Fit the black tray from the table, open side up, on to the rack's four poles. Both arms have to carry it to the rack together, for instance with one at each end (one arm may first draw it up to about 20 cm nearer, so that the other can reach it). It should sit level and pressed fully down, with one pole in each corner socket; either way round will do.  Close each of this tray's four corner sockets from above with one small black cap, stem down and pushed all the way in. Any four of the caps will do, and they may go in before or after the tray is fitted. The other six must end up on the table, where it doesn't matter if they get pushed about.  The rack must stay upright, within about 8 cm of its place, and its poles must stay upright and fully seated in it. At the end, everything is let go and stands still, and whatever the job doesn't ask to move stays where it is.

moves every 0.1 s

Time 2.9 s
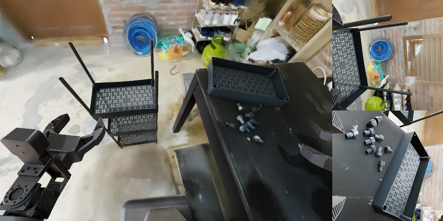C562 R615601284464561571590503543095e590578172 L445602300506531595600503492095e440575156

R500500501e502499500
R500499503499498499500e507498501
R500499505499496497500e514496502
R501498508498494496500e521493503
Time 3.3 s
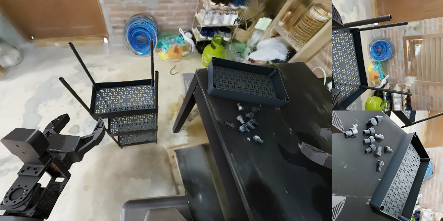C562 R616600286463562569589500546095e594577173 L445602300506531595600503492095e440575156

R500498510497493495500e528490506
R500498512497491494500e532486508
R499499514496490493500e537483510
R498499515495489491500e540479514
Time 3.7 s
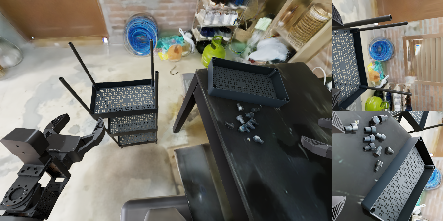C562 R616599292461569561581494558095e608570177 L445602300506531595600503492095e440575156

R496499516494487490500e542476518
R495500517494487490500e542472523
R494502517493487490500e541468526
R492504516492486489500e540465531
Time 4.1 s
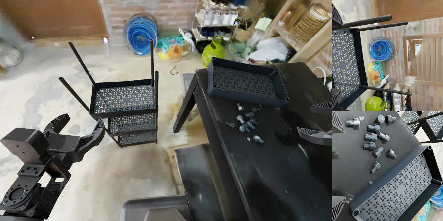C562 R614599298462578549570489571095e623560185 L445602300506531595600503492095e440575156

R491505516492485487500e537462536
R491506515491485487500e533460540
R490507514491485487500e527459544
R490509513491485486500e521458546
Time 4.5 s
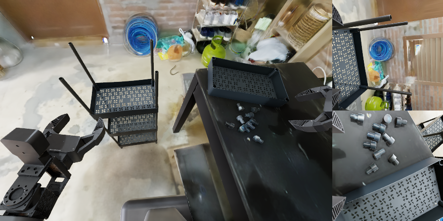C562 R609600306471591530547487587095e638542205 L445602300506531595600503492095e440575156

R490510511491485486500e515459548
R490511510491486486500e509460549
R491511510492486485500e503461550
R492511509492486485500e498463550
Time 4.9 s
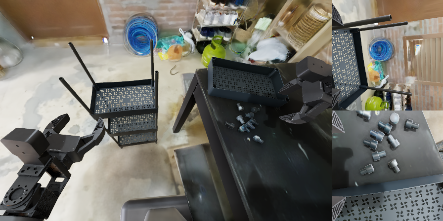C562 R606603311484597516528489595095e642527223 L445602300506531595600503492095e440575156

R492511507492488486500e492467548
R491510507494488487500e488471545
R493509507495489488500e485473541
R495507507495490488500e483476538
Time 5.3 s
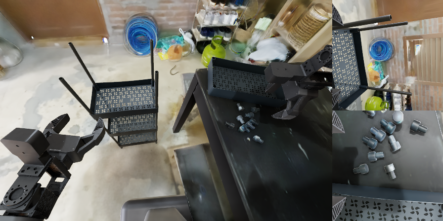C562 R602607315503600505507495600095e636513243 L445602300506531595600503492095e440575156

R495507506495491489500e482481535
R495507504496492491500e482484530
R497506504497493492500e484487524
R498504503498494493500e486491519
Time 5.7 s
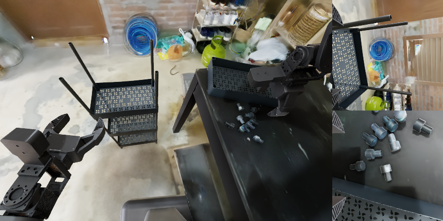C562 R600609317515599502496499600095e630507254 L445602300506531595600503492095e440575156

R498503502499496495500e490494513
R499503500499498497500e494497508
R500502499e497499504
hold
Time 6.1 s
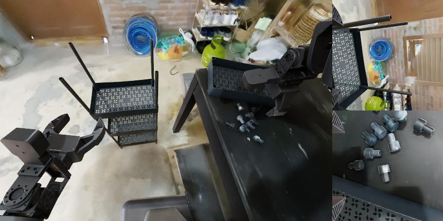C562 R599610317519598501492500600095e627505258 L445602300506531595600503492095e440575156

hold
hold
hold
R500503501500499500460
R500504501500498500460
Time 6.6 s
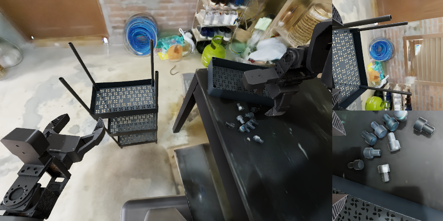C562 R599610317519598501491500600081e627505258 L445602300506531595600503492095e440575156

R500506500500497500460
R500506500500497500460
R501510499499498500469
R501513500500499500479
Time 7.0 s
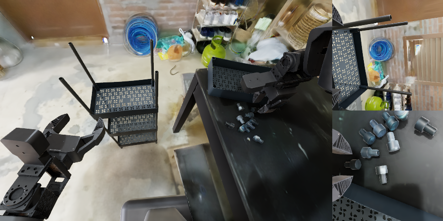C562 R599614318519598502488500599033e627506259 L445602300506531595600503492095e440575156

R500510500500500500490
R499509499
R500512500
R500511499
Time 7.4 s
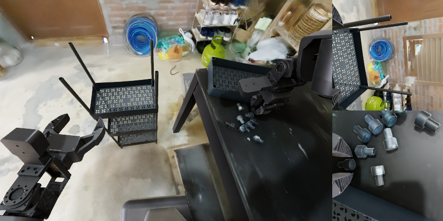C562 R599618318519598502488500599027e626508260 L445602300506531595600503492095e440575156

R500508499
R499506500
R499505500
R499503500
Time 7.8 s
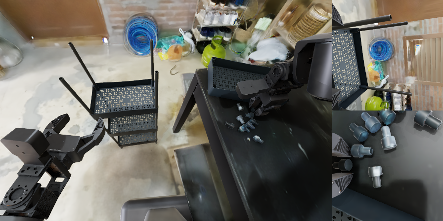C562 R599620317519598502488501599027e625509261 L445602300506531595600503492095e440575156

R499501500500500500473
R499500500500500500473
R500501499499500500481
R500501499500500500481
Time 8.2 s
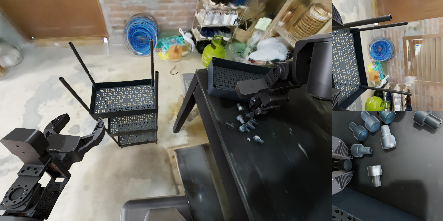C562 R599620318519598502488501599019e625509262 L445602300506531595600503492095e440575156

R500501499500500500481
R500495499
R500489499
R500487502
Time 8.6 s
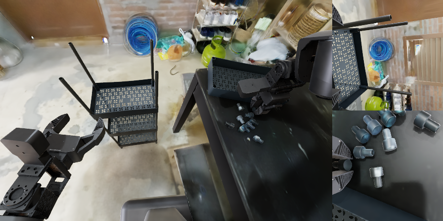C562 R599619317519598501488501599019e626508261 L445602300506531595600503492095e440575156

R500487502
R500485501
R500484502
R501484502
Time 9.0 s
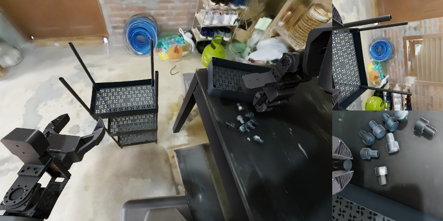C562 R599612317519598501488501599019e627506259 L445602300506531595600503492095e440575156

R501484502
R500490501
R500497501
hold
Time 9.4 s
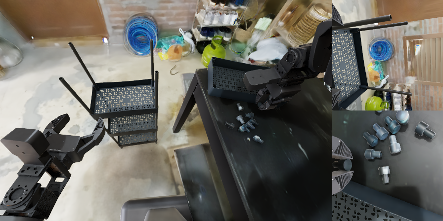C562 R599610317519598501488501599019e628505257 L445602300506531595600503492095e440575156

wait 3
R503498502500501501490e502500497
R510496504500505504490e507502491
R519493506501511508490e513505481
R527490507501516513490e518509472
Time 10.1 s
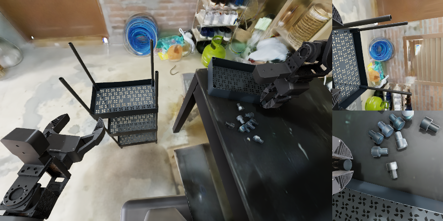C562 R604608318510600500498500600019e631507251 L445602300506531595600503492095e440575156

R531487508502518518490e521515464
R534486509504520523490e521521459
R533486509506521527490e519529456
R533485509509522530490e515538456
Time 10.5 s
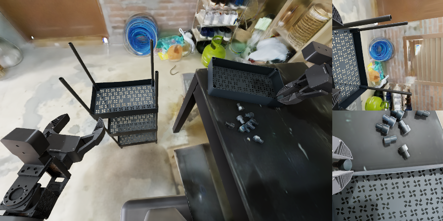C562 R616603321474596508526499597019e639517235 L445602300506531595600503492095e440575156

R529486509512521533490e509545458
R528488508514519534490e503549463
R522491508516517534490e496556471
R518494507517516533490e489556478
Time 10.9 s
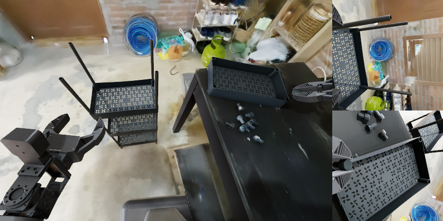C562 R625598324437568537551500586019e640538221 L445602300506531595600503492095e440575156

R515498506517514530490e484554485
R511501505517512526490e481549492
R507504504515511522490e480542497
R504505503512509517490e481534500
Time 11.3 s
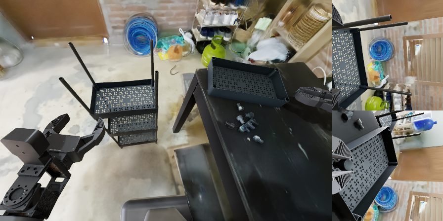C562 R629598326427535559563502578019e633556217 L445602300506531595600503492095e440575156

R501505503509507512490e485525502
R501502502506504507490e491514502
R501501501502501503490e496505502
hold
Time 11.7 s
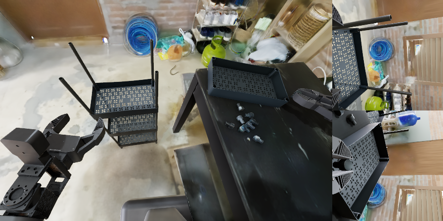C562 R629600326427521565567503574019e629563218 L445602300506531595600503492095e440575156

hold
hold
hold
R500504501
R500510501
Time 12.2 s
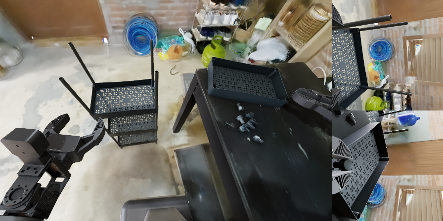C562 R629601327427521565567503574019e628564219 L445602300506531595600503492095e440575156

R500512500
R500510500
R500509501
R500509501
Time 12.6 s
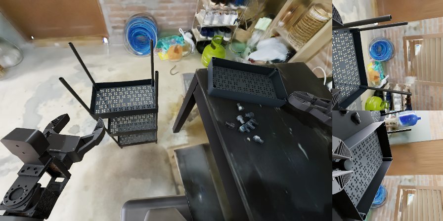C562 R629604327427521565567503574019e627566221 L445602300506531595600503492095e440575156

R500508500
R500507500
R500506500
R500506500
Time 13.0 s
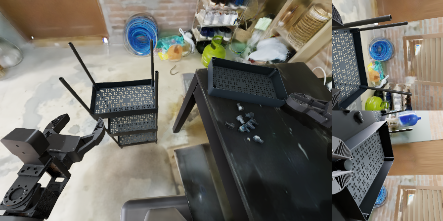C562 R629607327427520565567503574019e626567223 L445602300506531595600503492095e440575156

R499505500500500500514
R499504500499501500513
R499504499499500500511
R500504498499500500505
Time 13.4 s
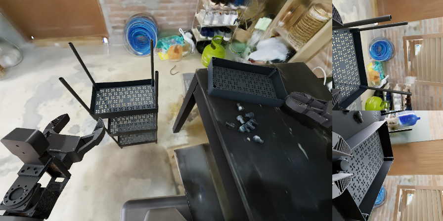C562 R629607327427520566567503574030e625567223 L445602300506531595600503492095e440575156

R501504499
R500504499
R500503499
R500503499
R500497499
R501491499
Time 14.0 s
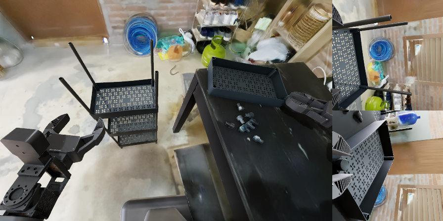C562 R629607327428520566568504573031e626567222 L445602300506531595600503492095e440575156

R501486499
R501486501
R500486500
R501484500
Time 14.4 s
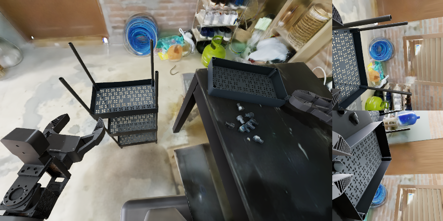C562 R629603326428521566568504573031e628565219 L445602300506531595600503492095e440575156

R501482501
R501482501
R500487500
R500493500
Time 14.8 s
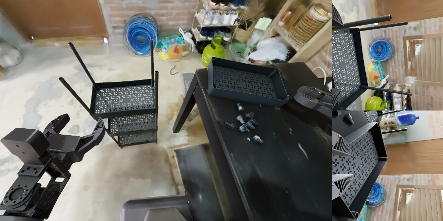C562 R629598326427521566568504574031e629562217 L445602300506531595600503492095e440575156

R500496501
R501496501
R501496501
R500496501
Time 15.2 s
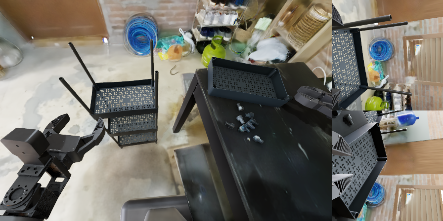C562 R629598327427521566568504574031e630562217 L445602300506531595600503492095e440575156

R500497501
hold
hold
hold
R500500500500499499500e501499500
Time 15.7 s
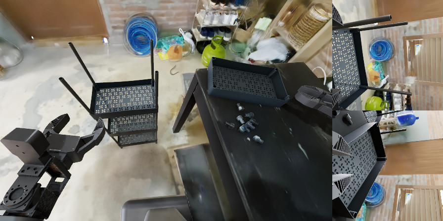C562 R629597327427520565567503574031e630562217 L445602300506531595600503492095e440575156

R498501501499498496500e502497501
R496503502499497491500e504494500
R494503503499496487500e506491500
R493504503499494483500e507488501
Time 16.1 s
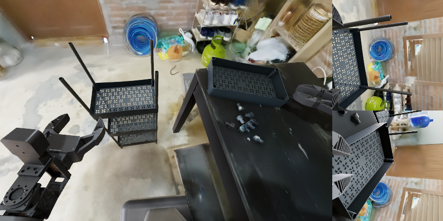C562 R628598328428533562564494577031e632559217 L445602300506531595600503492095e440575156

R492505503500492480500e508486503
R491505504501491477500e509483503
R490507504501489475500e510481504
R489506503502487473500e510479505
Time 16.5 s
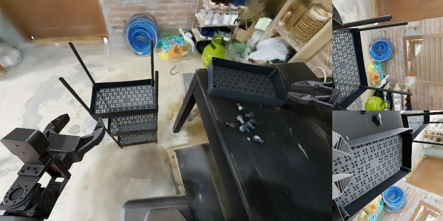C562 R625600330437556553546472584031e635551219 L445602300506531595600503492095e440575156

R489506503503486471500e510477505
R488505503504483469500e509475506
R487503504505481469500e508474508
R486502504507479470500e507474509
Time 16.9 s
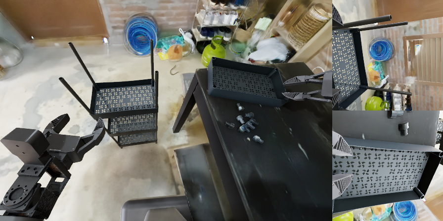C562 R621602332456577545507452588031e639541222 L445602300506531595600503492095e440575156

R484502502508477470500e506473509
R481502501508476470500e505472510
R477501500508474472500e504472511
R475501499508472474500e502473513
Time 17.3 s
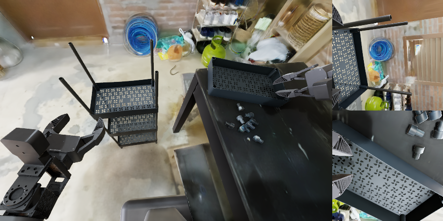C562 R615602334474586544461449576031e641531225 L445602300506531595600503492095e440575156

R473503496507471475500e500473514
R471505493507470477500e499474514
R469505491506470479500e498477513
R469507488505471481500e497477514
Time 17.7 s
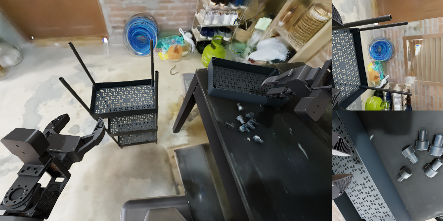C562 R604603332486588546418463544031e641520231 L445602300506531595600503492095e440575156

R470506486504471483500e496477514
R472508483503472485500e495480513
R474509483503474487500e495482512
R477510481501476489500e495485511
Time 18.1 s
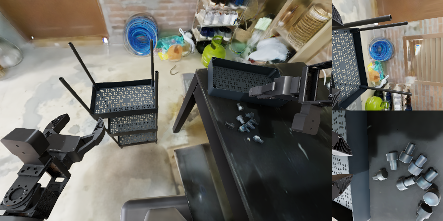C562 R592605327486587547402483504031e639511237 L445602300506531595600503492095e440575156

R481509481500479490500e495487510
R485507484500483492500e495489509
R488506486500486494500e496491507
R492506489500490496500e497494505
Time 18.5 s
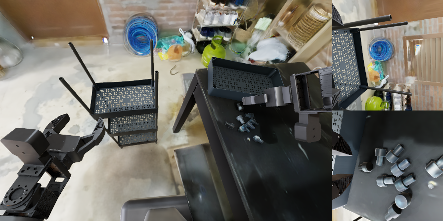C562 R585608320485589544403495476031e637506240 L445602300506531595600503492095e440575156

R495504493500494497500e498497503
R499502497e499499502
hold
hold
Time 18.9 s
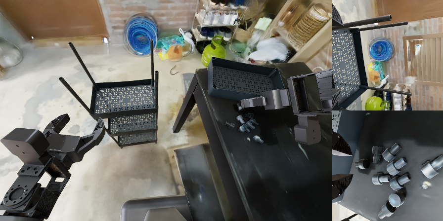C562 R584609319485589543404497473031e636506241 L445602300506531595600503492095e440575156

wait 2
R501506499
R500512499
R500516498499499501500
R501512499
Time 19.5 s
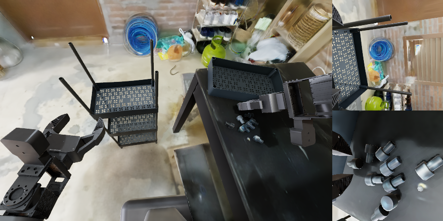C562 R584613319484589543404496472031e636506243 L445602300506531595600503492095e440575156

R502512500
R500513501
R501511500
R501507500
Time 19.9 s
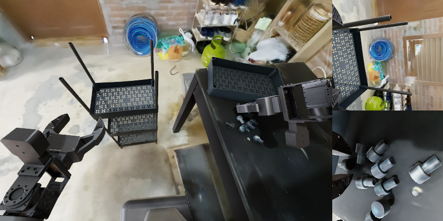C562 R584617319484589542404496472031e635507245 L445602300506531595600503492095e440575156

R500506501
R500505501
R501503500
R501501501500500500468
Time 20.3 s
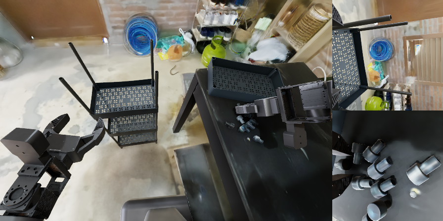C562 R584619319484589542404496471026e634507246 L445602300506531595600503492095e440575156

R501500501500500500468
R501500501500501499478
R501501500500501499481
R500501500500500500481
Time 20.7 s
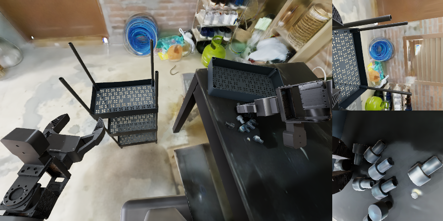C562 R584619319484589543404497472019e634507246 L445602300506531595600503492095e440575156

R500501499500500500481
R500495499
R500488500
R499487502
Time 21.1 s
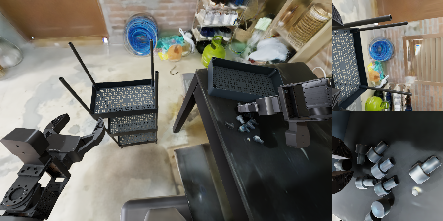C562 R584617319485589542404497472019e635507245 L445602300506531595600503492095e440575156

R500487502
R500486500
R500484501
R500484502
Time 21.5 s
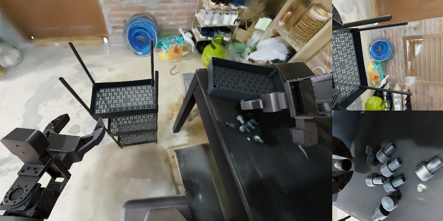C562 R584611319485589542404497472019e636506242 L445602300506531595600503492095e440575156

R499484502
R499490501
R500497501
hold
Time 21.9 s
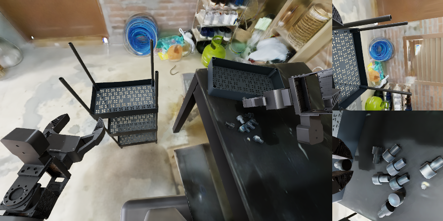C562 R584608319484589543404497472019e636506241 L445602300506531595600503492095e440575156

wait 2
R500499501500501501490e500500500
R498498502500504503490e501502498
R496495505500507507490e502504496
R495494507499511510490e504507493
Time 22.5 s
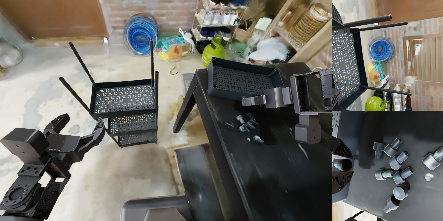C562 R583607320481588543403489479019e637507239 L445602300506531595600503492095e440575156

R495491509499515512490e505510492
R494489512499517515490e505512490
R494488515499520517490e505515488
R496487517498522519490e505518488
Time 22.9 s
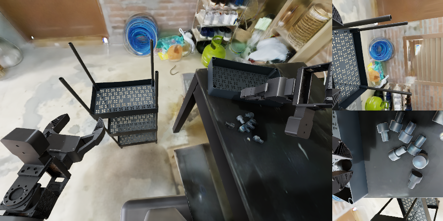C562 R580603324475585546405470502019e639511236 L445602300506531595600503492095e440575156

R497486517497524521490e505520487
R500486519496525523490e504522487
R501487519495526524490e503524488
R503489520493527525490e502526489
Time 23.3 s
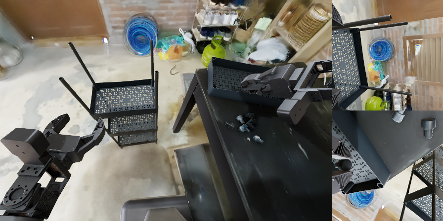C562 R579597332464577553432439542019e641522230 L445602300506531595600503492095e440575156

R504492517491526526490e500524492
R504495515489525526490e499531492
R501499512487524526490e497543490
R497503511484525530490e495555488
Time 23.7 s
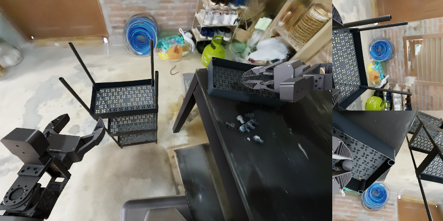C562 R580595337457571555466430563019e641523230 L445602300506531595600503492095e440575156

R493506510481526535490e492567487
R488509508478526538490e489579485
R483510506475524539490e486588483
R477511504474522538490e483596482
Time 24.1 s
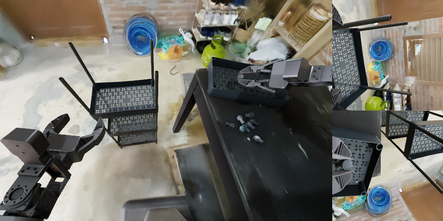C562 R576596339446565553507441580019e640525233 L445602300506531595600503492095e440575156

R472510501474519538490e480601480
R469508498474516537490e477602478
R468505495475514536490e475599477
R473501493476513535490e475590476
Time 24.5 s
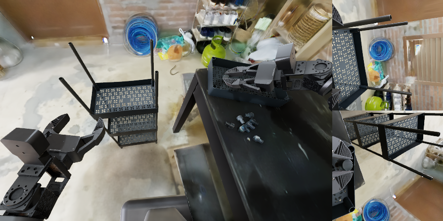C562 R561598339430557544532470590019e636541235 L445602300506531595600503492095e440575156

R484499492477513533490e478570476
R493498493482510526490e484543483
R493498498491505513490e492516495
R493496500496501505490e497505501
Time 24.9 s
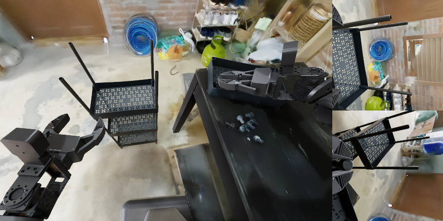C562 R556598337420544541546502589019e631557230 L445602300506531595600503492095e440575156

R496497500e499502501
R498497500
R499498500
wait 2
R499502501
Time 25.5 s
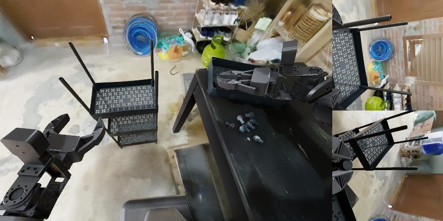C562 R556597337420544540546503589019e630557231 L445602300506531595600503492095e440575156

R499506501
R499508501e504491505
R499506500e507486506
R501506500
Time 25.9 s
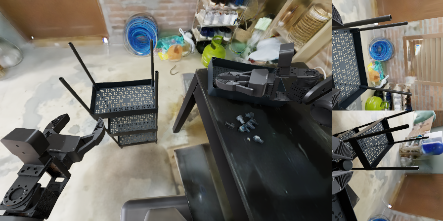C562 R555599337419543541546503589019e631555232 L445602300506531595600503492095e440575156

R500507499
R500506500
R500505500e504489505
R500505500e505486506
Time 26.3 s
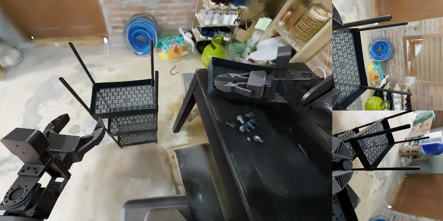C562 R555601337419543541546503589019e632554233 L445602300506531595600503492095e440575156

R502506500
R500506499
R500504500
R500503500e502493504
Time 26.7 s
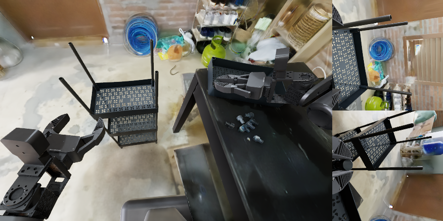C562 R555603337419543541546503589019e632552234 L445602300506531595600503492095e440575156

R500504500e503491505
R501505500
R500505500
R500504501
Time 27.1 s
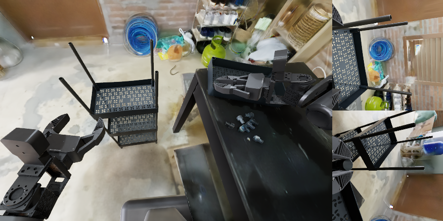C562 R555604337420543540546503589019e633550235 L445602300506531595600503492095e440575156

R499504500
R500504500e501496503
R500505500e501495504
R501505499
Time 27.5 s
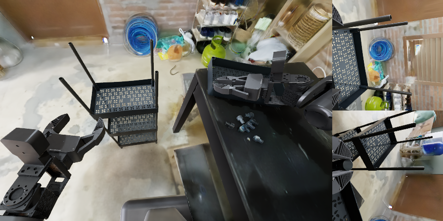C562 R555605337419543541546502589019e633550236 L445602300506531595600503492095e440575156

R501504499
R501504499
R501504499
R501504499
R501504499
R501504499
R501504499
R501504499
R501504499
R501504499
R501504499
R501504499
R501504499
R501504499500500499514
R501504499500500499513
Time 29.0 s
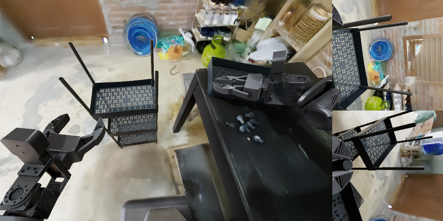C562 R555605337419543541546502589023e633550236 L445602300506531595600503492095e440575156

R501504499499500499511
R500502498499500500505
R500497501
R500498501
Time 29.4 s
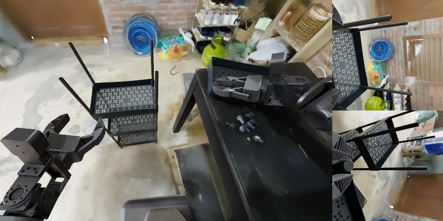C562 R555606337420544540546503589031e633550236 L445602300506531595600503492095e440575156

R500498501
hold
R500493500
R500487500
R500484501
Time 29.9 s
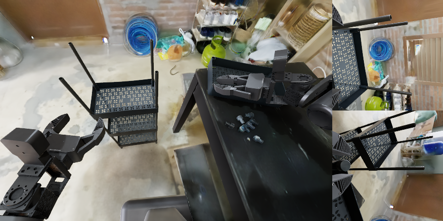C562 R555604337420544540546503589031e634548236 L445602300506531595600503492095e440575156

R500487501
R500488501
R500486500
R500484501
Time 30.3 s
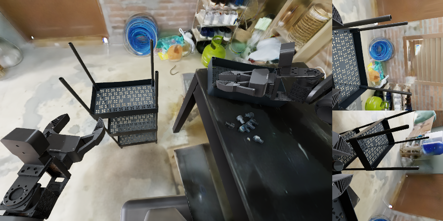C562 R556598337420544540546503589031e635545236 L445602300506531595600503492095e440575156

R500484501
R500489501e503489502
R500495501e502493502
hold
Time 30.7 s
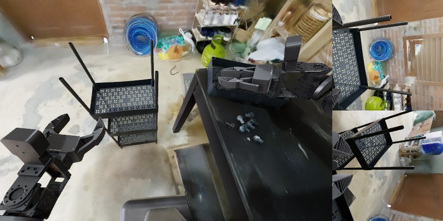C562 R556594337420543541546502589031e636542236 L445602300506531595600503492095e440575156

hold
hold
R500501498500499500500e500500500
R501500493501495500500e500500499
R504501487502490501500e500500499
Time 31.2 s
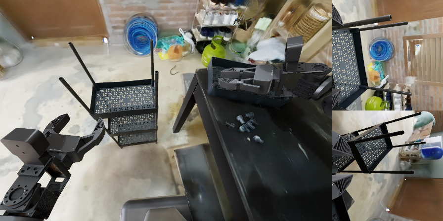C562 R555594336418543538543502590031e636542236 L445602300506531595600503492095e440575156

R508502481502487501500e501499499
R512506473502483499500e501499498
R516509465503480498500e501499498
R521514458502478497500e501500497
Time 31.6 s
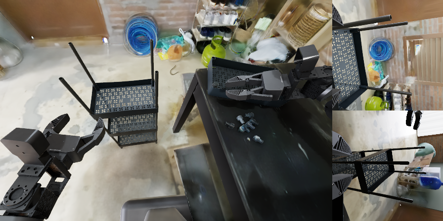C562 R560596321410542513513497599031e636541235 L445602300506531595600503492095e440575156

R526518453500477495500e501500497
R530519453500478494500e501499497
R531519454500480493500e501499497
R530518459499483493500e501499497
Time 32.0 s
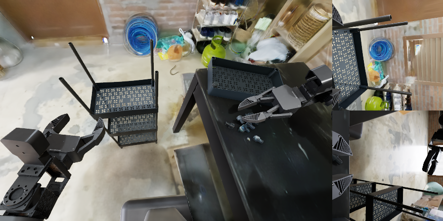C562 R570602303414549486483497598031e637541235 L445602300506531595600503492095e440575156

R525513469498487494500e500500499
R516508482499492496500e500500500
R506503494500497499500e500500500
R502501499
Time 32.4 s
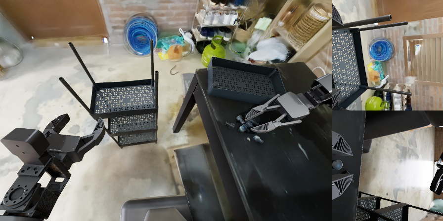C562 R577605294419553475470500595031e637541234 L445602300506531595600503492095e440575156

hold
hold
hold
R500506500
R500512500
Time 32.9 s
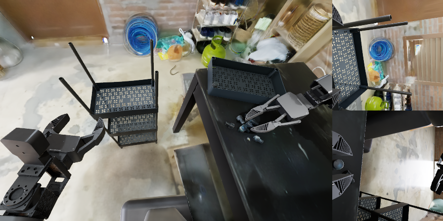C562 R577607295419553475470500595031e636542234 L445602300506531595600503492095e440575156

R499516499
R500512498
R500512498
R500514499
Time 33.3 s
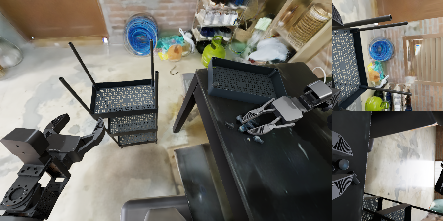C562 R577612294419553475470499595031e635545235 L445602300506531595600503492095e440575156

R499511499
R500508499
R500507499
R500506499
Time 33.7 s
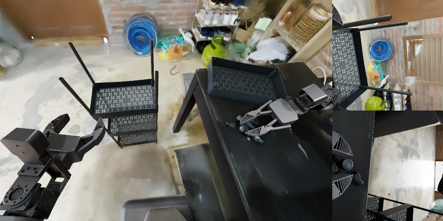C562 R577615294419553475470500595031e634548236 L445602300506531595600503492095e440575156

R500504499
R500503499499500500468
R500502499499500500468
R499501499500500500478
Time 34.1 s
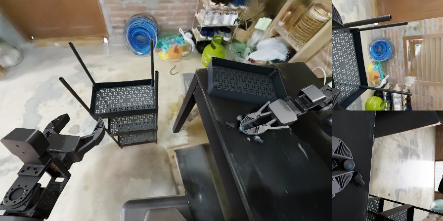C562 R577615294419553475470500595019e634548236 L445602300506531595600503492095e440575156

R499501499500500500481
R500501499500500500481
R500501499500500500481
R500495499
R500489500
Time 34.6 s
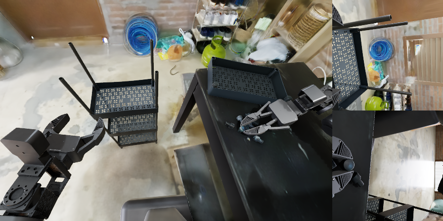C562 R577614294419553474470500595019e634547235 L445602300506531595600503492095e440575156

R500488501
R500486501
R500484502
R500484502
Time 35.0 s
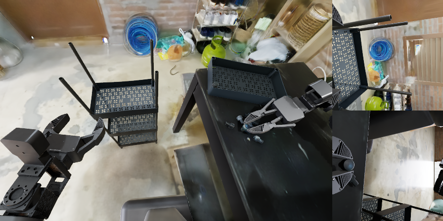C562 R577609294419553474470501595019e636543235 L445602300506531595600503492095e440575156

R499484502
R499483502
R499489502
R500495502
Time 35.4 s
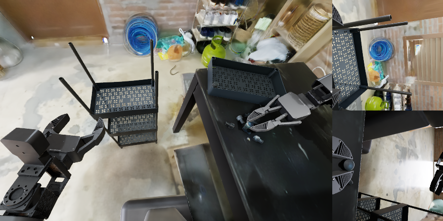C562 R577605294419553474470500595019e637540234 L445602300506531595600503492095e440575156

R500498502
R500498502
R500498502
R500498502
R500498501
hold
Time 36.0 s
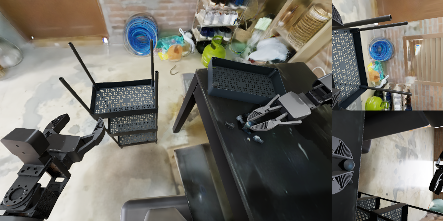C562 R577605294419553475470500595019e637540234 L445602300506531595600503492095e440575156

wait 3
R497499503e499501501
R491497510500504503490e498502503
R481494520500508506490e497504506
R474493528500511508490e496506510
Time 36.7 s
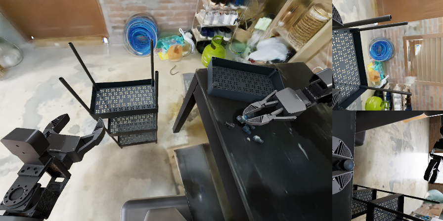C562 R572602301414548483479498598019e636541236 L445602300506531595600503492095e440575156

R468489538500513510490e494506513
R466487545499516511490e492506517
R465486551498518511490e491504520
R466487554496519510490e490502523
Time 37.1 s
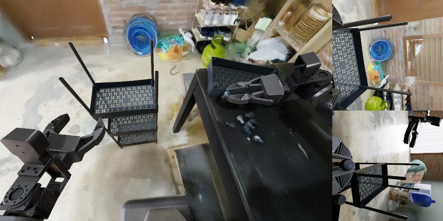C562 R559597319406534503502497600019e634543241 L445602300506531595600503492095e440575156

R467489557495519508490e489500525
R471492557494520506490e488496527
R476495557493520504490e488491528
R482500553492519500490e487487528
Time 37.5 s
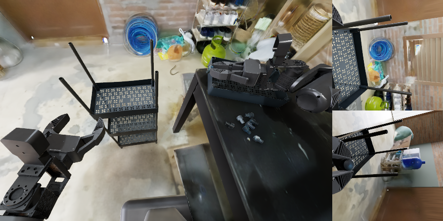C562 R547593347410526533537509592019e628540253 L445602300506531595600503492095e440575156

R488504551492519497490e487484527
R496507546493519494490e488480525
R505510541493519491490e489477522
R513509536494518490490e490475519
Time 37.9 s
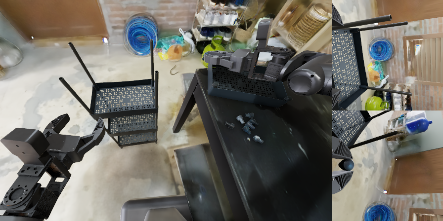C562 R547595365424536554561514578019e624534262 L445602300506531595600503492095e440575156

R518507530495516489490e490475517
R524507525495515488490e491476513
R525504521497513489490e493479510
R523502515498510491490e494482508
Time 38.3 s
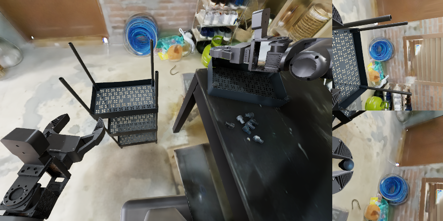C562 R557598377447551567581507559019e620524268 L445602300506531595600503492095e440575156

R520501510498508493490e496486505
R513501506499505495490e497491503
R504501502e499497502
hold
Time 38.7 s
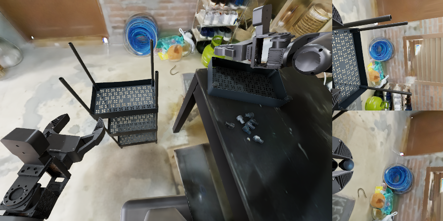C562 R562597380454555570585503553019e619520269 L445602300506531595600503492095e440575156

hold
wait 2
R501505498
R502508498499499500490
R502509497
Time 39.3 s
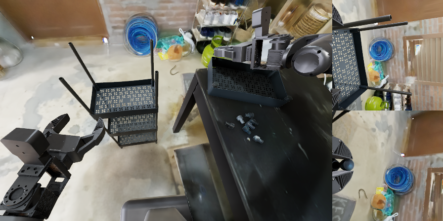C562 R562599379453555569584504554019e619521269 L445602300506531595600503492095e440575156

R502508498499500499490
R501505498
R500505499
R500506500
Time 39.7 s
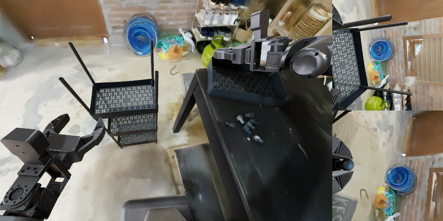C562 R562601379454556569584503554019e619522269 L445602300506531595600503492095e440575156

R500507500
R500505500
R500505499
R500505500
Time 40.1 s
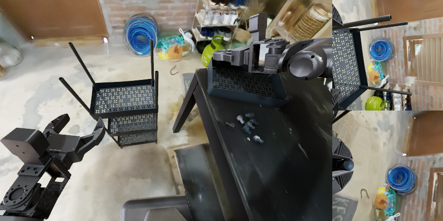C562 R562603379454556569584503554019e618523270 L445602300506531595600503492095e440575156

R500505500
R500504500
R500503499
R500504499
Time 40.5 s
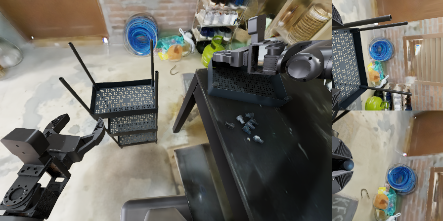C562 R562605379454556569584503554019e618523270 L445602300506531595600503492095e440575156

R500505500
R500505500
R500504500
R500504499
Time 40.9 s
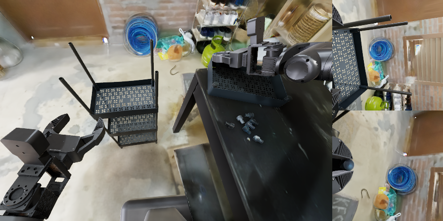C562 R562606379454556569584503554019e618524271 L445602300506531595600503492095e440575156

R500505499
R499506499
R499506499
R499505498
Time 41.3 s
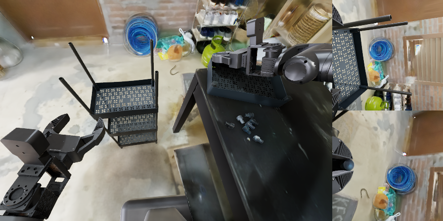C562 R562606379454556569584503554019e617525271 L445602300506531595600503492095e440575156

R499504497
R499504497
R499504497
R499504497
R499504498
R499504498
R499504498
R499504497
R500504497
R499504498
R499504498
R500504497
R500504497
R499504497499500500514
R499504497499500500513
R499504497499500500511
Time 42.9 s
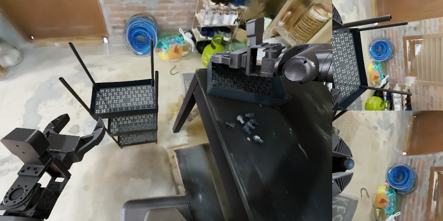C562 R562607379454556569585503553026e617525271 L445602300506531595600503492095e440575156

R498503497499499500506
R498503498
R498503498
R499502498
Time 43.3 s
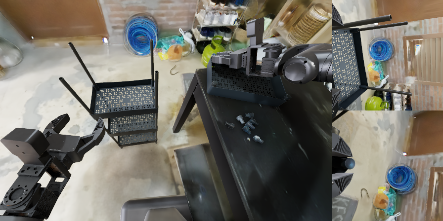C562 R562607379454556569584503554027e617525271 L445602300506531595600503492095e440575156

R499496498
R499490498
R500484500
R502483504
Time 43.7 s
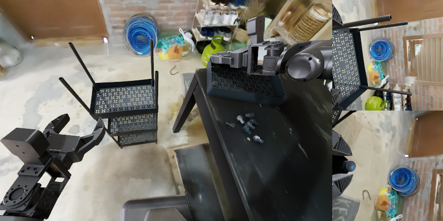C562 R562605378453557567584504555030e618523270 L445602300506531595600503492095e440575156

R503482505
R502480504
R502478505
R502478505
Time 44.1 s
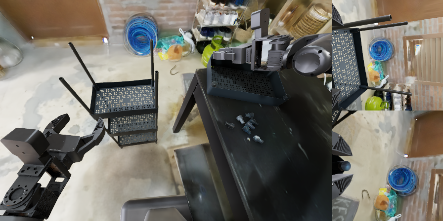C562 R562601377453558567584504555031e619520269 L445602300506531595600503492095e440575156

R503482505
R502488505
R502493504
R502494504
R502493504
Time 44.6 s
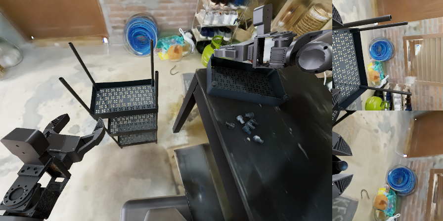C562 R562598378453557567584504555031e620519268 L445602300506531595600503492095e440575156

R502493504
R502495504
R501497502
R501498501
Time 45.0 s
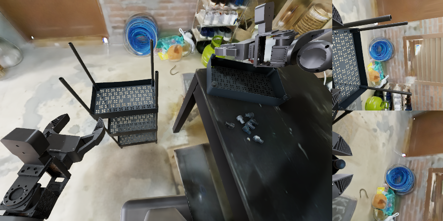C562 R562596379454557568584503554031e620519268 L445602300506531595600503492095e440575156

hold
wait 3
Re500500500
R501500500501500499500e500499500
R502499500502499497500e501498499
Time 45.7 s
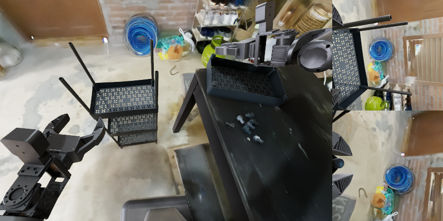C562 R563596379454556569584502554031e620518268 L445602300506531595600503492095e440575156

R503500498502497495500e501497499
R505498498503497494500e502496498
R506497498504496493500e502495498
R507497498505495491500e502494497
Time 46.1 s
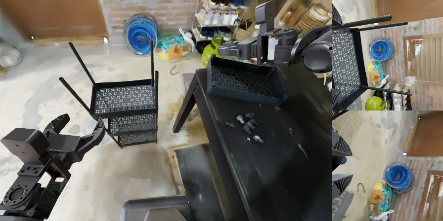C562 R565595378456557569580491559031e621517267 L445602300506531595600503492095e440575156

R508496498506494490500e503494497
R508496497506494490500e503493496
R509495497506493489500e503492496
R509494496507492487500e504491495
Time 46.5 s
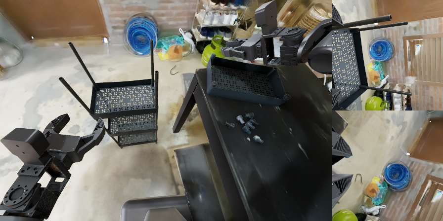C562 R568592377458557570571473565031e622514266 L445602300506531595600503492095e440575156

R510493496508492487500e504491494
R510494494508492486500e504491494
R510494494509491485500e505491493
R509493493509490485500e505491492
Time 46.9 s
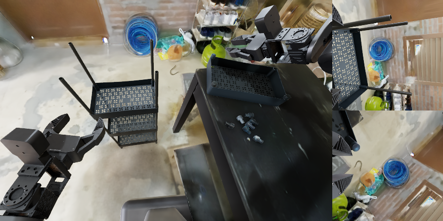C562 R572590375461557572554450568031e624510263 L445602300506531595600503492095e440575156

R510493492509489485500e505490492
R509493490509488485500e505490491
R509494489509488484500e506490490
R508494488509488484500e506491490
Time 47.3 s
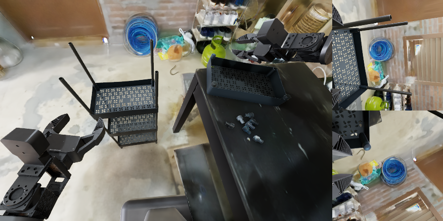C562 R576587371461556573527431567031e626506259 L445602300506531595600503492095e440575156

R506494487509488485500e506491489
R506495485509487485500e506491489
R505497483509486484500e506492488
R505498482509486484500e506492487
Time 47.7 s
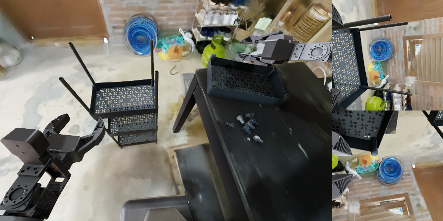C562 R578585365459555573496419559031e629503255 L445602300506531595600503492095e440575156

R503499480509485485500e506493487
R502500479509485485500e506494487
R501502477508485485500e506494486
R500503476508484485500e506495486
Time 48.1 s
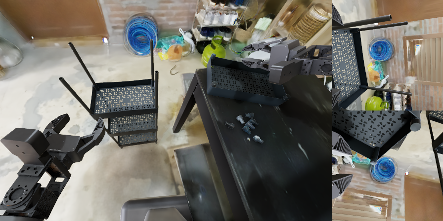C562 R579585358456555571468417545031e631501250 L445602300506531595600503492095e440575156

R499504475508484486500e506496486
R499505474507484486500e506497486
R498507472507484487500e506497486
R497508472507484487500e505498486
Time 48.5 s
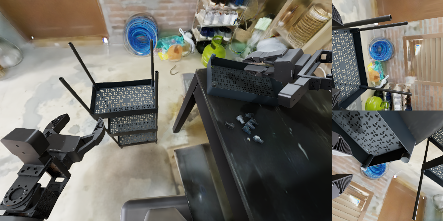C562 R578587346451557566439423521031e634499244 L445602300506531595600503492095e440575156

R496509471506483487500e505499486
R496509471506483488500e505500487
R496510471507483488500e505501487
R495511470506483489500e505502487
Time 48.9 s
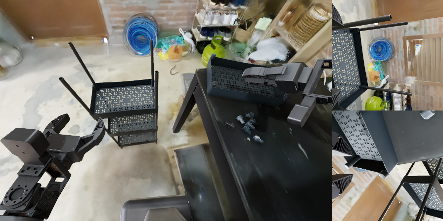C562 R576591334446560559423436495031e636499238 L445602300506531595600503492095e440575156

R495511471506484490500e504502488
R495512472506484490500e504502489
R495512472506484490500e504503489
R495512473506484490500e504504489
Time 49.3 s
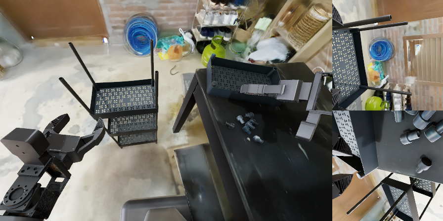C562 R575595324443563552419449473031e637500234 L445602300506531595600503492095e440575156

R495511474505485491500e504504490
R494511476505485491500e503504491
R495511477506485491500e503505492
R495510478506486492500e503505492
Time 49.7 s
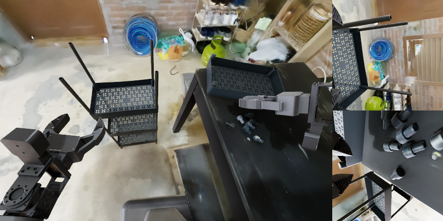C562 R573600314441568544422466447031e639502230 L445602300506531595600503492095e440575156

R495510480505487493500e503505493
R495509481505487493500e502505494
R496509483505488493500e502505494
R496508484504489494500e502505495
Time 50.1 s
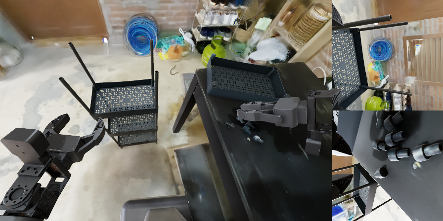C562 R571603307441571539430480431031e640504227 L445602300506531595600503492095e440575156

R496507486504489495500e502504495
R496506488505490495500e501504496
R496506489504491495500e501504496
R496505490503492496500e501504497
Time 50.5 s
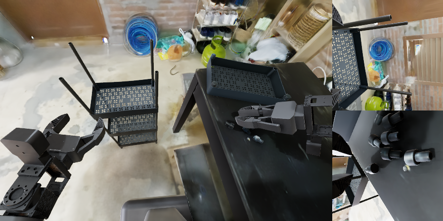C562 R569606302441572536440490421031e640506226 L445602300506531595600503492095e440575156

R497505492503493496500e501503497
R498505493503494496500e501503497
R498504494503495497500e501502497
R499503495502496498500e500501498
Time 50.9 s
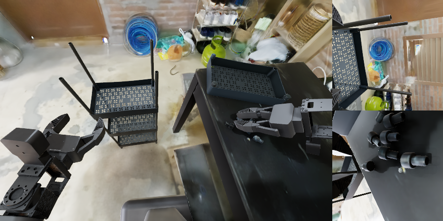C562 R569607300442574534446497416031e641507225 L445602300506531595600503492095e440575156

R499502496e500501499
R499501497e500501499
R500501498e500500499
R501502498
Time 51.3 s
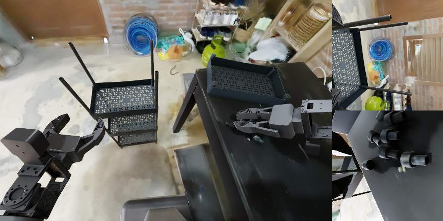C562 R568607300441574534447497415031e641507225 L445602300506531595600503492095e440575156

R501502498
R501502498
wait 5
R500506499500499499500
R501512499501498499500
R500514499500498500500
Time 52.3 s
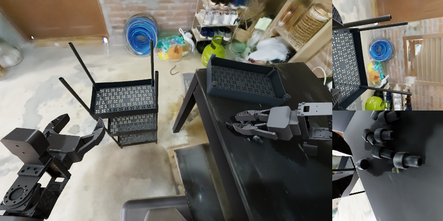C562 R568610299442574533449498414031e641509225 L445602300506531595600503492095e440575156

R500512499
R500511500
R500513500
R500511500
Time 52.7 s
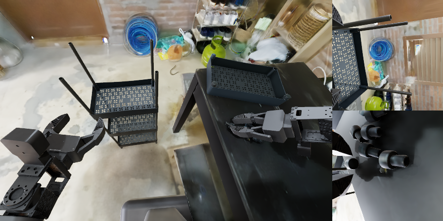C562 R569616298441574532450498414031e641514226 L445602300506531595600503492095e440575156

R500507501
R500506501
R500505501
R500503501
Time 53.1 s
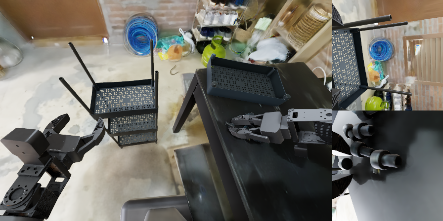C562 R569618299441574532450497414031e641516226 L445602300506531595600503492095e440575156

R500501501501500500469
R499500500501499500469
R500501499500500500479
R500501499499500500481
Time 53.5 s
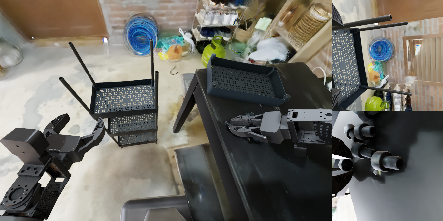C562 R568618299441574532450498413019e641516226 L445602300506531595600503492095e440575156

R500501499499500500481
R501501500500500500481
R501495500
R500489500
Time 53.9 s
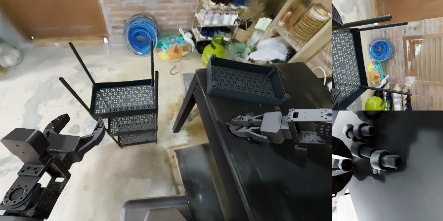C562 R569617298441574532450498414019e641515226 L445602300506531595600503492095e440575156

R499487501
R498485502
R498483502
R498481503
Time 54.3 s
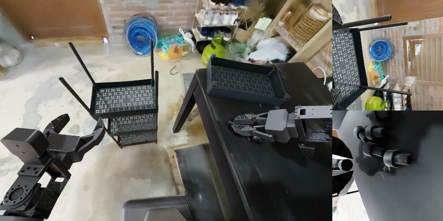C562 R569612298441575532450497414019e641510225 L445602300506531595600503492095e440575156

R498481503
R499482503
R498488503
R498494502
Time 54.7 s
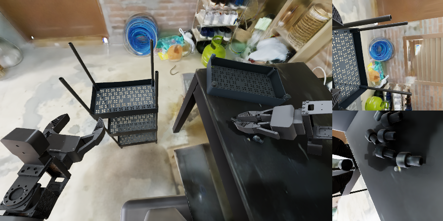C562 R569608298441575532450498413019e641507224 L445602300506531595600503492095e440575156

R498496502
R499496502
R499497502
R498497502
R499498501
R499498501
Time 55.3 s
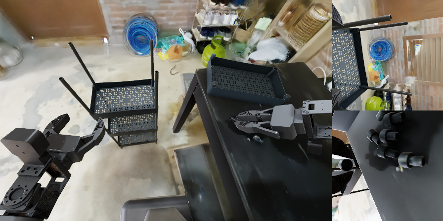C562 R569607299441574532450498413019e641506224 L445602300506531595600503492095e440575156

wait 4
Re500500500
R500500501499501501490e500500500
R501499502498503501490e500500501
R502500503498504502490e500499501
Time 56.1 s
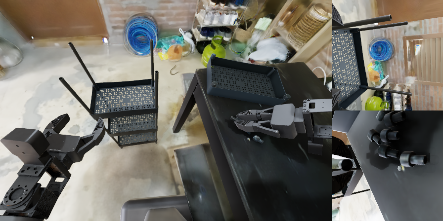C562 R568606299441574532448496415019e640506224 L445602300506531595600503492095e440575156

R502499504498505503490e500499501
R503499504497506503490e500499501
R503498506496507503490e499499502
R504498507495508504490e499499503
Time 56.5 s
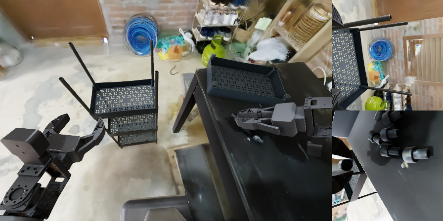C562 R569605301440572534441489420019e640506225 L445602300506531595600503492095e440575156

R505498508495509505490e499498503
R505498510495510506490e499498503
R506497511495511506490e499498503
R507497512495512506490e499498503
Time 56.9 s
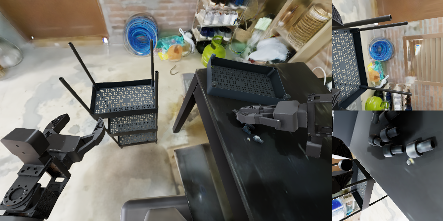C562 R571604305439569538431477431019e640505226 L445602300506531595600503492095e440575156

R507496514494513506490e499498504
R508495516494513507490e499498505
R509495517494514508490e499498505
R511495518494515508490e499498505
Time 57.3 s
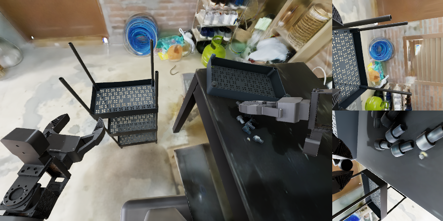C562 R573602311439567543423464447019e640504228 L445602300506531595600503492095e440575156

R512495520494516508490e499498505
R513494522493517509490e499498506
R514494522493517509490e498498506
R516494524494517509490e498498506
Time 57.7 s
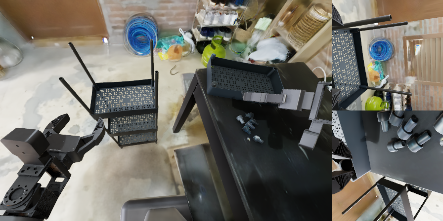C562 R578598321442563552419447474019e639503230 L445602300506531595600503492095e440575156

R517494525494518509490e498499506
R519494525494519510490e498499506
R519494526494519511490e498499507
R521495526493519510490e498499507
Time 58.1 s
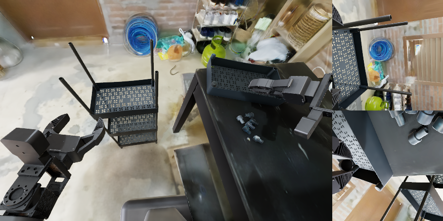C562 R584596330447559561424434499019e638503233 L445602300506531595600503492095e440575156

R523495526493520510490e498499507
R524494526494520511490e498499507
R525495525494520512490e498500508
R526496525494521512490e498500508
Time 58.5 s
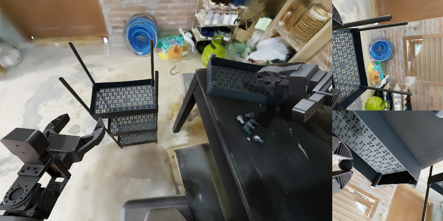C562 R593593341457558569441424526019e637502236 L445602300506531595600503492095e440575156

R527497524494521512490e498500508
R526498522495520512490e498501508
R527499521495520512490e498501508
R527500520494520513490e497501508
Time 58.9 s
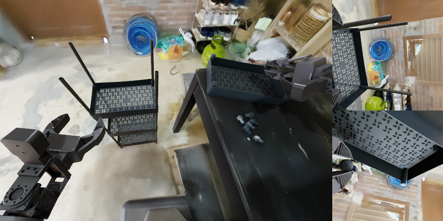C562 R605591351469557577472418550019e636503239 L445602300506531595600503492095e440575156

R527499519494520513490e497502509
R526500518495520513490e497502508
R525501516495519514490e497503508
R525503514495519514490e497503508
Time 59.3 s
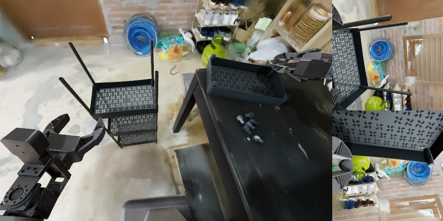C562 R614591358479557579502419559019e635503242 L445602300506531595600503492095e440575156

R524503513495519514490e497503508
R521504511495518514490e497503508
R520504511496518514490e497504508
R519505509496517515490e497504508
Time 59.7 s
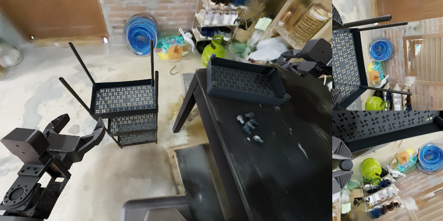C562 R624592363489560580540429558019e634505246 L445602300506531595600503492095e440575156

R517506508496516515490e498504507
R516506507496516514490e498505507
R514506506496516514490e498504507
R512506506496515515490e497504507
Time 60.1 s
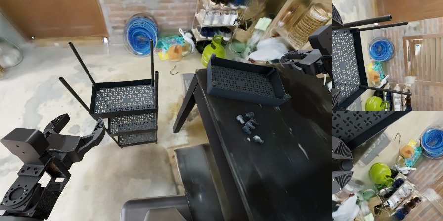C562 R630594366494562578568445549019e633506248 L445602300506531595600503492095e440575156

R511507505497514515490e498505507
R510507505497514514490e498505506
R508507504497513513490e498505506
R506505504498512513490e498504505
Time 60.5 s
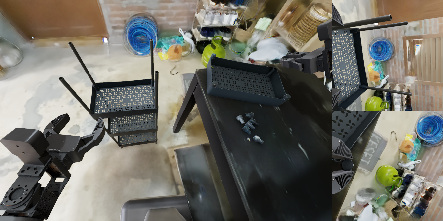C562 R633596368496564576586464535019e632508251 L445602300506531595600503492095e440575156

R505506503498512513490e498504505
R505506503498511512490e498505505
R504506503498510511490e498505504
R503505503498509511490e498504504
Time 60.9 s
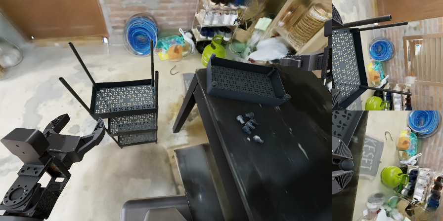C562 R634598370496566575596481521019e631510253 L445602300506531595600503492095e440575156

R502504503499508510490e498504504
R503504502499508509490e499504503
R502504502499507509490e499504503
R501503502499506508490e499503503
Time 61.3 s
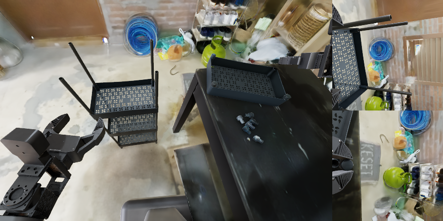C562 R635599371495566575599495511019e631511254 L445602300506531595600503492095e440575156

R501503501499505506490e499503502
R501503501500504505490e499502502
R501502501500504504490e499502501
R502503500499503503490e500502501
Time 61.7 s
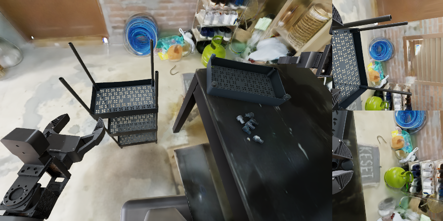C562 R634600372494566575600502505019e630512255 L445602300506531595600503492095e440575156

R502502500e500501501
R502501499e500501500
hold
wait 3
R501504496502500500490
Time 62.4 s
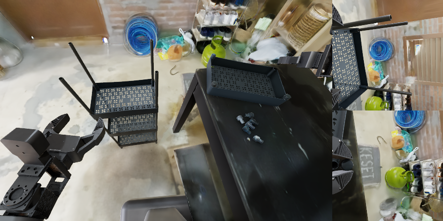C562 R635600371494566575600503505019e630512255 L445602300506531595600503492095e440575156

R502508492505500500490
R501510491
R500511494
R499509499
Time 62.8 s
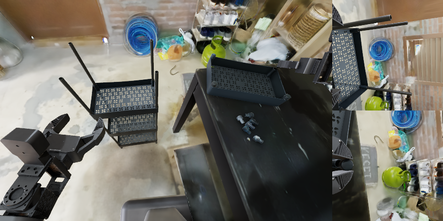C562 R635603369494563578600503505019e632514252 L445602300506531595600503492095e440575156

R499510500
R499509500
R499508500
R499509500
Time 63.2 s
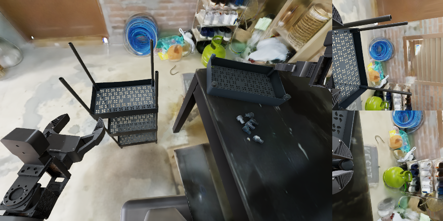C562 R635607369494563578600503505019e631516254 L445602300506531595600503492095e440575156

R499508500
R500507500
R500503500500500501514
R500502500500500500513
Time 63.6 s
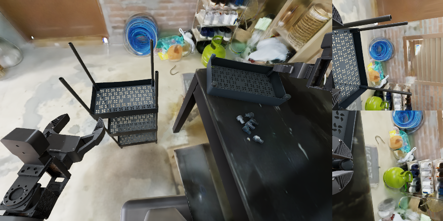C562 R635609369494563578600504505023e631517255 L445602300506531595600503492095e440575156

R500501500500500500511
R500500500500500500505
hold
hold
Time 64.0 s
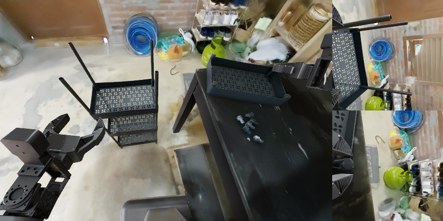C562 R635609369494563578600504505031e631517255 L445602300506531595600503492095e440575156

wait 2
R500494500
R500488500
R501486500
R501489500
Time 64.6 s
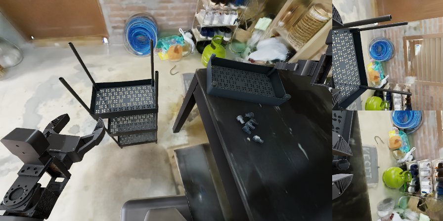C562 R635605369494563578600504505031e632515253 L445602300506531595600503492095e440575156

R501489500
R501487499
R501485500
R500485500
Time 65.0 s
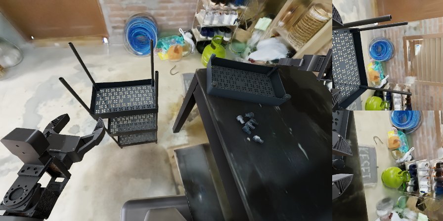C562 R635599369494563578600503505031e633513251 L445602300506531595600503492095e440575156

R500491500
R500497499
hold
hold
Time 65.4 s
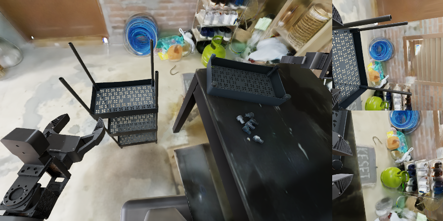C562 R635597369494563578600504505031e634513249 L445602300506531595600503492095e440575156

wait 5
R499504497498502501500e501501498
R497511487494506502500e505506492
R492517474490509504500e509511484
R490515465487509503500e511513478
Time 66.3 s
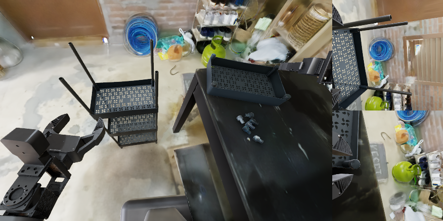C562 R635603361501572570600505494031e636515245 L445602300506531595600503492095e440575156

R492506463488508501500e510513476
R496497469491506500500e508510478
R497496480494503500500e505506486
R498496494e502502495
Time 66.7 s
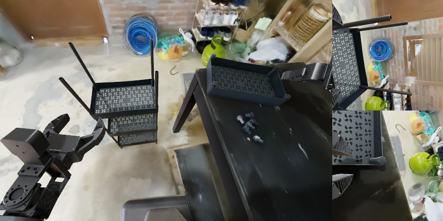C562 R634604349506580560599503486031e639519238 L445602300506531595600503492095e440575156

R498498500
hold
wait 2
R499506500 L502499505500501499489
R499512500 L504499510499502498488
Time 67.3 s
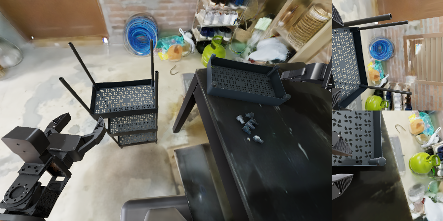C562 R634604350506580560599504486031e639519238 L445603301508531595600502492091e439576157

R499516499 L504498514500502498490e478507515
R500516499500499499500 L504496514500502499495e474505516
R500510499 L504499508
R501510499 L503498508500501499489
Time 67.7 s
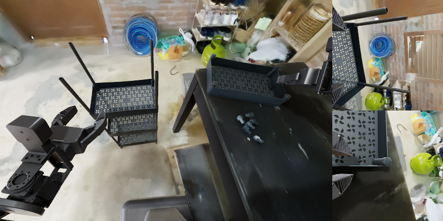C562 R633609349506579560599503486031e638520239 L446602305510532594599500489082e433579162

R500513501 L504498510500501498489
R501513500 L504498510500501499491e486503512
R501511499 L505498510500502499485e483503514
R501510500 L505498512499503499488
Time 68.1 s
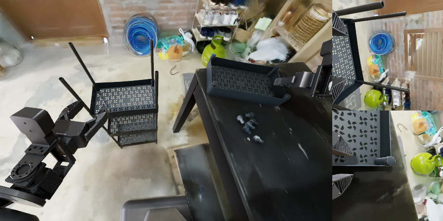C562 R633614350506579561599503486031e638520241 L448602309513532594599498487068e429581166

R500507499 L503499509499501499491
R500504500 L503497509500501499485
R500503501 L505498509499502499487
R500503500500500500468 L506496512499503499479
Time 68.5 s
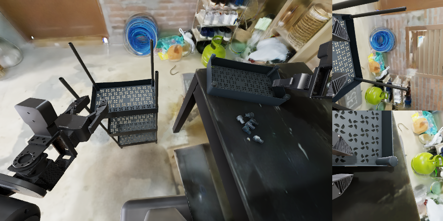C562 R633615350506579560599503486031e637520242 L449601312515533593599496486053e428583171

R500502500500500500468 L507496514499503499485
R500501500500500500478 L504497509500501500490
L503497508500501500492e493502510
L505498509499502500494e492503514
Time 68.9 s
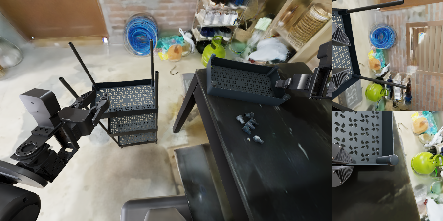C562 R634616350506579561599503486003e637521242 L452600316518534592598495483038e426585176

L505496512499503500500
L507495513499503500500
L504496509
R494500499 L504496508499502500500
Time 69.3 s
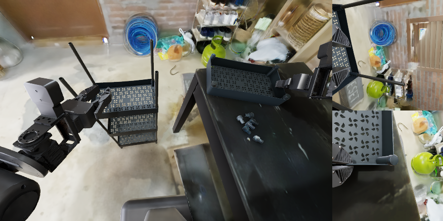C562 R634616349506579561599503486003e637521242 L454599321521536591598495479034e425587183

R488500497500501500498 L505497510498502500500
R483499496 L506494513499503500500
R485499497 L506495510
R485499497500501501497 L505495510499502501500
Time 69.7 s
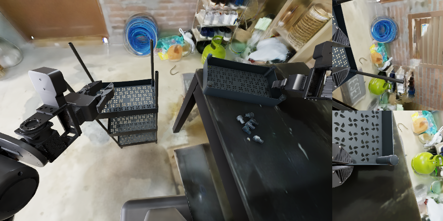C562 R629615348508579560599502484003e638521241 L456597325524538589597494476034e424589190

R484499497 L507495510498503501500
R483500497 L506493512498503501500
R487500498 L505494510
R486500497500501501498 L505493510499502501500
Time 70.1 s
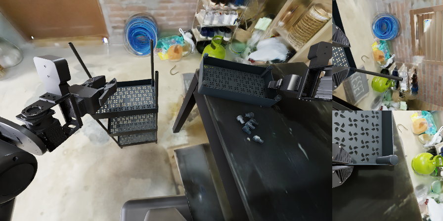C562 R624615347508579561599503483003e638521241 L458595328526541588596495473034e423590197

R484499497 L506494510498503501500
R483499497 L505492511499503501500
R485499497 L505493509499502501500
R486500498500500500498 L505494508498502501500
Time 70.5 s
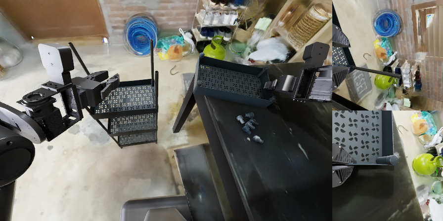C562 R619615346509579560598503482003e638521241 L461593332529544585595495470034e423590206

R488500498 L506493508
R488500498 L504493508499501501500
R489499498499500500498 L505496506499502501500
R489500498 L504495506499502501500
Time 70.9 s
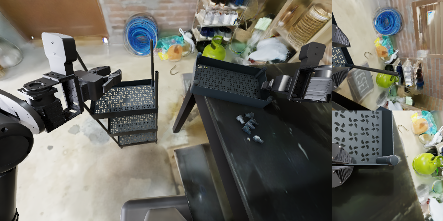C562 R615615345510579560598503481003e637521242 L463591334531546583595496468034e423590212

R490500499 L503497504
R493500499500500501498 L502496504
R493500499 L503498503499501500500
R492500498 L504498503
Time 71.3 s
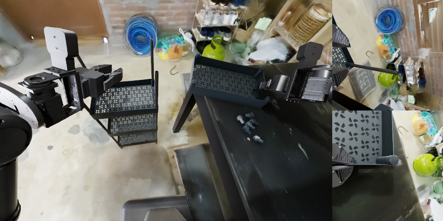C562 R613615345510579560598503480003e637521242 L463590336531547582594496466034e423590216

R492500498 L503496504
R493500499500500500498 L503497503e495496508
R493500499 L503498503499501500500e493496508
R493500499 L501499503
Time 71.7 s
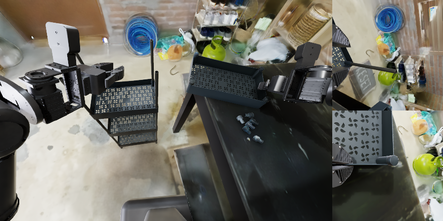C562 R612615345510579560598503480003e637521243 L465589337532548582594496466034e422589219

R493500499 L502498503
R493500499 L502498502
R493500499 L503498502499501500500
R493500498 L503498502e495496509
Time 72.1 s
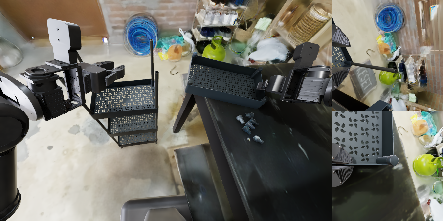C562 R610615344510579560598503480003e637521243 L466589337533549581594496465034e422589221

R493500498500500500498 L503497503e493495508
R494500499 L501498503499500501500
R494500499 L502498503
R495500499 L502497502
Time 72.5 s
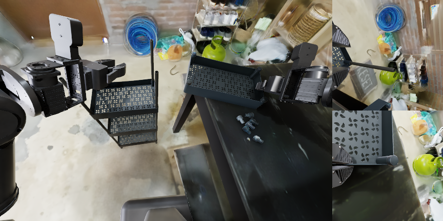C562 R609615344511579560598503479003e637521243 L466588338532550581594496465034e421588223

R496500499 Le496498502
R497500500 Le495498501
R497500500
hold
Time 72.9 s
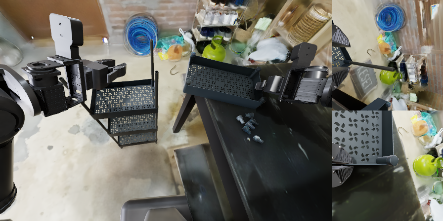C562 R608615344510579560598503479003e637521244 L466588338532550580594496465034e420587224

hold
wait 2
L504500502500500499500e501500503
L516500509500501497500e505500509
L533499516500501495500e510499519
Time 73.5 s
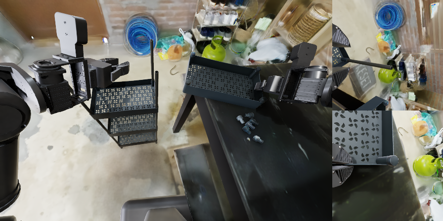C562 R608615344510579560598503480003e637521244 L469588340533549580593494465034e421587225

L549499521500502494500e516498527
L562499524499502493500e520496534
L571500524498502494500e524492539
L576503522497502496500e526488542
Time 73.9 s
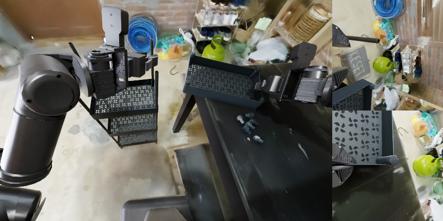C562 R608615344510579560598503480003e637521244 L492587350539547580592485464034e428586238

L577506518496501499500e528484543
L572510514496499502500e529480542
L563513510496498505500e528477539
L550517507496496509500e527475535
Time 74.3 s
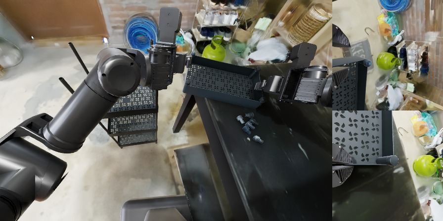C562 R608615344510579560598503480003e637521244 L521591356536552577593484467034e440578255

L536517507498495511500e525475531
L523515507499494512500e521476525
L511513507500494511500e517479520
L505507507501495509500e512484514
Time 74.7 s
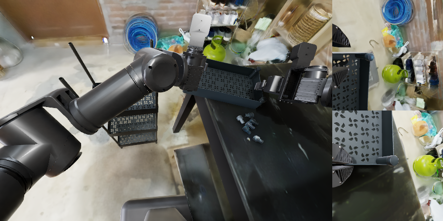C562 R608615344510579560598503480003e637521244 L531598359521558579597498476034e449569266

L500505504501497506500e507490508
L501501501e503496503
hold
hold
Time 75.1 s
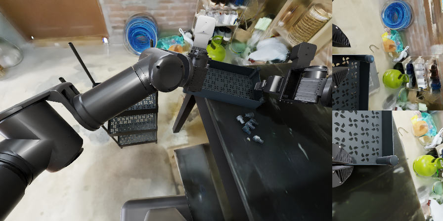C562 R608615344510579560598503480003e637521244 L531599360515558580598503479034e451566267

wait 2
L499506500
L498512500499499500500
L498512499
L499512499
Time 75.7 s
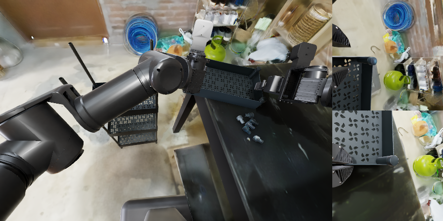C562 R608615344510579560598503480003e637521244 L530602360514559579598503480034e451567267

L500513499e496497502
L499513498e495495504
L497511500
L500512500
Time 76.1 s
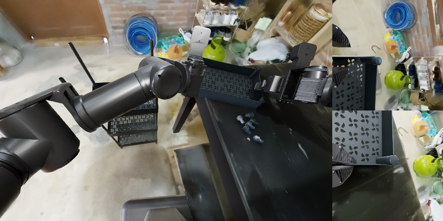C562 R608615344510579560598503480003e637521244 L530606360515559580598503480034e449566267

L500513500
L500512499
L501511498
L501509498e499496503
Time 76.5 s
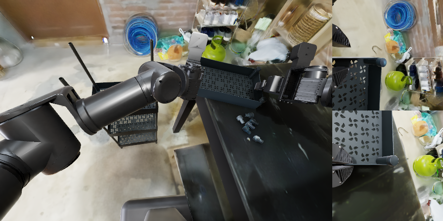C562 R608615344510579560598503480003e637521244 L530610361514559580598503480034e450567267

L501507498e499495504
L499502501500499501466
L499501500500499500466
L502500499500500499477
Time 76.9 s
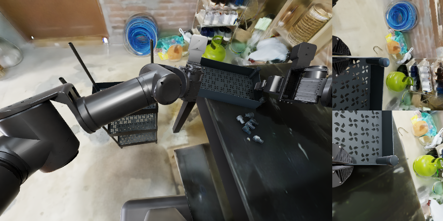C562 R608615344510579560598503480003e637521244 L530612360514559579598503481005e449566268

L501500499500500500495
hold
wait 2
R500495500 L501495500
R500490500 L501490500
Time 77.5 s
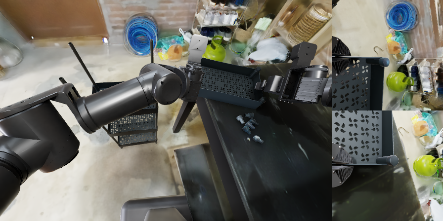C562 R608614344510579560598503480003e637521244 L530612360513560579598503481003e449566268

R500485501 L501485501
R500482502 L500481502
R500482502 L500480502e495488508
R500483502 L501481503e495487508
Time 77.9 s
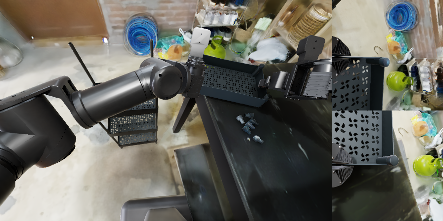C562 R608608343510580559598502480003e638520241 L530606359514560579598503481003e448563269

R500482503 L501480504
R500488502 L500486502
R499494502 L500492502
R500498501 L501496502
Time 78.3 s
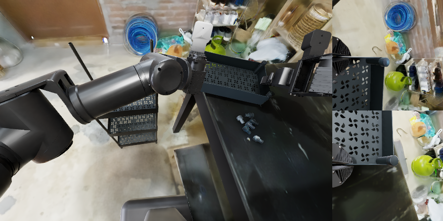C562 R608605344510579560598503480003e638520240 L530603360513560579598503481003e448561271

R500498501 L501496502
R500498501 L501496502
R500498501 L501496502
L500497501
L500498501
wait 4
R500494500 L500493500
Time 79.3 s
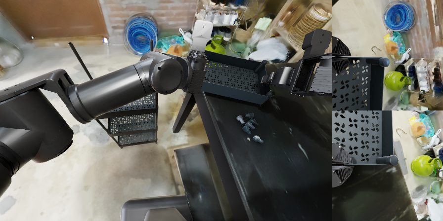C562 R608605344510579560598503480003e638520240 L530602360514560579598503481003e448561271

R499488500 L499487500
R499485501 L499485500
R499485501 L499485500
R499486501 L499485500
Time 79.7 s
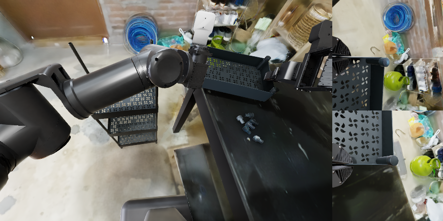C562 R607599344510579560598503480003e639519238 L530596360514560579598503481003e447559272

R499485501 L499485500e495488506
R500491500 L500491500e495489506
R498490501 L498490500
R496489500 L496489498
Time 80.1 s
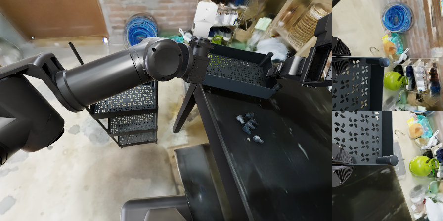C562 R606594344510579560598503480003e639518237 L529591360514560579598503481003e445555274

R495486501 L495486499
R496486501 L496486499
R496486502 L496486499
R496485502 L496486499500499499498
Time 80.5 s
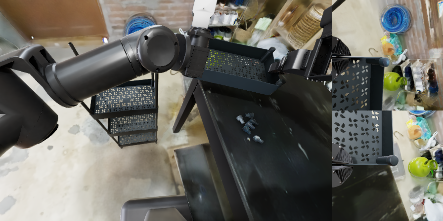C562 R604589344510579560598503480003e639518237 L527586360513559579598503481003e443553274

R498491502 L498492499
R495493502500499500498 L494494499e492490503
R491493502 L490494498e488489503
R489490503501499500498 L488491498500499501498
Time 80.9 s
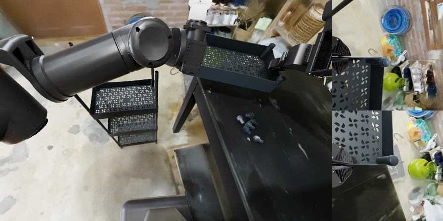C562 R601586344509580560598503481003e638516238 L524583359513559579598502482003e439550275

R489491502501499500498 L489492497
R489491503500499499498 L488493498
R489490503500498499498 L488493498500499500498
R493493502 L493495498
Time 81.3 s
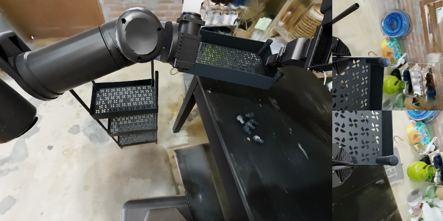C562 R597582345508580560598503483003e638515240 L519579359512559580599503484003e435549275

R492496502 L492497498
R488497502 L488498498500499500498e487494499
R487496502501499500498 L486498497e486493499
R487497502501498500498 L486498497500499500498
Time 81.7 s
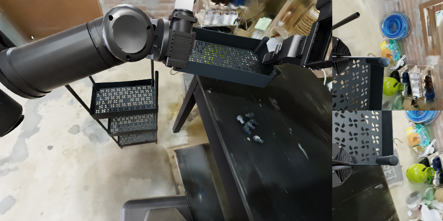C562 R593581345507579561599503484003e637514242 L514578358511559580599503485003e431548274

R487497502 L486499497
R487497502 L486498497500498500498
R491498502500499500498 L490499497
R491499502 L491501497
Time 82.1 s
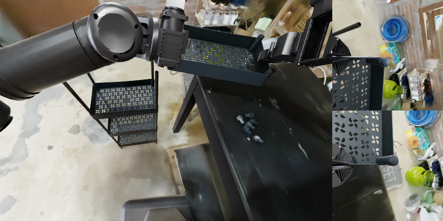C562 R588579346506579561599503486003e636512245 L509576357509558581599503487003e427547273

R488499502500499499498 L488501497499499500498
R486498502 L486501497
R486499502500498500498 L486501497499499500498
R486499502 L486501496499498499498
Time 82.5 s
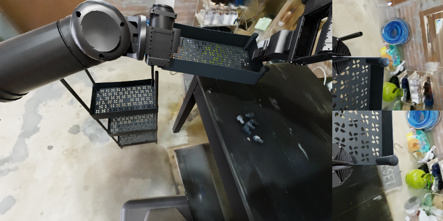C562 R583579346506579561599503487003e634511248 L504576357508559581599503488003e423547271

R487499502 L486501496
R491499501500499499498 L491502498e490494497
R491499502 L491502498500499500498e491494498
R488499502500499500498 L488500497
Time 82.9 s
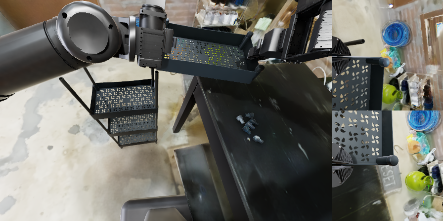C562 R578578347505579561599502489003e632510251 L499576356507559581600502490003e419546270

R486500502 L486501497
R486500502500498500498 L486501497500499500498
R486499503 L486501496
R486500502 L486501496499498500498
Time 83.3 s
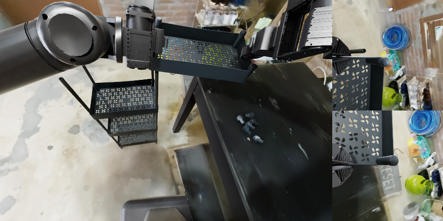C562 R572578348504579561600503491003e630508254 L493575355505558581600502492003e414545267

R490500502 L491502498
R490500502501499500498 L491502498
R488500502501498500498 L488502497500499499498
R485499502 L486502496
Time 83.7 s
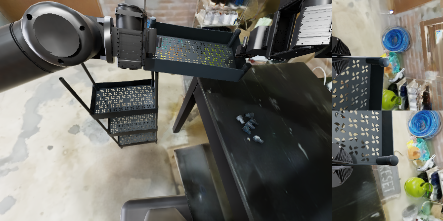C562 R567578348503579562600503492003e628507257 L488575354504558581600502494003e411545265

R485499502500498499498 L486502496499499500498e489494494
R486499502 L486502497e489493494
R486499503 L486501497500499500498
R490500502 L491502497
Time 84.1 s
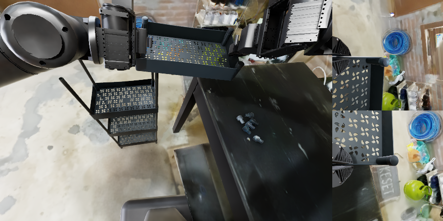C562 R561577349502579562600502494003e625506261 L482575353503558581600502495003e406543262

R491501502500499500498 L491502497500499500498
R488500502 L488502497
R485500503500498500498 L486502497499498500498
R486500503 L486502497
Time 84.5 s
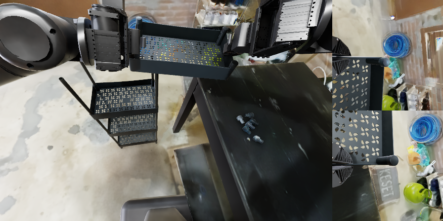C562 R557577349501579562600502496003e623505264 L477575352501558581600502497003e403543260

R486500503 L486502497
R485500502500499500498 L486502497500499499498
R491500502 L491502497
R491501502500499500498 L491502497
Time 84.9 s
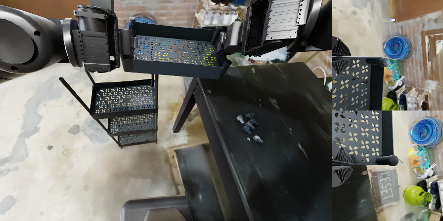C562 R552577349500579562600502497003e620505266 L473575352500558581600501498003e400542257

R488500503 L488502497499499500498
R485500503500499500498 L486502497499498500498
R485500503501498500498 L486502497
R486500503 L486503497500499500498
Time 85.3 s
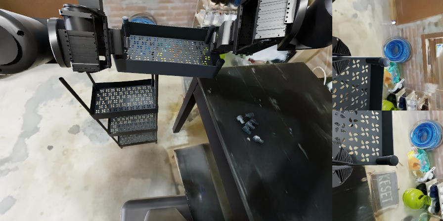C562 R546577350499579562600502499003e616504270 L466575351499558581600502500003e397541254

R485500503 L486503497500498500498
R490500502 L491503497
R490500502500499500498 L491502497e494494495
R487500503 L488502497e492494493
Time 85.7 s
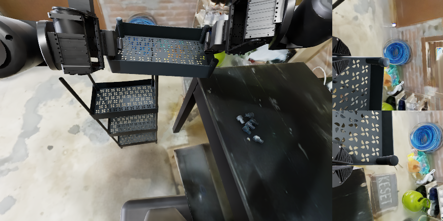C562 R541577351498579562600502501003e613504272 L462575350498558582600501502003e394540251

R485499503500498500498 L486502497499499500498
R486499503 L487502497499498500498
R485500503 L486503496
R484500502501499499498 L485503496500499499498
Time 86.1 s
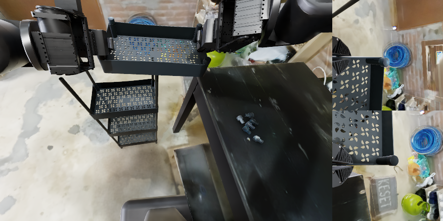C562 R535577351497579562600502503003e609503275 L456575349496558581600501504003e391538247

R490500502 L491503497
R491500503500499500498 L492503498499499500498
R488500503 L489502497
R485500503501498500498 L486502497500498500498
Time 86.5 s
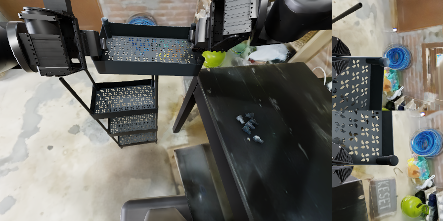C562 R531577352496579562600501504003e605503277 L451575348495558581600501505003e389537244

R484500503 L486502497
R484501503 L486503497
R484500503500498500498 L486503497499499500498
R490500502 L492503497
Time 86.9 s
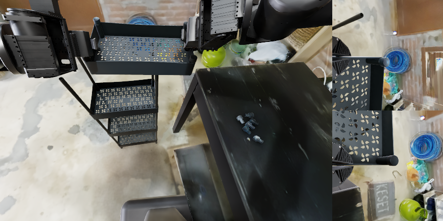C562 R525577353495578562600501506003e601503280 L446575348493558582600501507003e387536240

R490500502 L491503497499499500498
R486501502 L488503496
R484500502500499500498 L486503496500498499498
R485500502 L487503497
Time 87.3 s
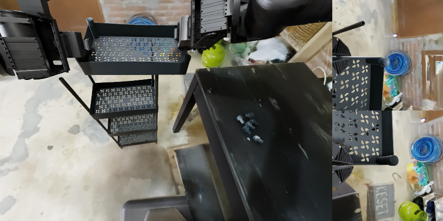C562 R520577353495578562600501508003e597503282 L441575347492558581600501509003e385535237

R485500502500499500498 L487503497
R485500503501498500498 L486502497499499500498
R490500503 L491502497
R489501502 L491503497500499500498
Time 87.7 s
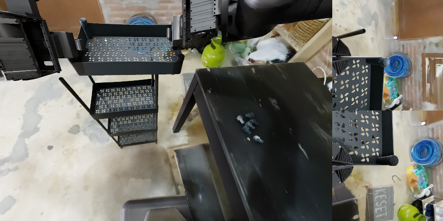C562 R515577353494578562600501509003e593503283 L436576346491557581599501510003e383534234

R486500503500499500498 L488503497
R485501503 L486503497499498500498
R485500502500499500498 L487503497
R486500502 L487503497
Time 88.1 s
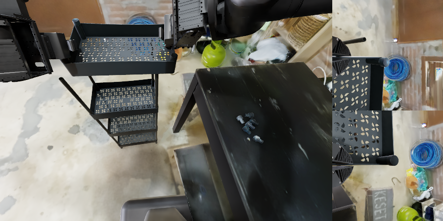C562 R509577354493578562599500511003e589503285 L430576345490557581599501512003e382533231

R486500502501498500498 L488503497500499499498
R488500502 L490503497
R489501502 L491503498
R490501502 L492503498499499500498
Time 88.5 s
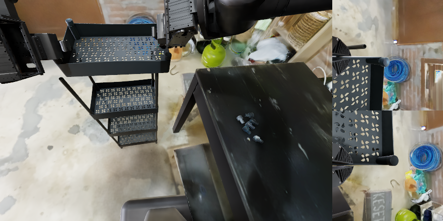C562 R505577355492578562599500512003e585503286 L426576345489557581599500513003e381531228

R491501502 L493503498
R492500502500499500498 L493503498
R492500502 L494503498499499499498
R493500501 L494503498
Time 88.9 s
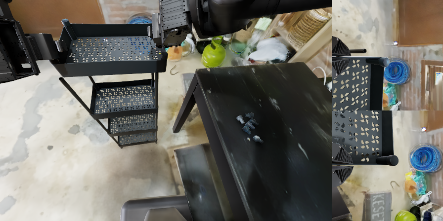C562 R502578355492578562599500513003e583503287 L423576344488557581599500514003e381531226

R493500501 L495503498
R494500501 L495503498
R494500501 L496503499
R495500502500499500498 L496503499500499500498
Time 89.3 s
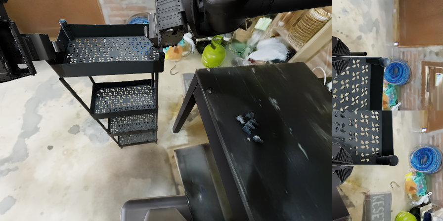C562 R500578355491578562599500514003e581503287 L422576344488557581599500515003e380530225

R495500502 L497502499
R495500501 L497502498
R495500501 L496503498
R495500501 L496503498
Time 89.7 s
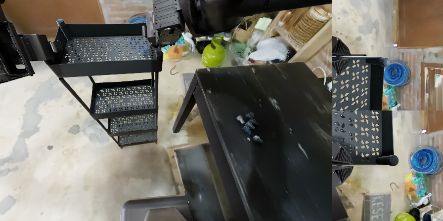C562 R499578355491578562599500514003e580503287 L420576344487557581599500515003e380530224

R495501501 L496503498
R495501501 L497503498
R495500501 L497503499499499500498
R495500501500499500498 L497503499
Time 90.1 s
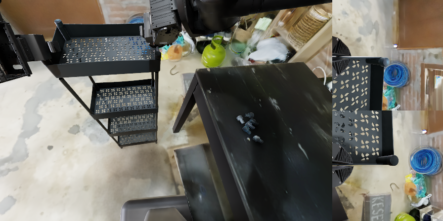C562 R497578355491578562599500515003e578504288 L419576343486557581599501516003e380530224

R496500501 L498503499
R497500501e501505501 L499503499
R498500500e501505501 L499503499
L500503499
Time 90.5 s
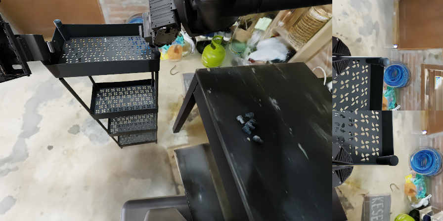C562 R497578356491578561599500515003e578505288 L418576343486557581599501516003e380530223

L500503499
L500503499
L500502499
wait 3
R499502501 L500504500
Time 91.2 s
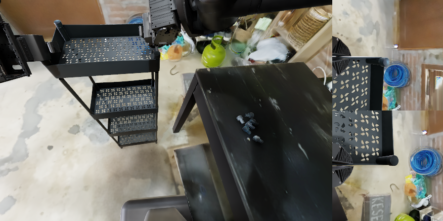C562 R497578356490578562599500515003e578505288 L418577343486557581599500516003e380530223

R499504501 L500507500
R500504501 L501506501
R501505501 L501506501
R500505501 L501506500
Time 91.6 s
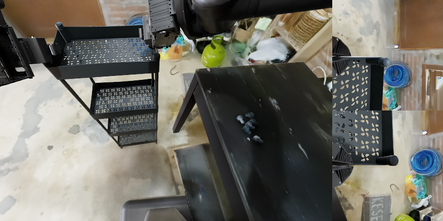C562 R496579356490578562599500516003e578506288 L418579343486557581599500516003e380530224

R500506500 L501507500
R500504501 L501504500
R500503501 L501504500
R500503501 L501504500
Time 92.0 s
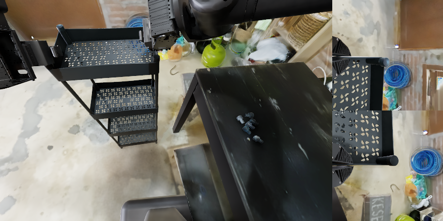C562 R496581356490578562599500516003e578506288 L418580343486558581599500517003e380531224

R501504501e502508501 L502505500
R501504501e502508501 L502505500
R501504500 L502505500
R501503501 L502503500
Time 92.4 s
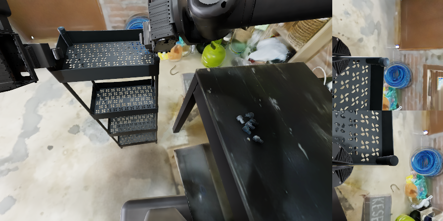C562 R496583356490578562599500516003e578509289 L418582343486558581599500517003e380531224

R501503501 L502504500
R500503501 L502504500
R500504501 L501505500
R500504501 L501504500
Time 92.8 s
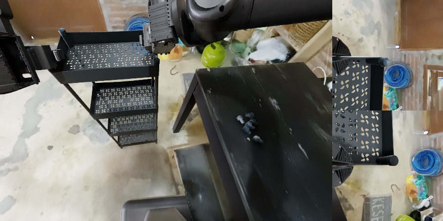C562 R496584356490578562599500516003e578510289 L418583343486557581599500517003e380532224

R501504501 L502505500
R501505500 L502506500
R501505500 L502506499
R501505499 L502506498
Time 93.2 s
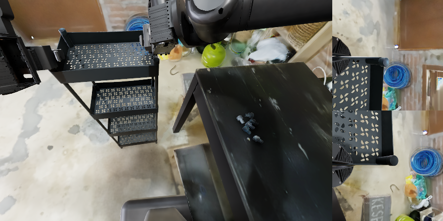C562 R496584356490578562599500516003e578510289 L418584344486557581599500517003e380532224

R501504499 L502505498
R501504499 L503505498
R501504499 L502505498
R501504499 L502505498
R501504499 L502504498
R501504499 L502504498
R501504499 L502505498
R501504499 L502505498
R501504499 L502504498
R501504499 L502504498
R501504499 L502505498
R502504499 L502505498
R502504499500501500531 L503504498499501499531
R501504499500501500531 L503504498499501499531
R502502499500500499524 L500502499500500500525
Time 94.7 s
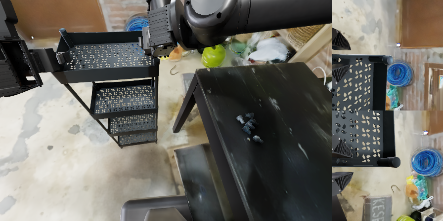C562 R496586355490578562599500516027e578511289 L419586343488558581599499516027e380532224

R503499502500500500509 L497498501501499500510
R503498502 L498498501
R502498502 L499498501
L499498501
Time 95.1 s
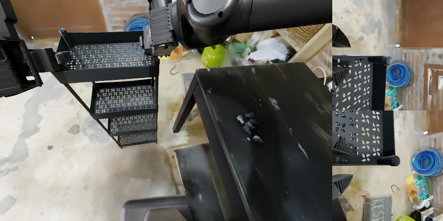C562 R496586356490578562599500516032e578510289 L419585343487558581599499516033e380532224

hold
R500494500 L499493500
R500488500 L499487500
R500484500 L500483501
R499484500 L500483501
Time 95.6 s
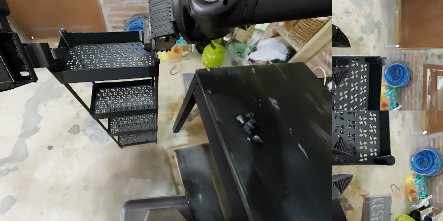C562 R496581356490578562599500515032e579508289 L418581343487558581599499516033e380531223

R499485500 L500483501
R500491500 L500489501
R501491498 L500490499
R500488496 L500488497
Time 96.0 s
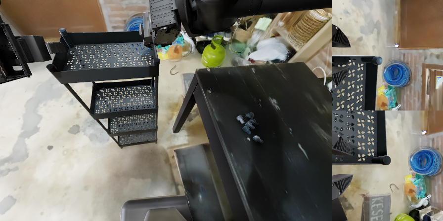C562 R497577355490578562599500515032e579506288 L418577343487558581599499516033e380529223

R499485496 L500484497
R500485496 L501484497
R500486495 L501484497
R500485495 L501484497
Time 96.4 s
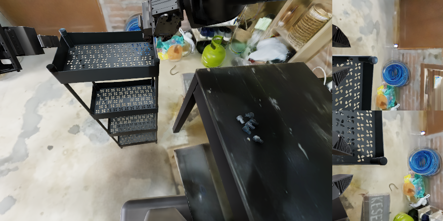C562 R497571354490578562599500515032e580503287 L419571341487558581599499516033e379528222

R500491497 L501489498
R500492495 L501490496
R501491491 L501490492
R500488490 L501487491
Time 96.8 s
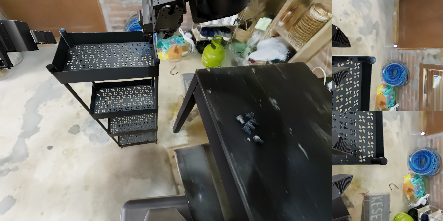C562 R497568352490578562599500515032e582501287 L419567339487558581599499516033e379526220

R500488490 L502487491
R500488490 L502487492
R501488490 L502487492
R500491493 L501490493
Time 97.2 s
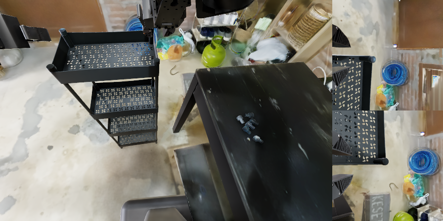C562 R498563348490578562599500515032e584499286 L420563335487558581599499516033e378524217

R499496497 L501495497
hold
hold
hold
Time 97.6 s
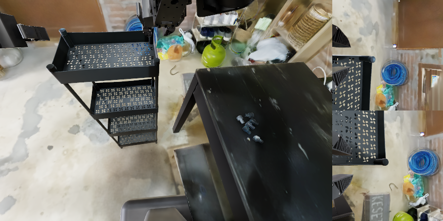C562 R498562347490578562599500515032e584499285 L420562335487557581599499516033e378524216

hold
hold
hold
hold
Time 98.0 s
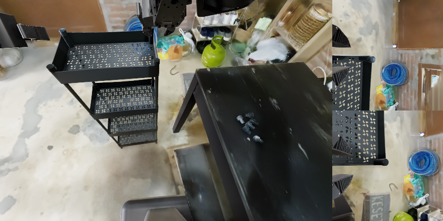C562 R498562347490578562599500515032e584499285 L420562335487557581599499516033e378524216

hold
hold
hold
hold
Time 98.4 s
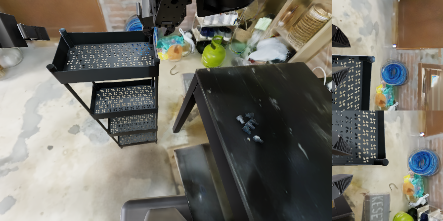C562 R498562347490578562599500515032e584499285 L420562335487557581599499516033e378524217

hold
hold
hold
hold
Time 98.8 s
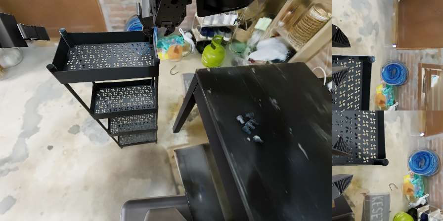C562 R498562347490578562599500515032e584499285 L420562335487557581599499516033e378524217

done
